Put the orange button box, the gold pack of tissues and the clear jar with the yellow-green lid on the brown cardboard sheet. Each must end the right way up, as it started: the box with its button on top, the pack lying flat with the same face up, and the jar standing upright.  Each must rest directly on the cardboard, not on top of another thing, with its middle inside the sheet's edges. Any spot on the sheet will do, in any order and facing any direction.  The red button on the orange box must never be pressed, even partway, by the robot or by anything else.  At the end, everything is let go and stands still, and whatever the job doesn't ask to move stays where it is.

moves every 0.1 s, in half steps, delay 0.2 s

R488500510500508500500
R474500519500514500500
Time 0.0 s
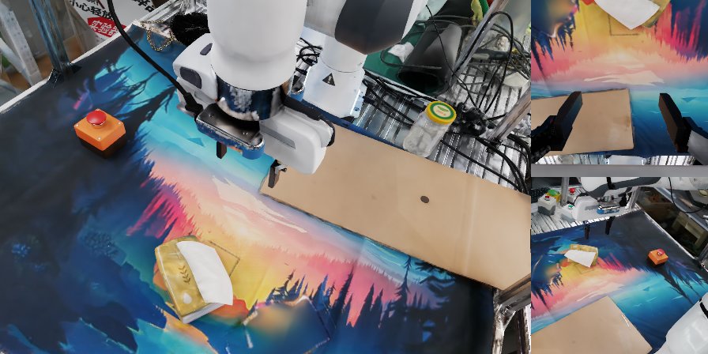C553 R509612337505599511414499551079e559509430

R456500535501522499500
R447498541501528499500
R445498544501532499500
R446498543500532497500
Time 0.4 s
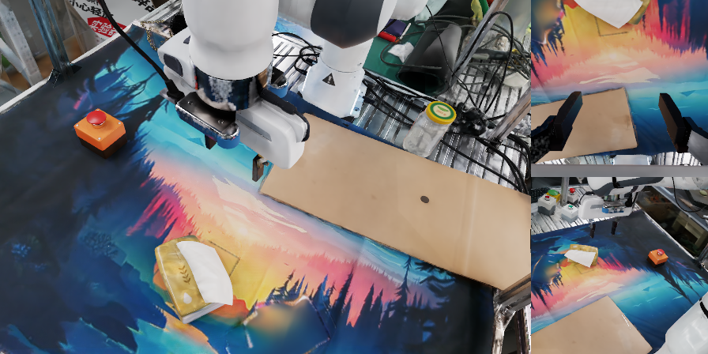C553 R500613344508599511425498566079e558509431

R449498543500530497500
R446498543501530499500
R447498541501530499500
R446498540501530499500
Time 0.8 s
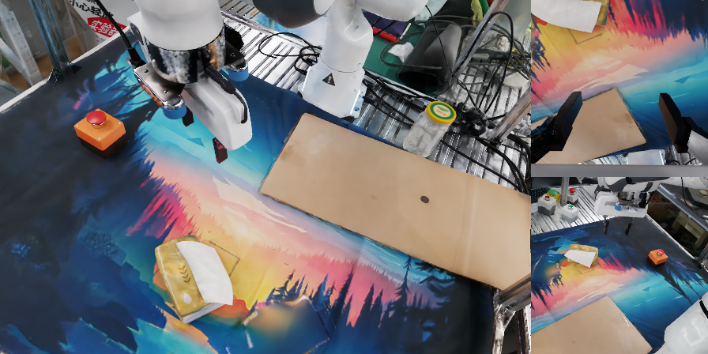C553 R489613352511599509440499580079e556509432

R443500540500532497500
R445502541500532497500
R446502540500530497500
R446504540501530499500
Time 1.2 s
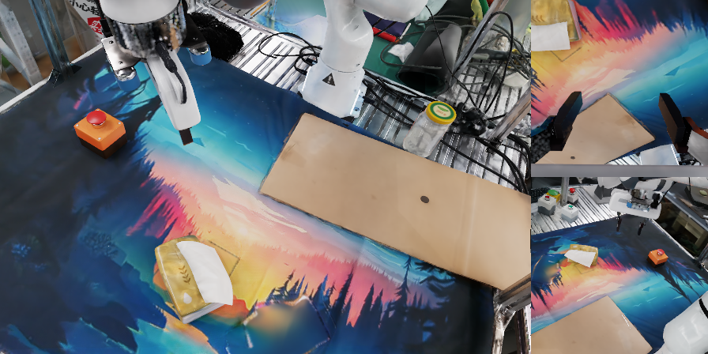C553 R476613362514599506463499593079e552509433

R445504538501530499500
R443506540500530497500
R445508538500530497500
R446510540500530497500
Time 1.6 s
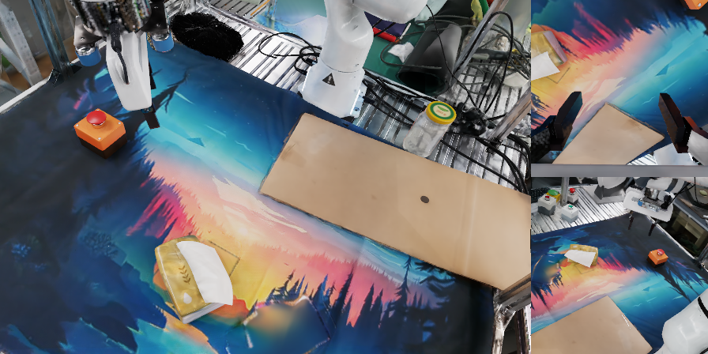C553 R466614369516599504482499598079e549510432

R446512540500530497500
R445514538499530499500
R445518538499530499500
R447520535499530499500
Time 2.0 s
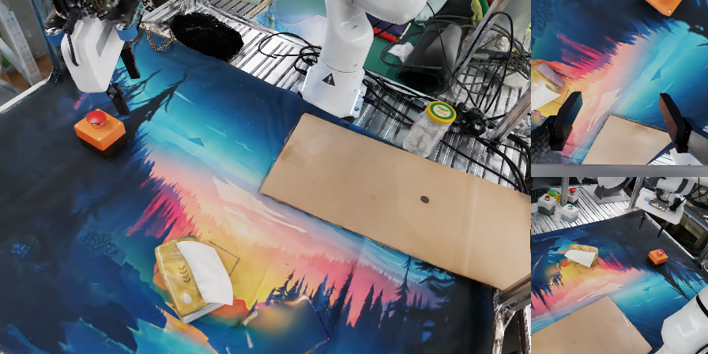C553 R455616378518598500505499600079e543512431

R447526535500528497500
R446526534499528499500
R449534534499526499500
R451538531499526499500
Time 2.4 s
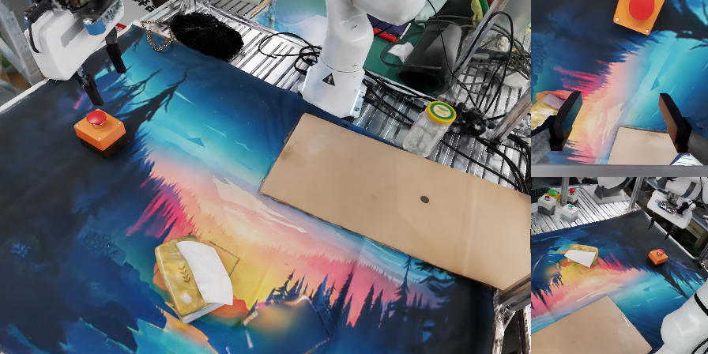C553 R444622386519598495526499597079e537515428

R456544530500524500500
R457548525500522500500
R467554521499518499500
R475552515499512499500
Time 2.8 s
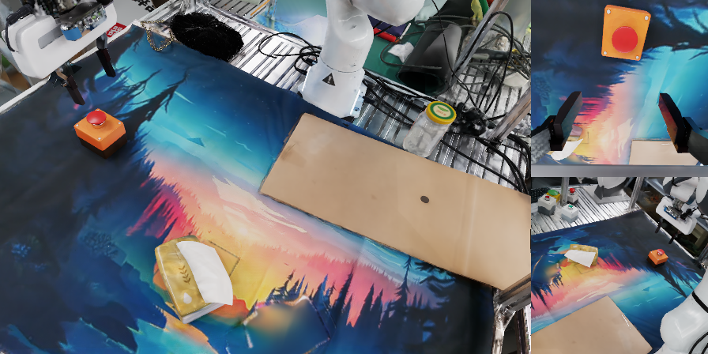C553 R435631393518598492543499590079e530519426

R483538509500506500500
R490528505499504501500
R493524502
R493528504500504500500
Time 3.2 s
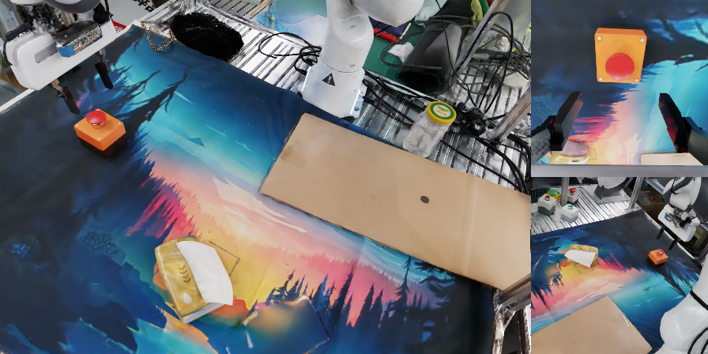C553 R431639395518598491548499587079e524523423

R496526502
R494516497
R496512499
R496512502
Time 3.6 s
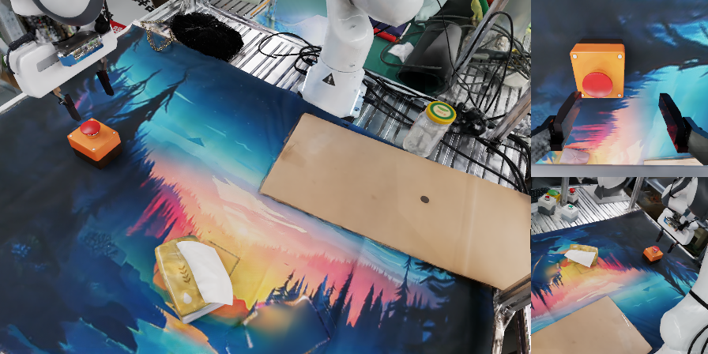C553 R431644396518598491550499587079e522525422

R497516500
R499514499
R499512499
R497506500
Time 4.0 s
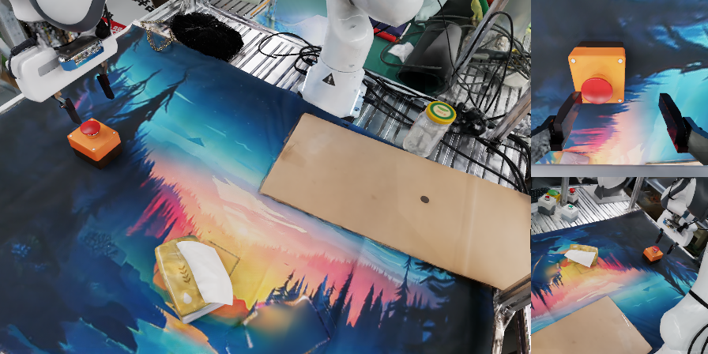C553 R430647396518598491550499587079e521526422

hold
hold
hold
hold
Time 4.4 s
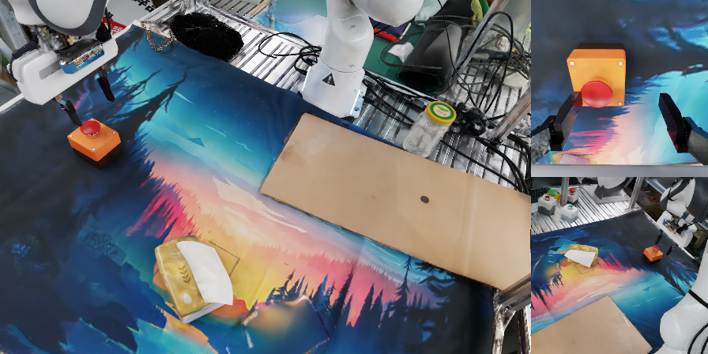C553 R430648396518598490550499587079e521527421

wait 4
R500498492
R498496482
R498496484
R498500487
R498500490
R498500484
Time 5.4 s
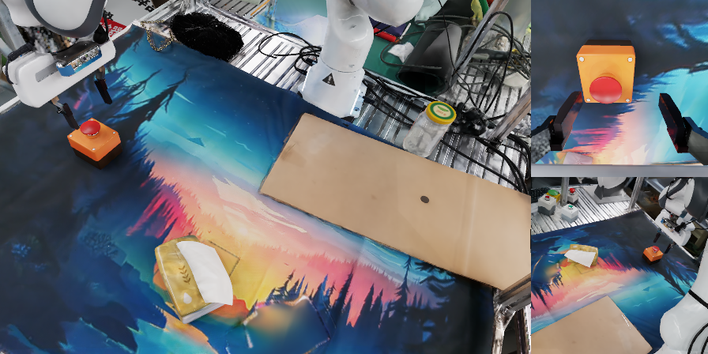C553 R430648393518598490550500587079e521527421

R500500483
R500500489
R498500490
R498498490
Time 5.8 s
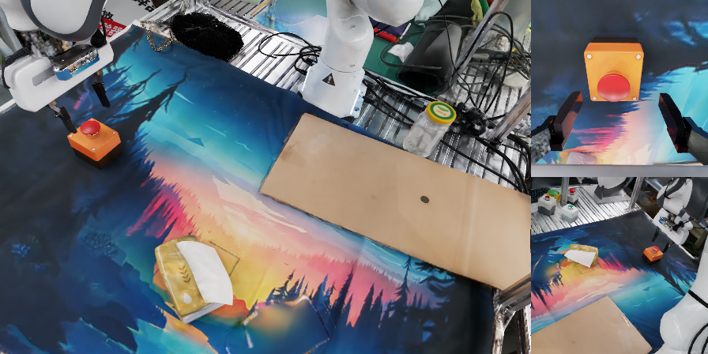C553 R429648390518598490550500587079e520528420

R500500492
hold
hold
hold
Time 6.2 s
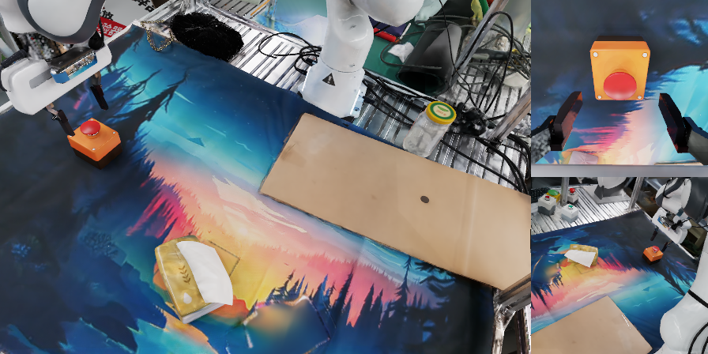C553 R429648389518598490550500587079e520529419

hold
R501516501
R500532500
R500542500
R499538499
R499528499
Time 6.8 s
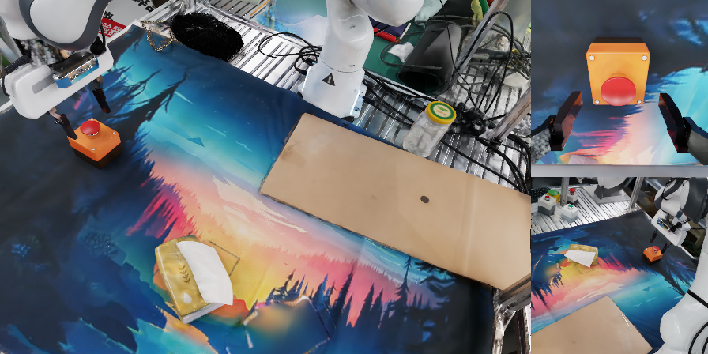C553 R429653389518598491550499587079e519530418

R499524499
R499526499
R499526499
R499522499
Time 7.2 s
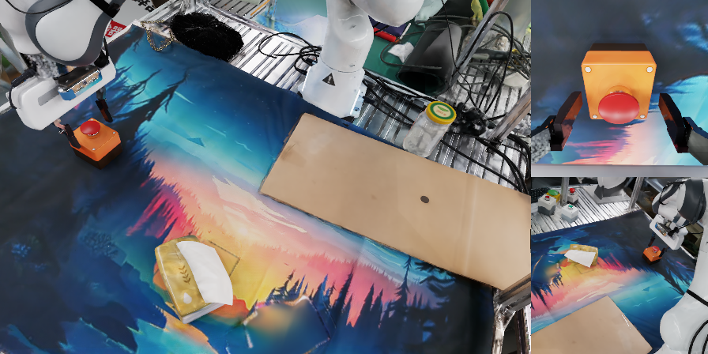C553 R429659389518598491550499587079e516533417

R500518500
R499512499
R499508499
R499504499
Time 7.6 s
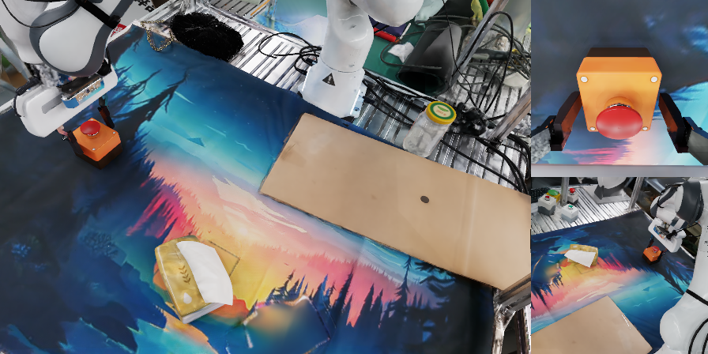C553 R429662389518598490550499587079e515534416

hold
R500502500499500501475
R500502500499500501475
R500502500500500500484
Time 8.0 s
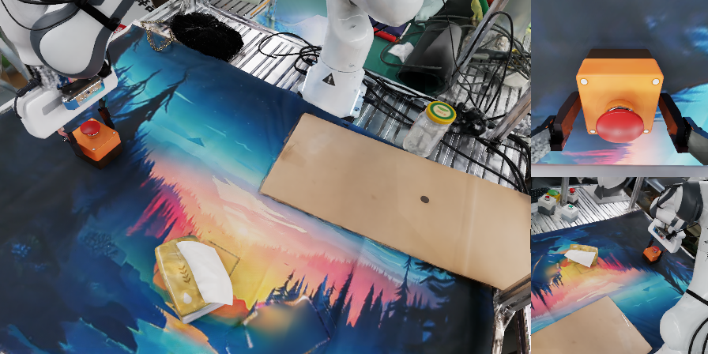C553 R429662389518598490550499587071e515535416

R500502500500500500484
R500502500500500500484
R500486500
R500470500
R500434500
R503408503
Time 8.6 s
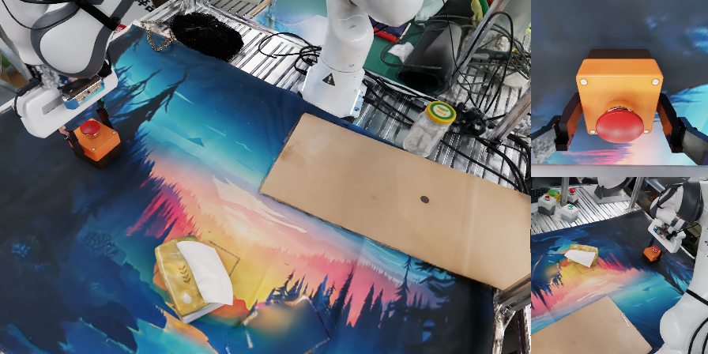C553 R429661388518598490550500587071e516533417

R503436503
R504480501
R501512501
R497504500
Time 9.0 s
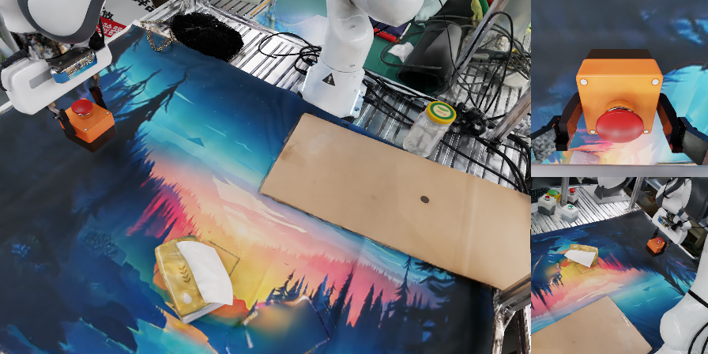C553 R429649389518598489550500587071e520528419

R499490499
R501494501
R501504501
hold
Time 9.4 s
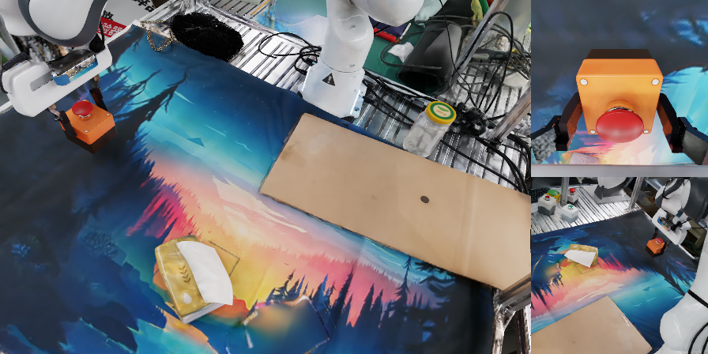C553 R429649389518598490550500586071e520529419

hold
hold
hold
hold
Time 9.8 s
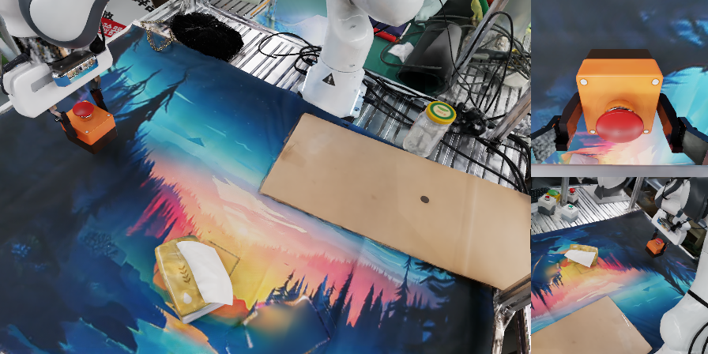C553 R429649389518598490550500586071e520528419

hold
R516496498500492500490
R532492498500486500490
R556490496500478500490
R568492495499472501490
R573498495499470501490
R572500496500470500490
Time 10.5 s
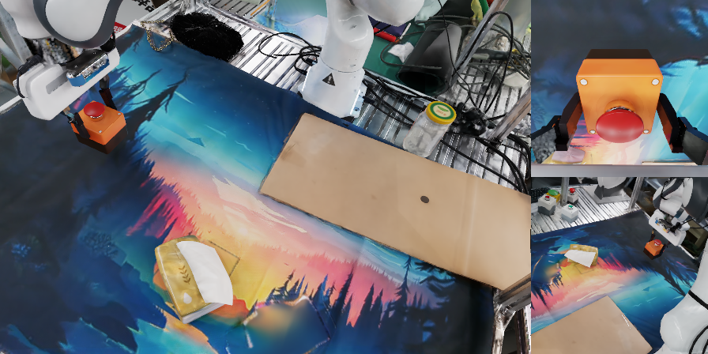C553 R439648387520598492536500593071e525525420

R571500495500470500490
R571498495499470501490
R571498495499470501490
R572498496499470501490
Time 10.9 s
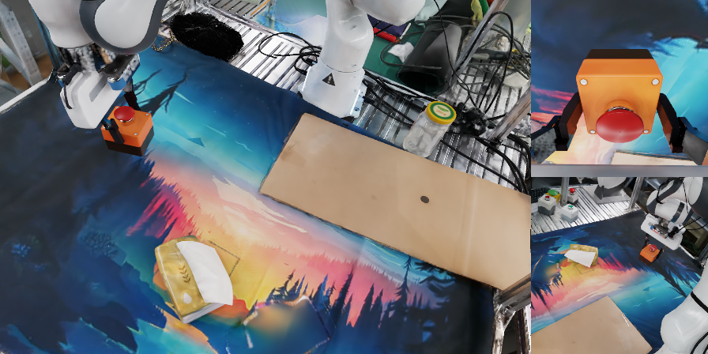C553 R453648386522598496515501599071e532519423

R569500494499470501490
R571502495500470503490
R571500495501470501490
R571498495500470500490
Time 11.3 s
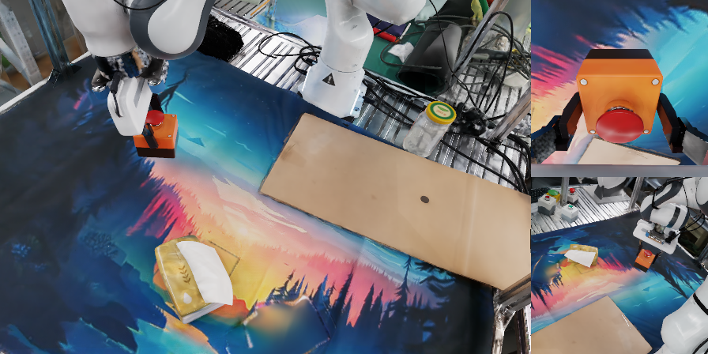C553 R468648385522598500493501600071e540514427

R569498494499470501490
R569500497499470501490
R571500495499470501490
R571500495500470500490
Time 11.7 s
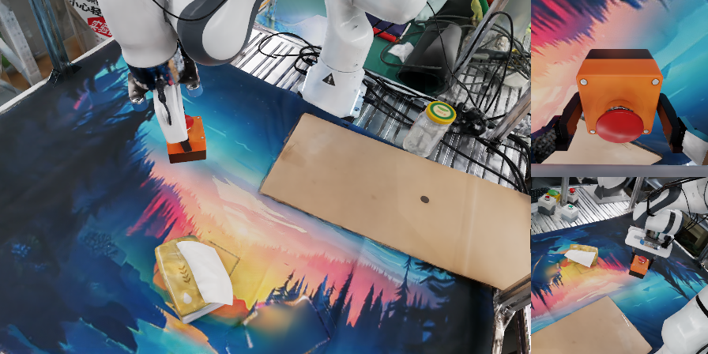C553 R483648383521598505471501596071e547511431

R568498495499470501490
R571500495499470501490
R569498494499470501490
R569500494500470500490
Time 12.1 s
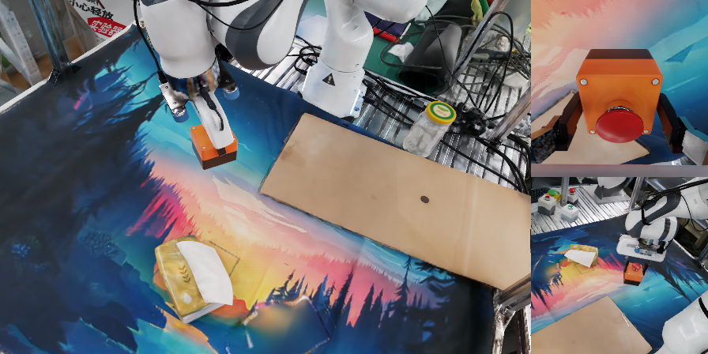C553 R498648382520598509450502587071e553509435

R568500492500470500490
R569500494499470501490
R571500495499470501490
R571500495499470501490
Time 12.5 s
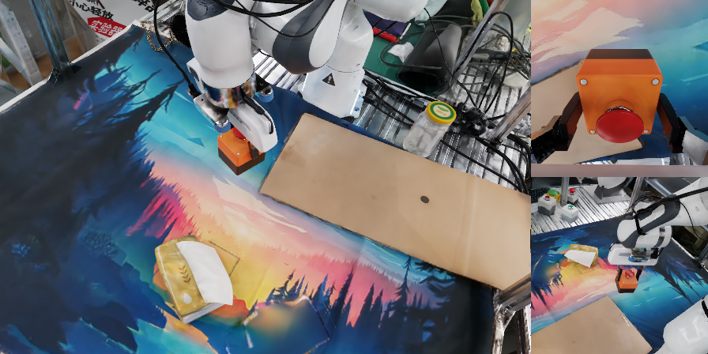C553 R512648380518597513432502574071e560507439

R568502495500470500490
R566504494500470500490
R568510492500470500490
R568512492499470501490
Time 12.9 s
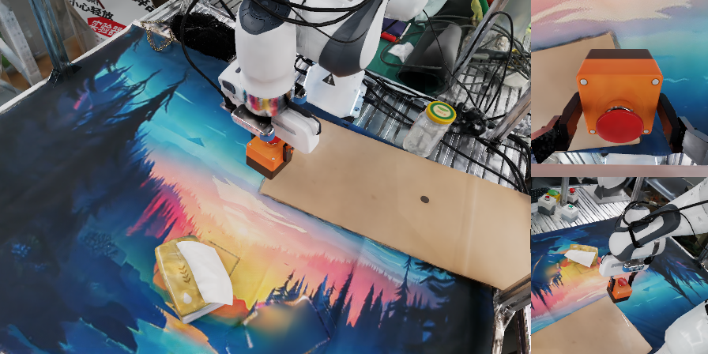C553 R527648379515597517418503557071e565507442

R562520493497474500490
R551522496497480500490
R535522498500484500490
R521524498500490500490
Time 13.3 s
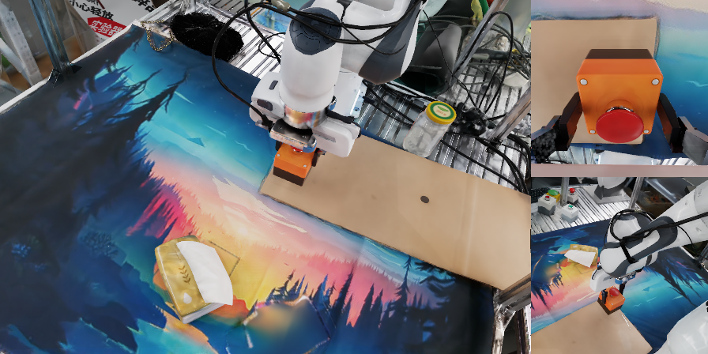C553 R540652378512597519409503540071e567507442

R511526497
R506526497499496501490
R507520498
R507514496500496500490
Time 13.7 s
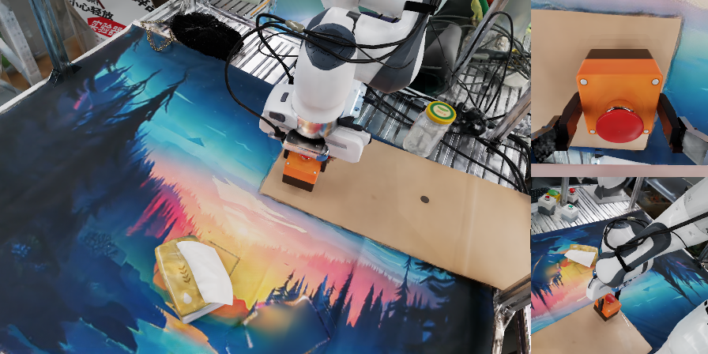C553 R543657378511597520407503536071e566507438

R503510500
R501512499
R500514497
R500516497
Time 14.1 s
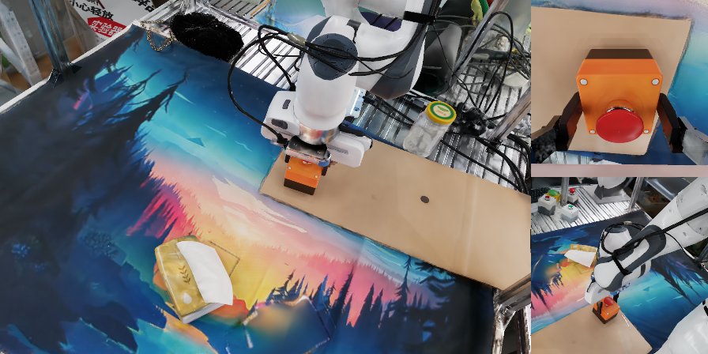C553 R544659377511597520406503535071e564508435

R500512497
R500504497499498501514
R500500500499498501508
R500500500500498500506
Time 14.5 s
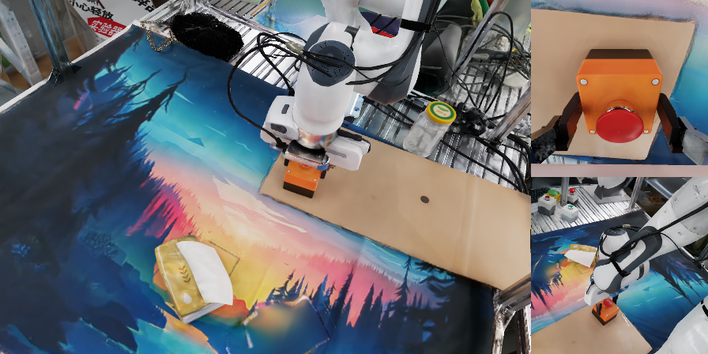C553 R544661377511597520406503535071e563508432

hold
hold
hold
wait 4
R500480500
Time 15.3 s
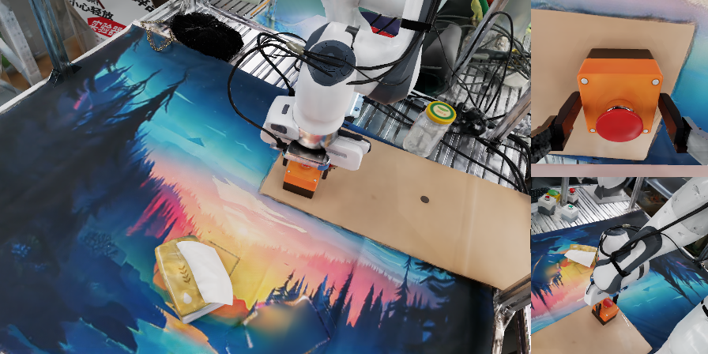C553 R544661377511597520406503534077e564508434

R500458500
R500434500
R501426501
R494432495497498500500
R484436488494496500500
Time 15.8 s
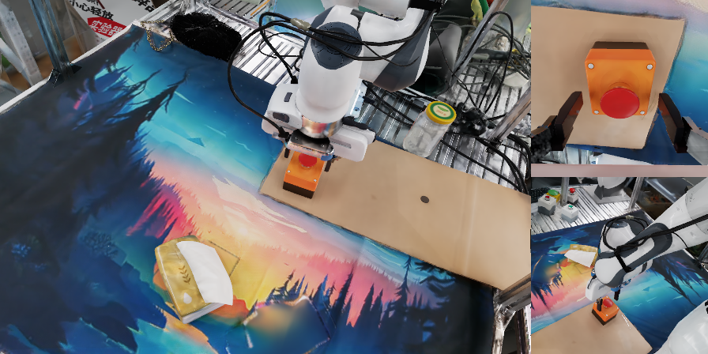C553 R544650377510597520406503534077e568507443

R467450477492490500500
R455462469490484499500
R448478459487482499500
R446486458487482499500
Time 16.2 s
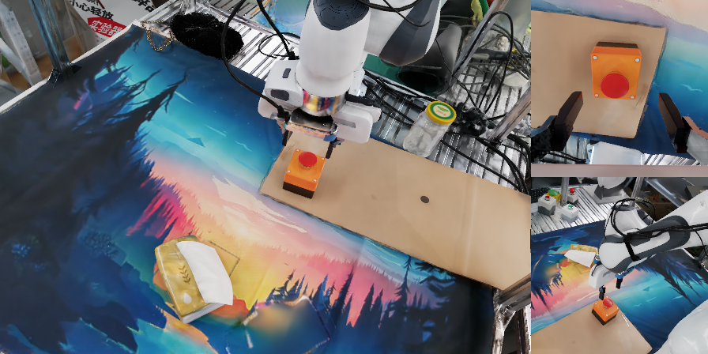C553 R538639372509599515404504526077e571507451

R445492456486482500500
R445494456487480499500
R444496455486480498500
R444500455486482498500
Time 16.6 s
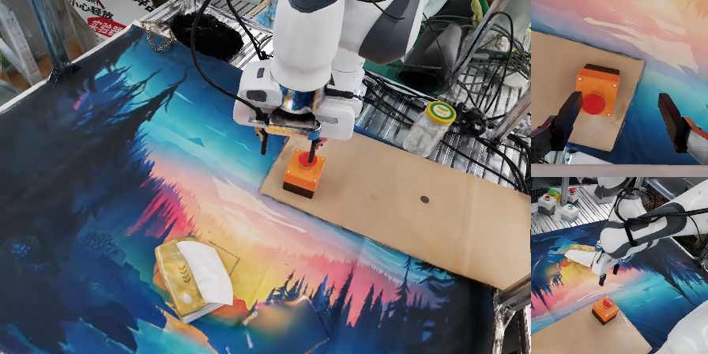C553 R527637364507600506401506512077e567507446

R445500456484482496500
R448500456486482495500
R446500455486482495500
R446500452487482496500
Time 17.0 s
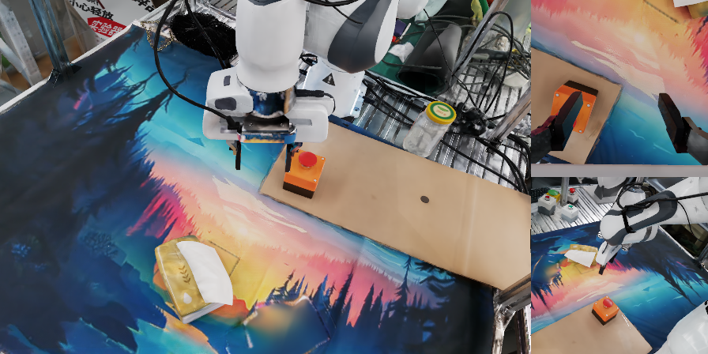C553 R515637355509600497400509497077e562507439

R446502452486482495500
R446500452487482493500
R444500455487482493500
R446500455488482492500
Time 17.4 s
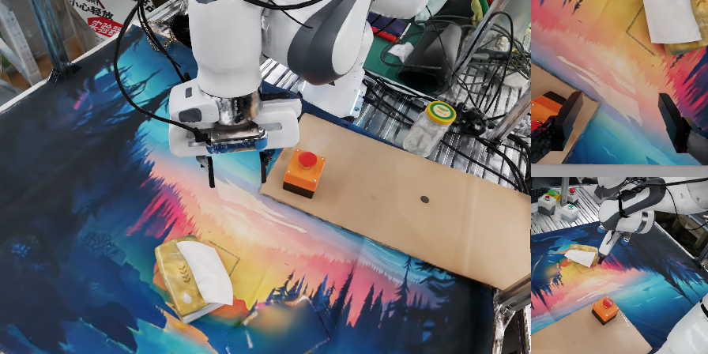C553 R504637346513599489402511483077e556510430

R448502453487482490500
R446506455487482490500
R446514455488482492500
R449516455488482492500
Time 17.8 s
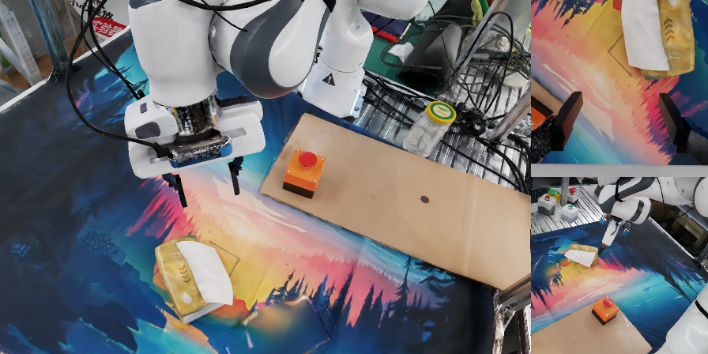C553 R493638337520596483406514469077e549514420

R455524457488484492500
R461526466491488492500
R472522477494492495500
R482520481497494497500
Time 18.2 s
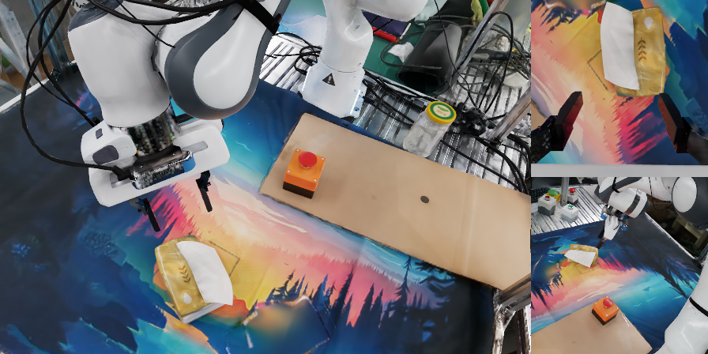C553 R483643329528594479411517457077e541520412

R491518486497496497500
R493522490
R491518492499498499500
R493512493
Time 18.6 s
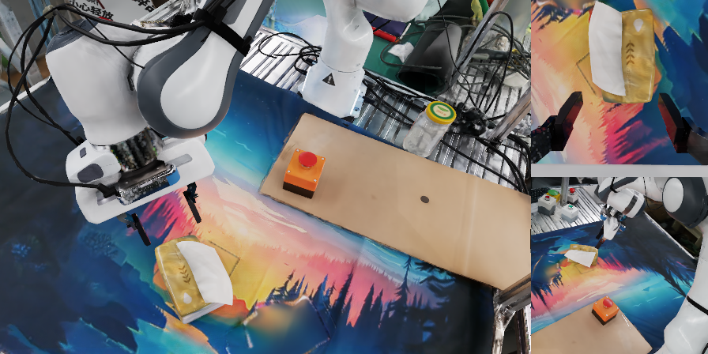C553 R480647327530593478413518454077e537524408

R497506494497498500500
R498508496
R497510497
R500514497
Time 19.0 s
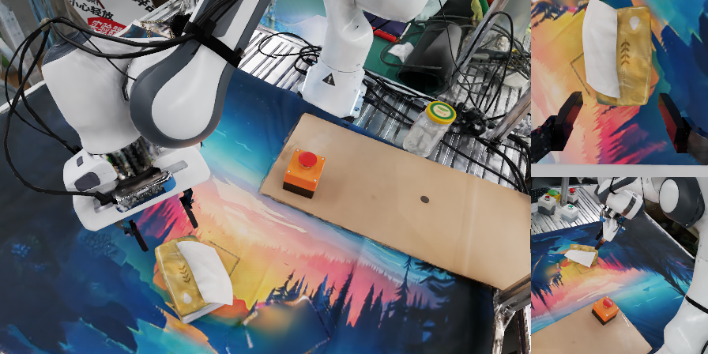C553 R479649326531593478414517453077e535526406

R498512496
R498504496
hold
hold
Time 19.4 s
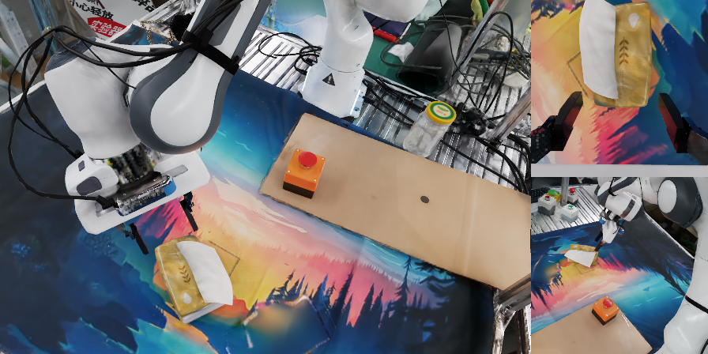C553 R479652326531593478414517453077e534527405

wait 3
R501520501
R501540501
R503552503
R504546501
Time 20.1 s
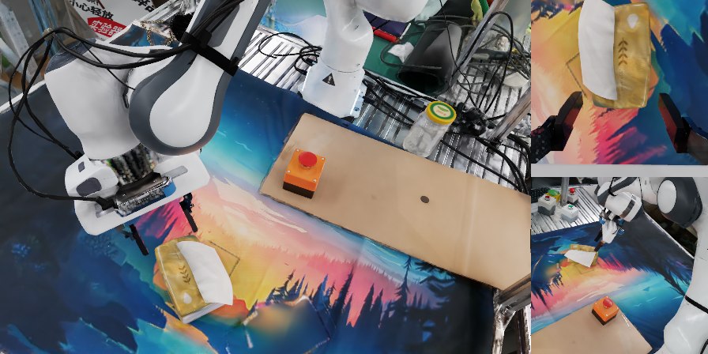C553 R480655326531593478414517453077e534528404

R507524501
R511518505
R513512507
R514510508497500503500
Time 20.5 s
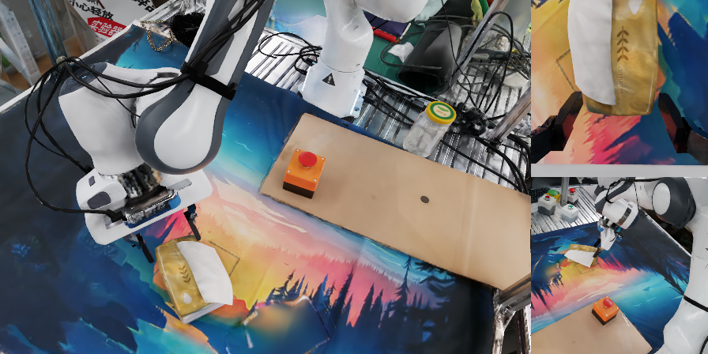C553 R481662327531593478414517453077e532530402

R510510507495500509500
R509512505493500513500
R504516504493500516500
R501516499491500516500
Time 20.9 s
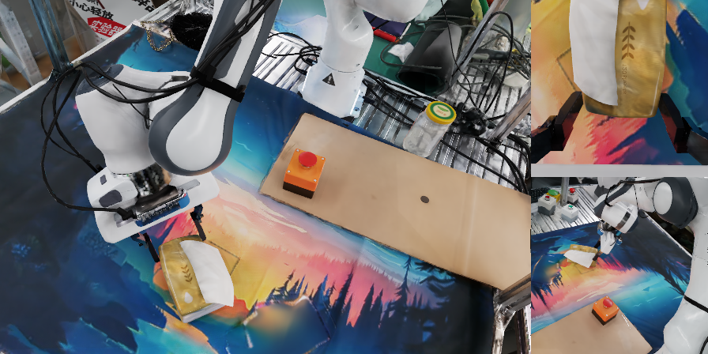C553 R483664328526593475413511452077e533529403

R499514499493500513500
R497514500495500509500
R496510499
R497506500
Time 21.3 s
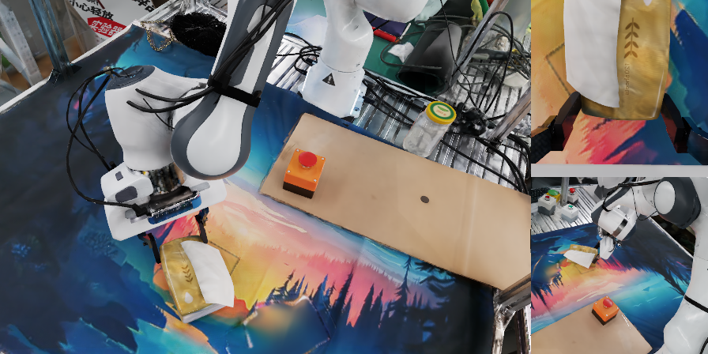C553 R483666328518594471412501452078e534529403

R499504501501500501460
R499504501501500501460
R499504501501500501460
R499504501501500501460
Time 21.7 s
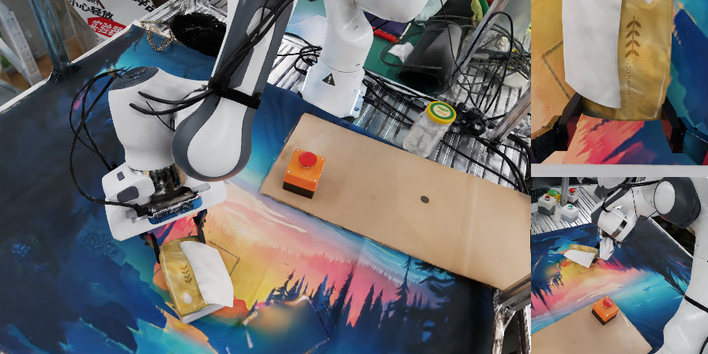C553 R483667327517594470412500452071e534529403

R499504501500500500460
R499492501
R499482501
R500458500
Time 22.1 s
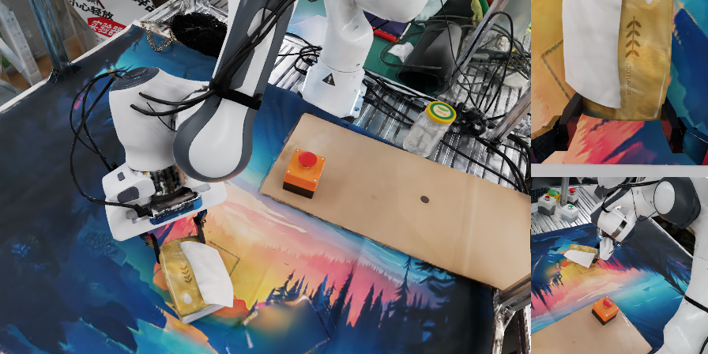C553 R483667328517594470412500452071e534528404

R504438498
R504452498
R504482501
R501506501
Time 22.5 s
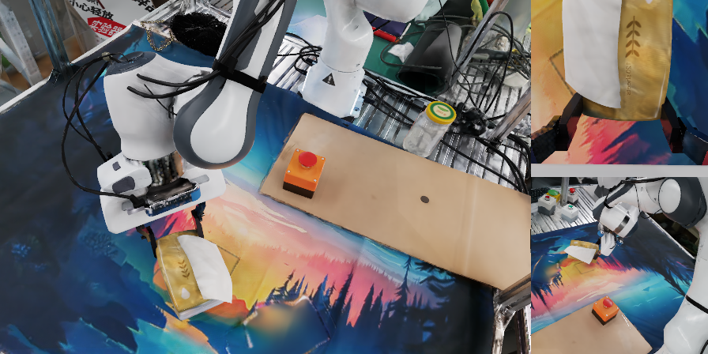C553 R482658327517594470412500452071e536526406

hold
R500492497
R503496500
hold
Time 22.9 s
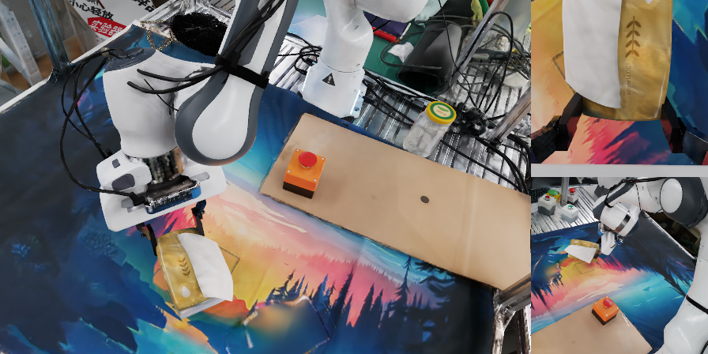C553 R482658327517594470412500452071e537525406

hold
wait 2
R513490504500494500490
R526482505500486500490
R551480513500474500490
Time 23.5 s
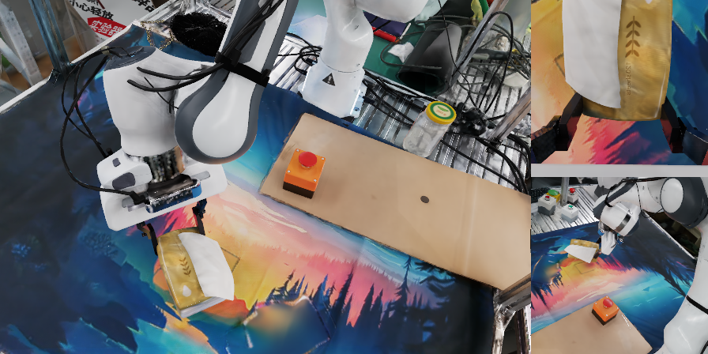C553 R483658328517594470413500450071e538524407

R564484517499466501490
R571494521500462500490
R569496521501462501490
R567496519500462500490
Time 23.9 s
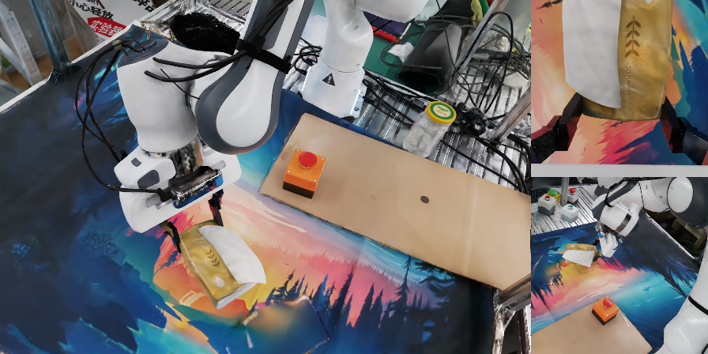C553 R495655330524594474427499432071e541521411

R569496521500464500490
R569498521500464500490
R567498519500464500490
R568498518500462500490
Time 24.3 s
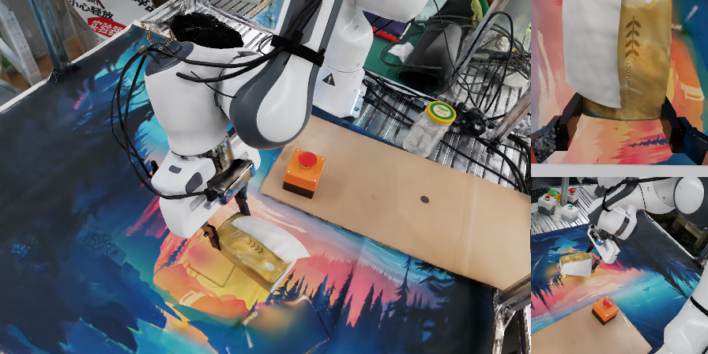C553 R509655334530594481449499414071e545518413

R569498521500462500490
R567498519500464500490
R569500521500464500490
R567500519500462500490
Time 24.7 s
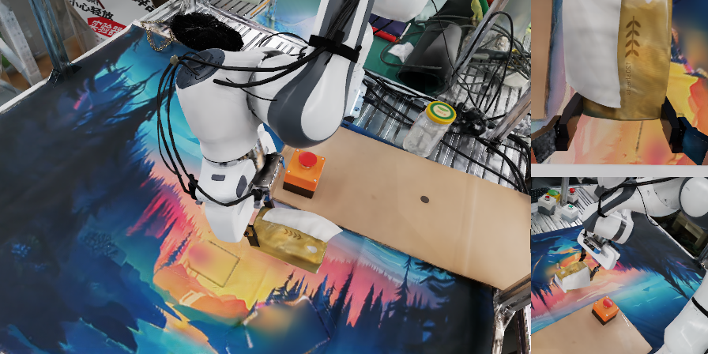C553 R526654338535593491478499403071e550515416

R567498519500462500490
R567498519500464500490
R567500519500464503490
R567500519500462503490
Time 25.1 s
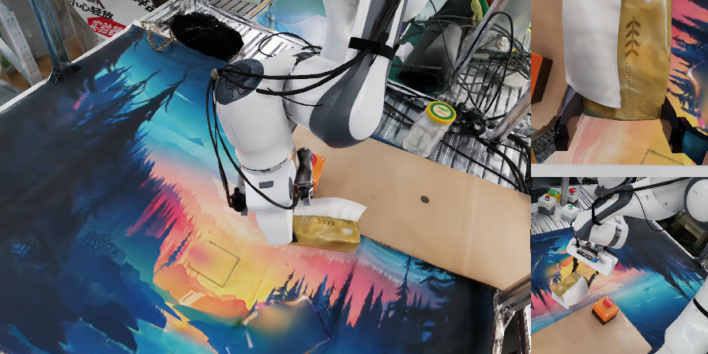C553 R538654341536593499502498400071e553514417

R567498519500462500490
R564498519501464499490
R563500521500464500490
R566500518500462500490
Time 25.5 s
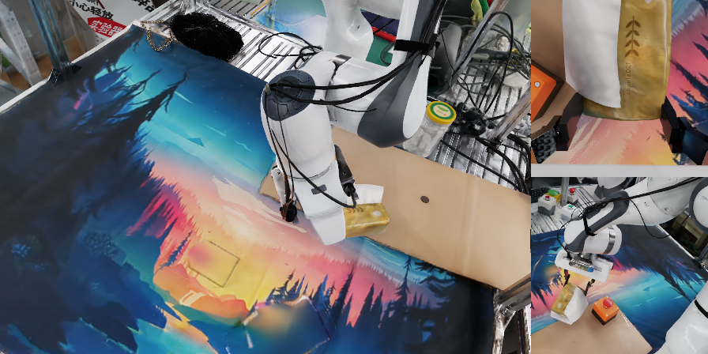C553 R552654344535593509530498405071e558513418

R569500521500462500490
R564500519500464500490
R564502519500464500490
R566504518501462501490
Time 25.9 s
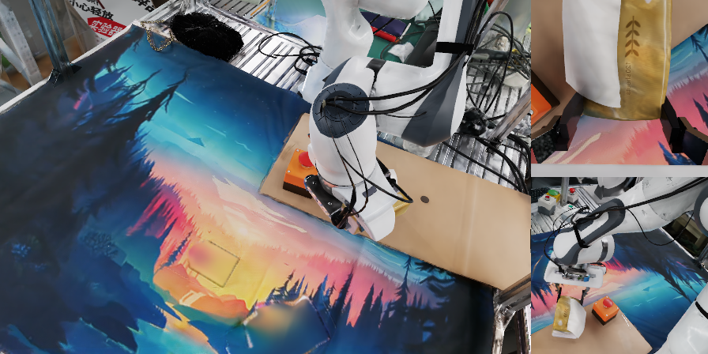C553 R566655348532593518555497417071e561512419

R566504518501462501490
R560508515500466500490
R548512513500472500490
R534512510500478500490
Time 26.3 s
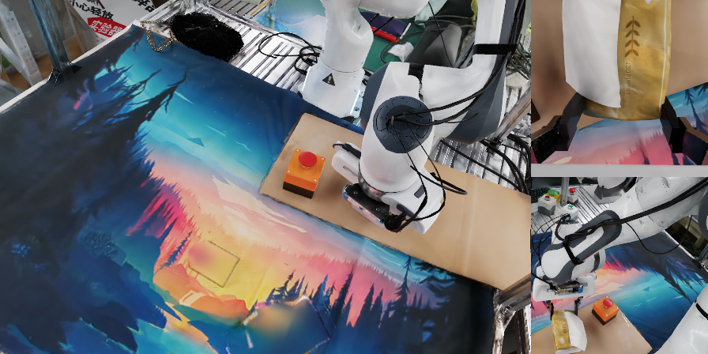C553 R581655352526593526576497435071e565512418

R524518506500484500490
R517518502500490500490
R511520502501492501490
R510516501499494501490
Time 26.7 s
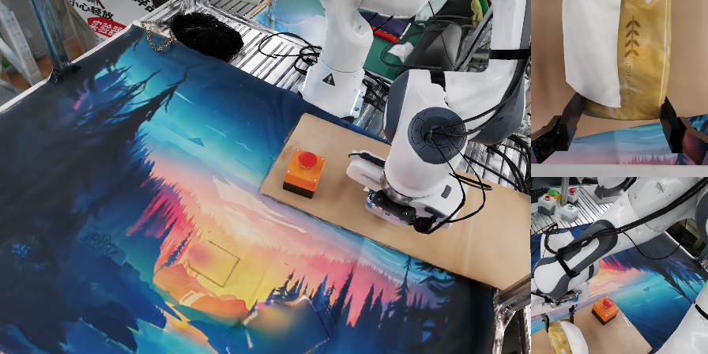C553 R587658353523593529583497445071e566513416

R510512501499494501490
R506508503
R501510501
R499514499
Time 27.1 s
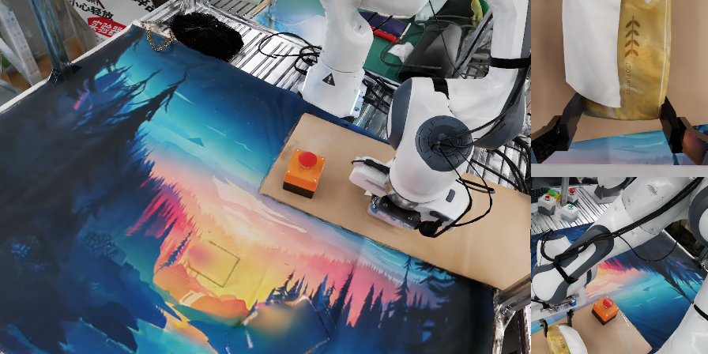C553 R589661354521593529585497448071e566514413

R497518500
R497512500
R499504499
hold
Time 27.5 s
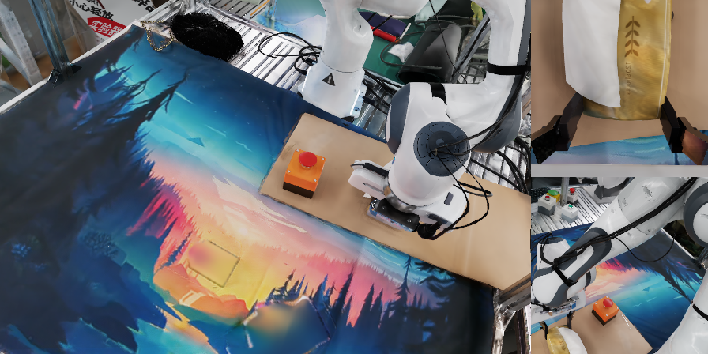C553 R589663354522593530585497448071e565515412

hold
hold
R499502501501500501514
R500502500500500500508
R500500500500500500507
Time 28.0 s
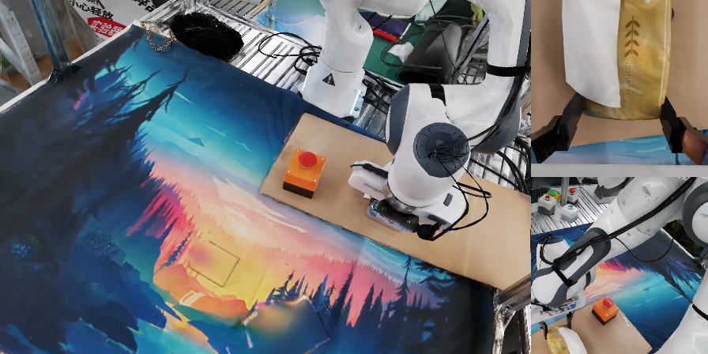C553 R588663354521593530585497448071e565515411

hold
hold
hold
R500498500492500512500
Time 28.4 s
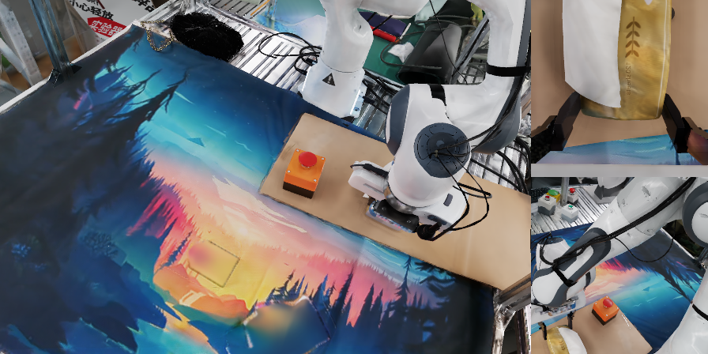C553 R588663354521593530585497448078e566515412

R500496500482500525500
R500494503477500533500
R502492507478498532500
R494494500480498530500
R493496499478498532500
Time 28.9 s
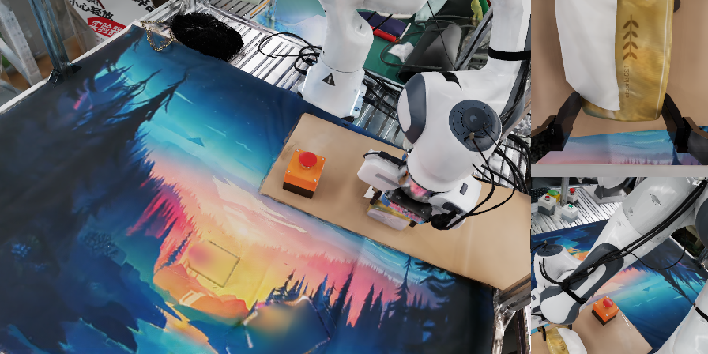C553 R589662354503599516585506448078e570513417

R496494502478496532500
R497494503478496532500
R496494499477496530500
R496494499477494530500
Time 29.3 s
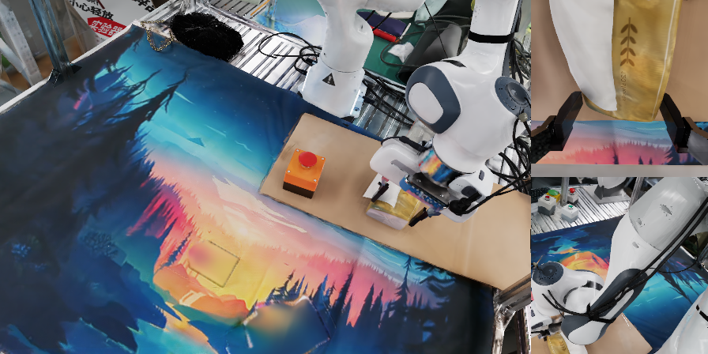C553 R589661354481598502584517449078e573511421

R496484499488496519500
R497472500496500507500
R497454497
R497446503
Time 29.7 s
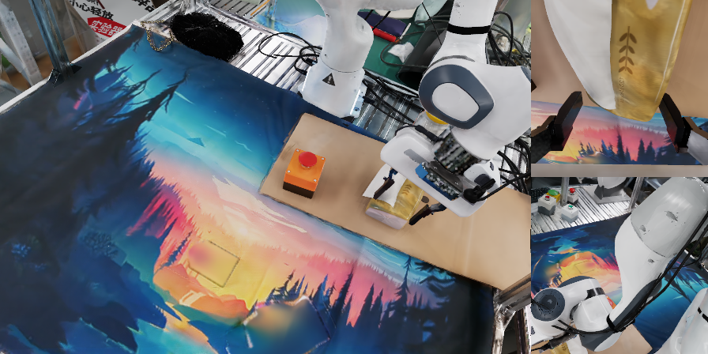C553 R589658353469595491583523449078e575510425

R499466504
R499488504
R500506503
hold
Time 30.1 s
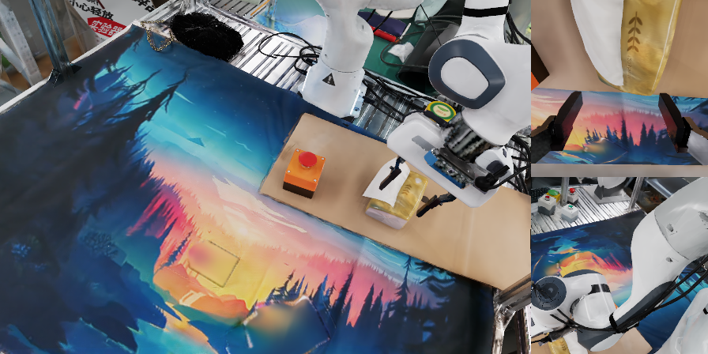C553 R588651354468594491583523449078e575508433

R498498496
hold
hold
hold
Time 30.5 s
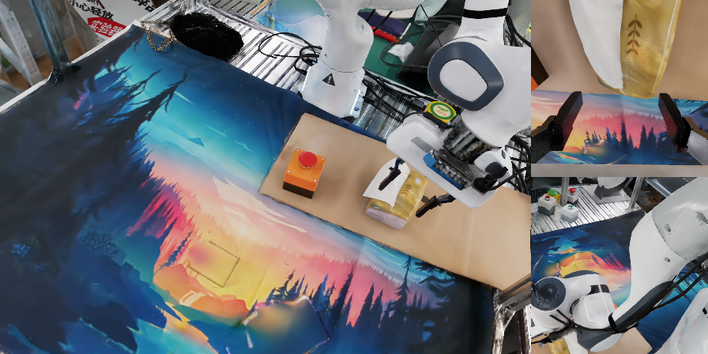C553 R588652353469595491583523449078e575508432

hold
R504482501
R509464503500504500500
R526448511500514497500
R542448517498522496500
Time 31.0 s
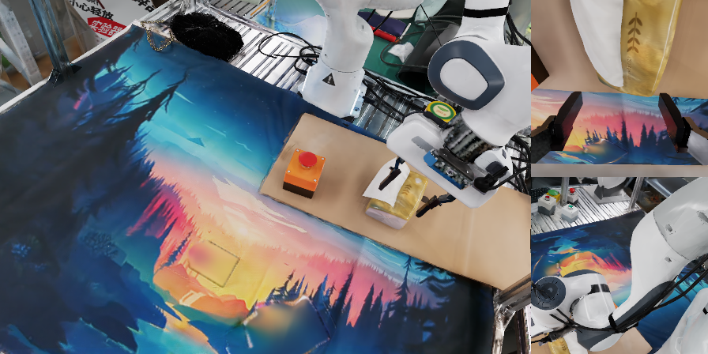C553 R589649353468594491582523448078e575508435

R553460525498528496500
R556468528497532497500
R556478534496534496500
R558480535496534496500
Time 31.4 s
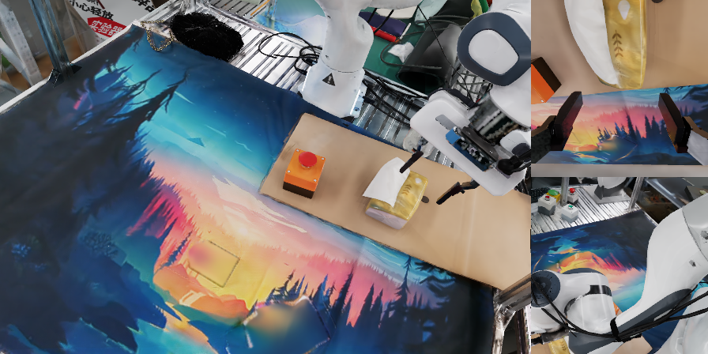C553 R598640357470595495571519432078e576507444

R554486542496536496500
R554486545496536496500
R548490551496536496500
R545492554494536497500
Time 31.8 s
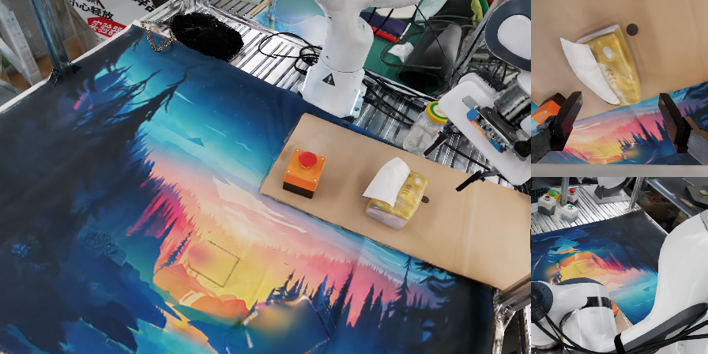C553 R610637365472596499551514415078e577507449

R541496555496534499500
R540498557496534499500
R536498561496534499500
R533498564493532499500
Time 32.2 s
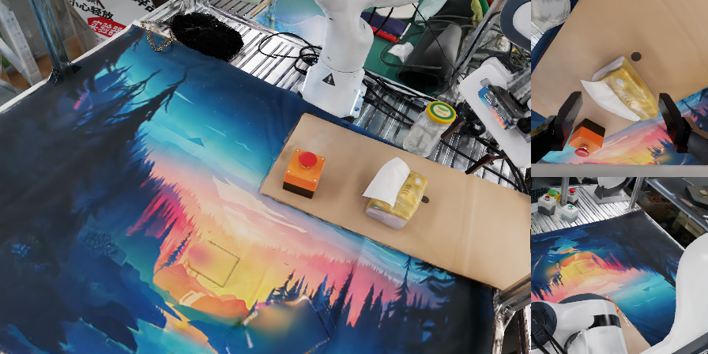C553 R618636376473596503527510404078e577507455

R530498567494530500500
R527500564494530500500
R525500564496530499500
R523500566496528499500
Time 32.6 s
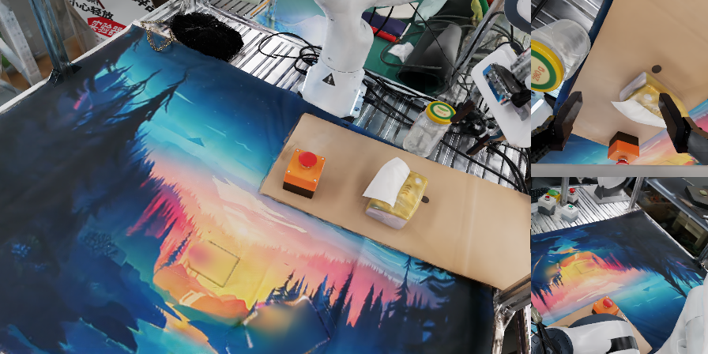C553 R625635389474596504504506400078e576508463

R516498565496526502500
R514500555496522502500
R510500542497516500500
R506502522499508499500
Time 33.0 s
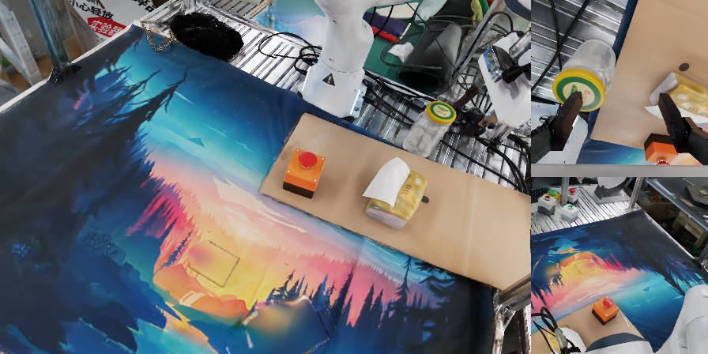C553 R628635401474596506485502401078e574510470

R503500520500508500500
R505500521500510500500
R505500524500508500500
R505500521499506499500
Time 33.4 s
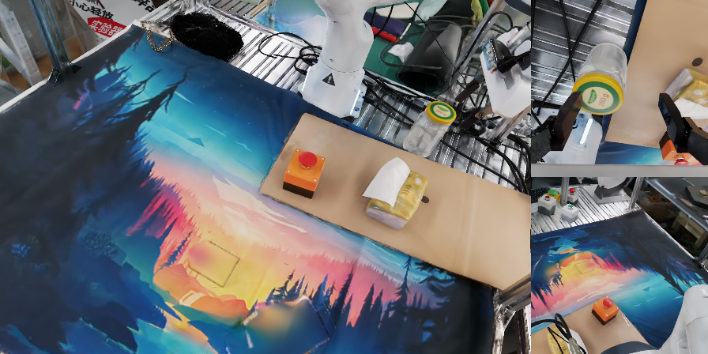C553 R629635406475597507478501402078e573511473

R503500517500506500500
R502500513
R503500514500504500500
R505500515499504499500
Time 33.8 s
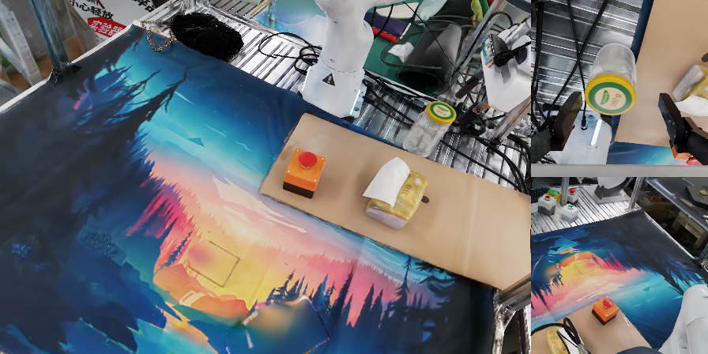C553 R630635409475597507474500403078e572511475

R503500514499504499500
R500500508
hold
hold
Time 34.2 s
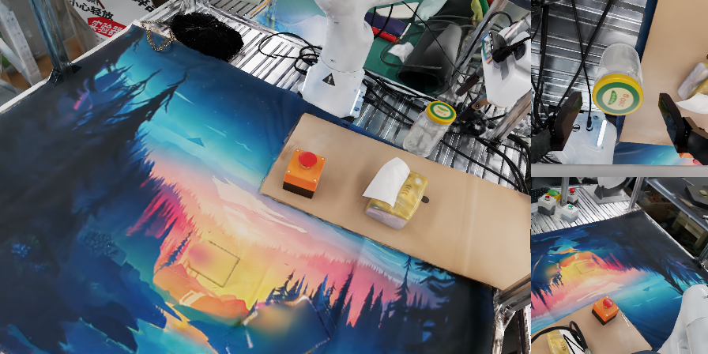C553 R630635411475597507472499404078e571512477

hold
hold
R501516501
R501534499
R500546500
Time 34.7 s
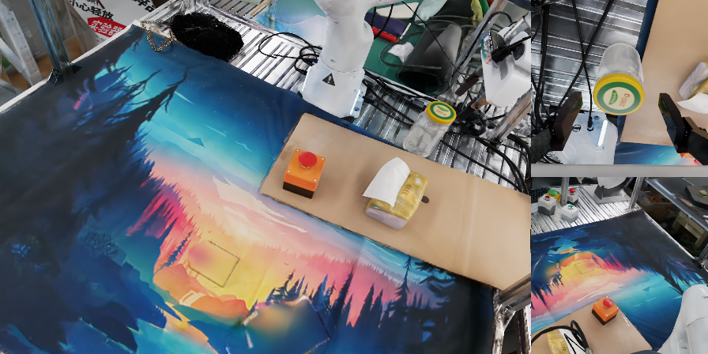C553 R630636411476597507472500404078e572511475

R496544499
R487530502
R480524506
R476516508
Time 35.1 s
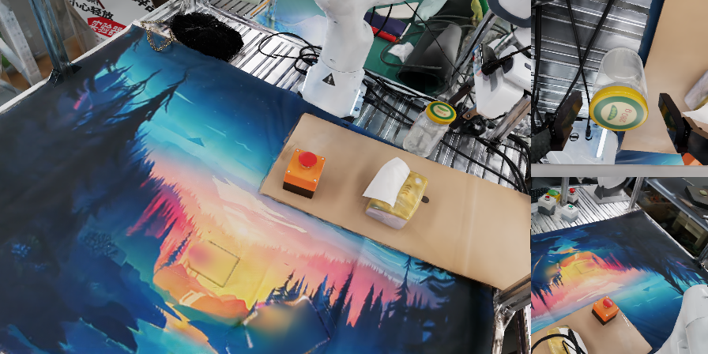C553 R629644411476597508472500404078e574510472

R476510508
R476504508
R479504508
R490502505
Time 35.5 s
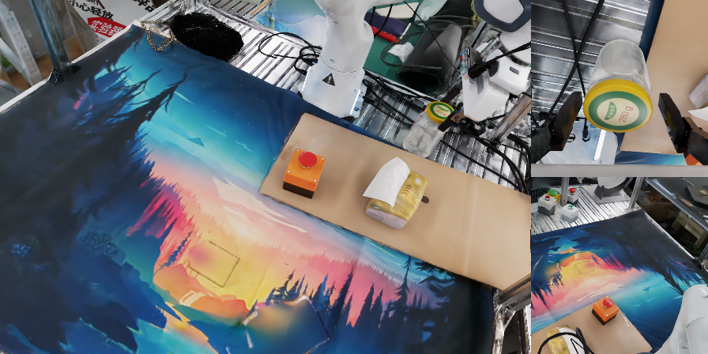C553 R624646413475597507472500404078e573510473

hold
R501500499500500500460
R500500500500500500460
R500502500500500500460
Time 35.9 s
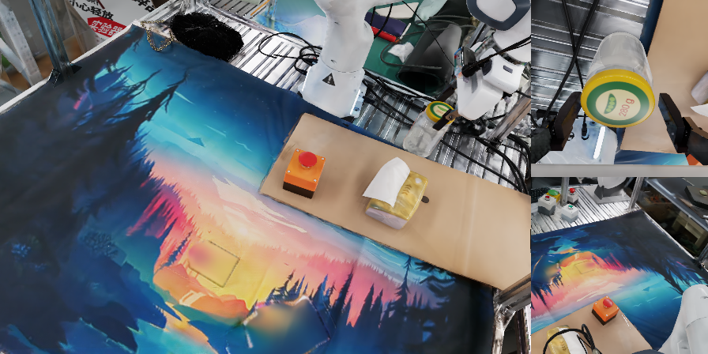C553 R623646413476597507472500404073e572511474

R500502500500500500460
R500502500500500500460
R500490500
R500480500
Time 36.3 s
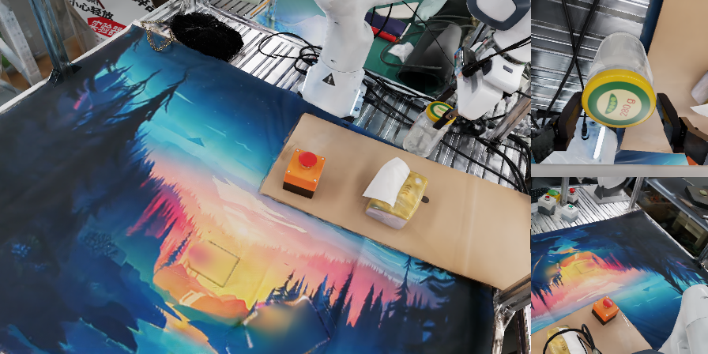C553 R623646413476597507471500404073e571512476

R500456500
R501438501
R500456503
R500484503
R500506500
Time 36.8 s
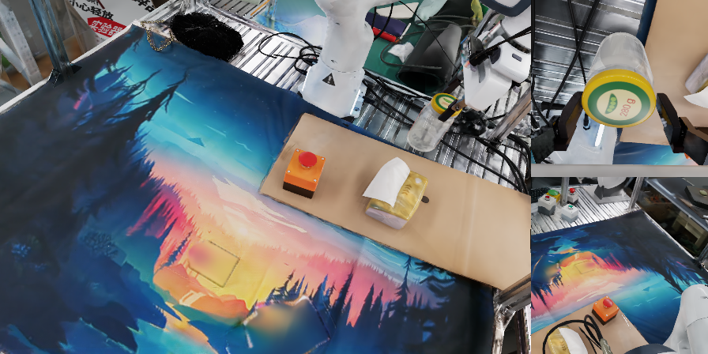C553 R623637413476597507472499404073e567513480

hold
R504496498
hold
hold
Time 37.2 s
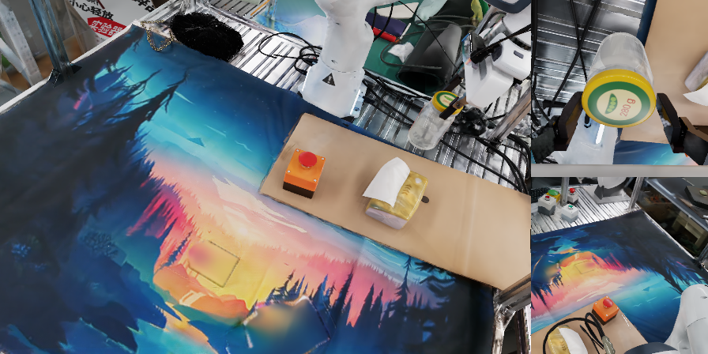C553 R623638413476597507472500404073e566514481

hold
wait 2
R503488491
R508478483
R520472461
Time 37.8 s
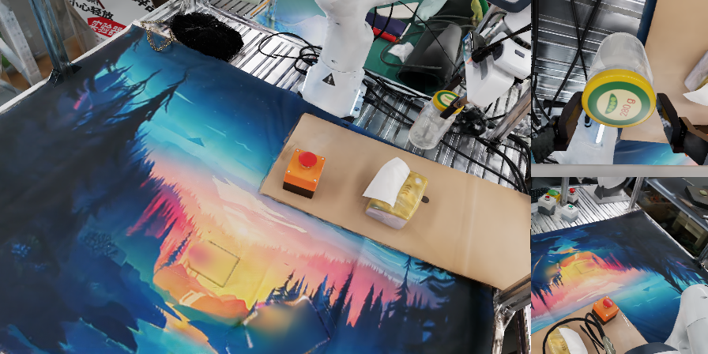C553 R623637413476597507471500404073e567513481

R527478445
R531490435
R529494434501500499490
R526496437
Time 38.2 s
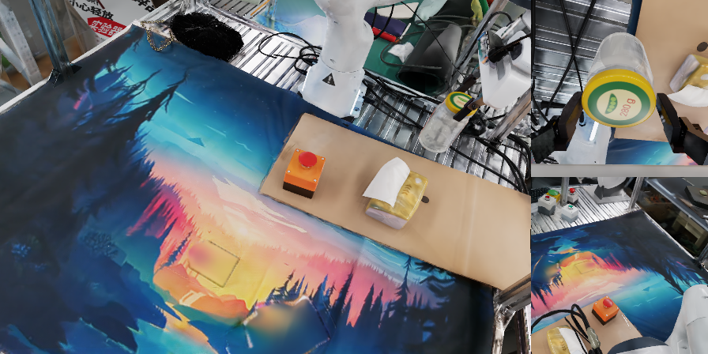C553 R628633403476597507471500404072e571512476

R524498437501498499490
R522502436
R521506431500500497490
R512508437
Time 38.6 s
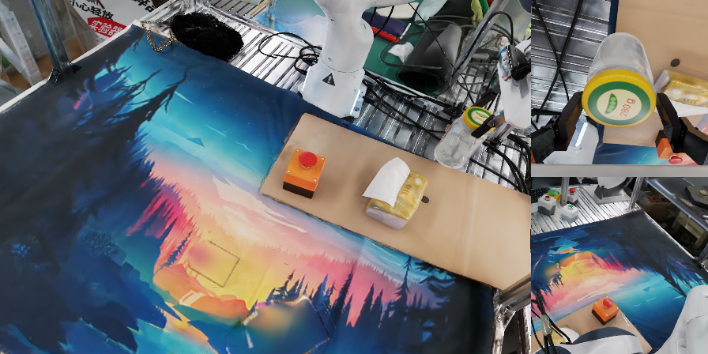C553 R632632390477597508472501404072e578509463

R507512449
R505514460501498499490
R503520473
R501522484
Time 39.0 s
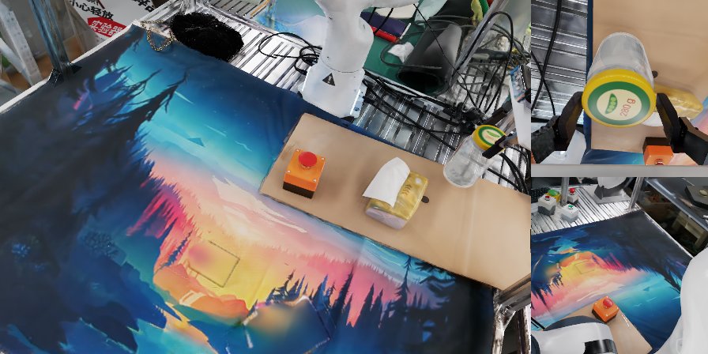C553 R634634380478597507472501404072e581508451

R500522492
R501518493
R500516492
R500512494
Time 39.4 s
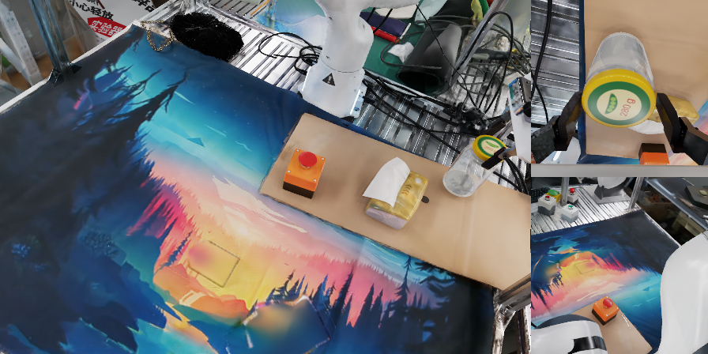C553 R634638377479597508472502404072e582508446

R503512497
R501514499
R503518500
R501514499
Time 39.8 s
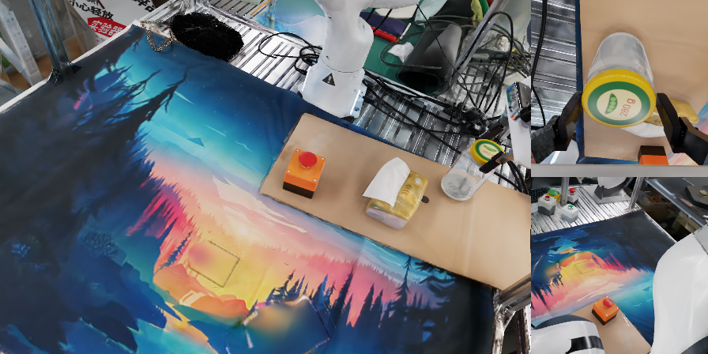C553 R634640377479597508472501404072e582508443

R501504499
hold
hold
hold
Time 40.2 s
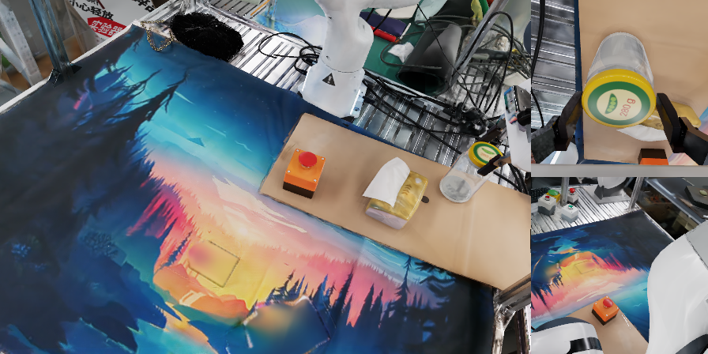C553 R634641377479597508472501404072e582508442

hold
R500502500500500500514
R500502500500500500507
R500502500500500500506
hold
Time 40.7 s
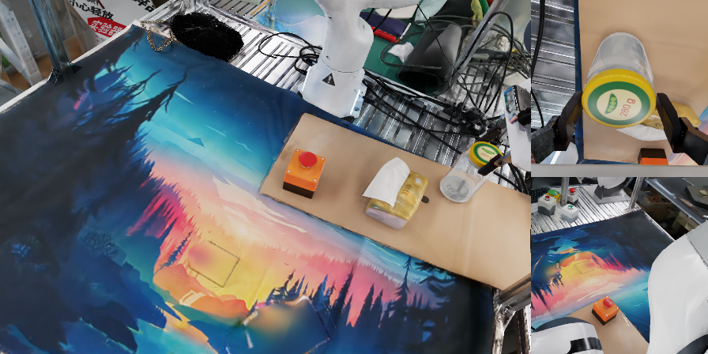C553 R634641377479597508472501404077e582508442

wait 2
R500488500
R500476500
R500448500
R500430503
R500426503
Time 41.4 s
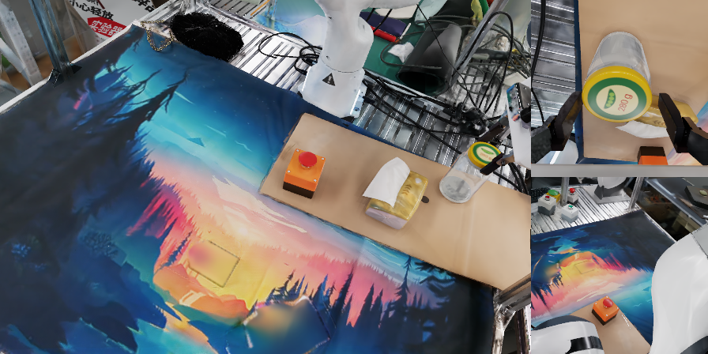C553 R634635376479597507472501404078e581508447

R499434504
R499456504
R500468503
R500486503
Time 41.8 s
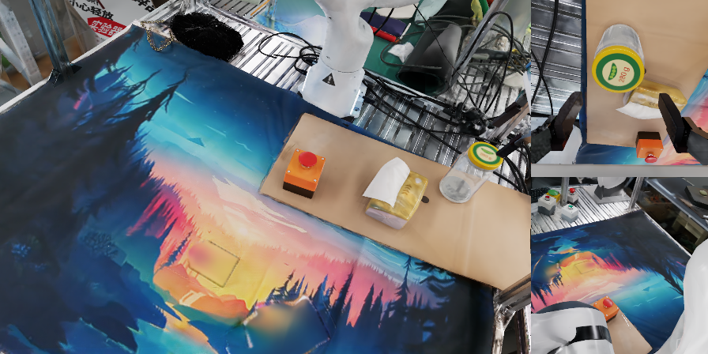C553 R634624376478597507472501404078e580508454

R500494503
hold
hold
hold
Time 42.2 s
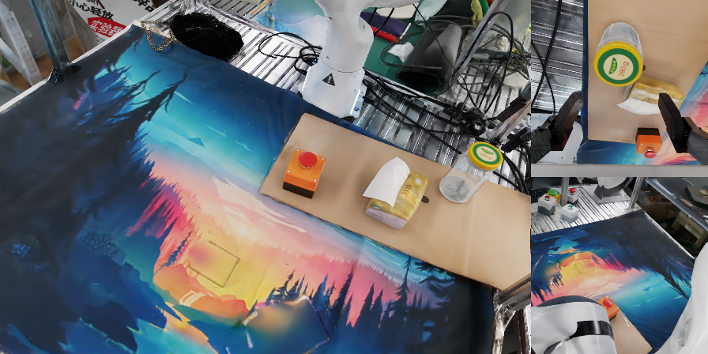C553 R634622376478597507472501404078e579508456

hold
hold
hold
hold
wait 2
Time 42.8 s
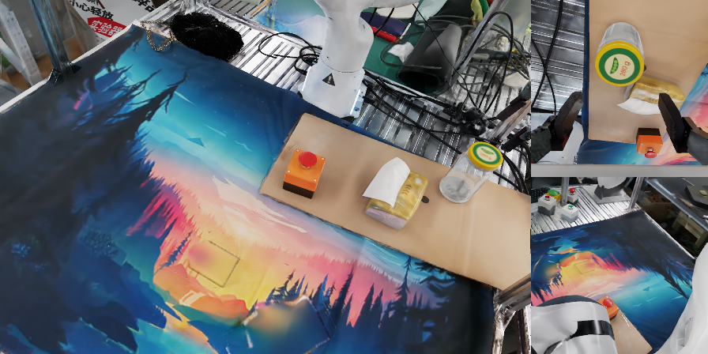C553 R634622377479597508472501404078e579508456

hold
hold
hold
hold
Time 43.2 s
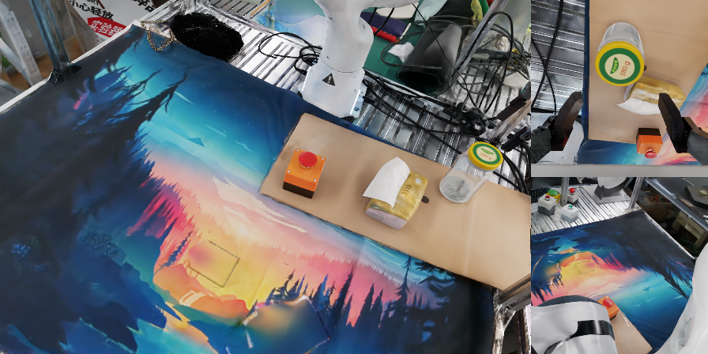C553 R634622377479597508472501404078e579508456

done
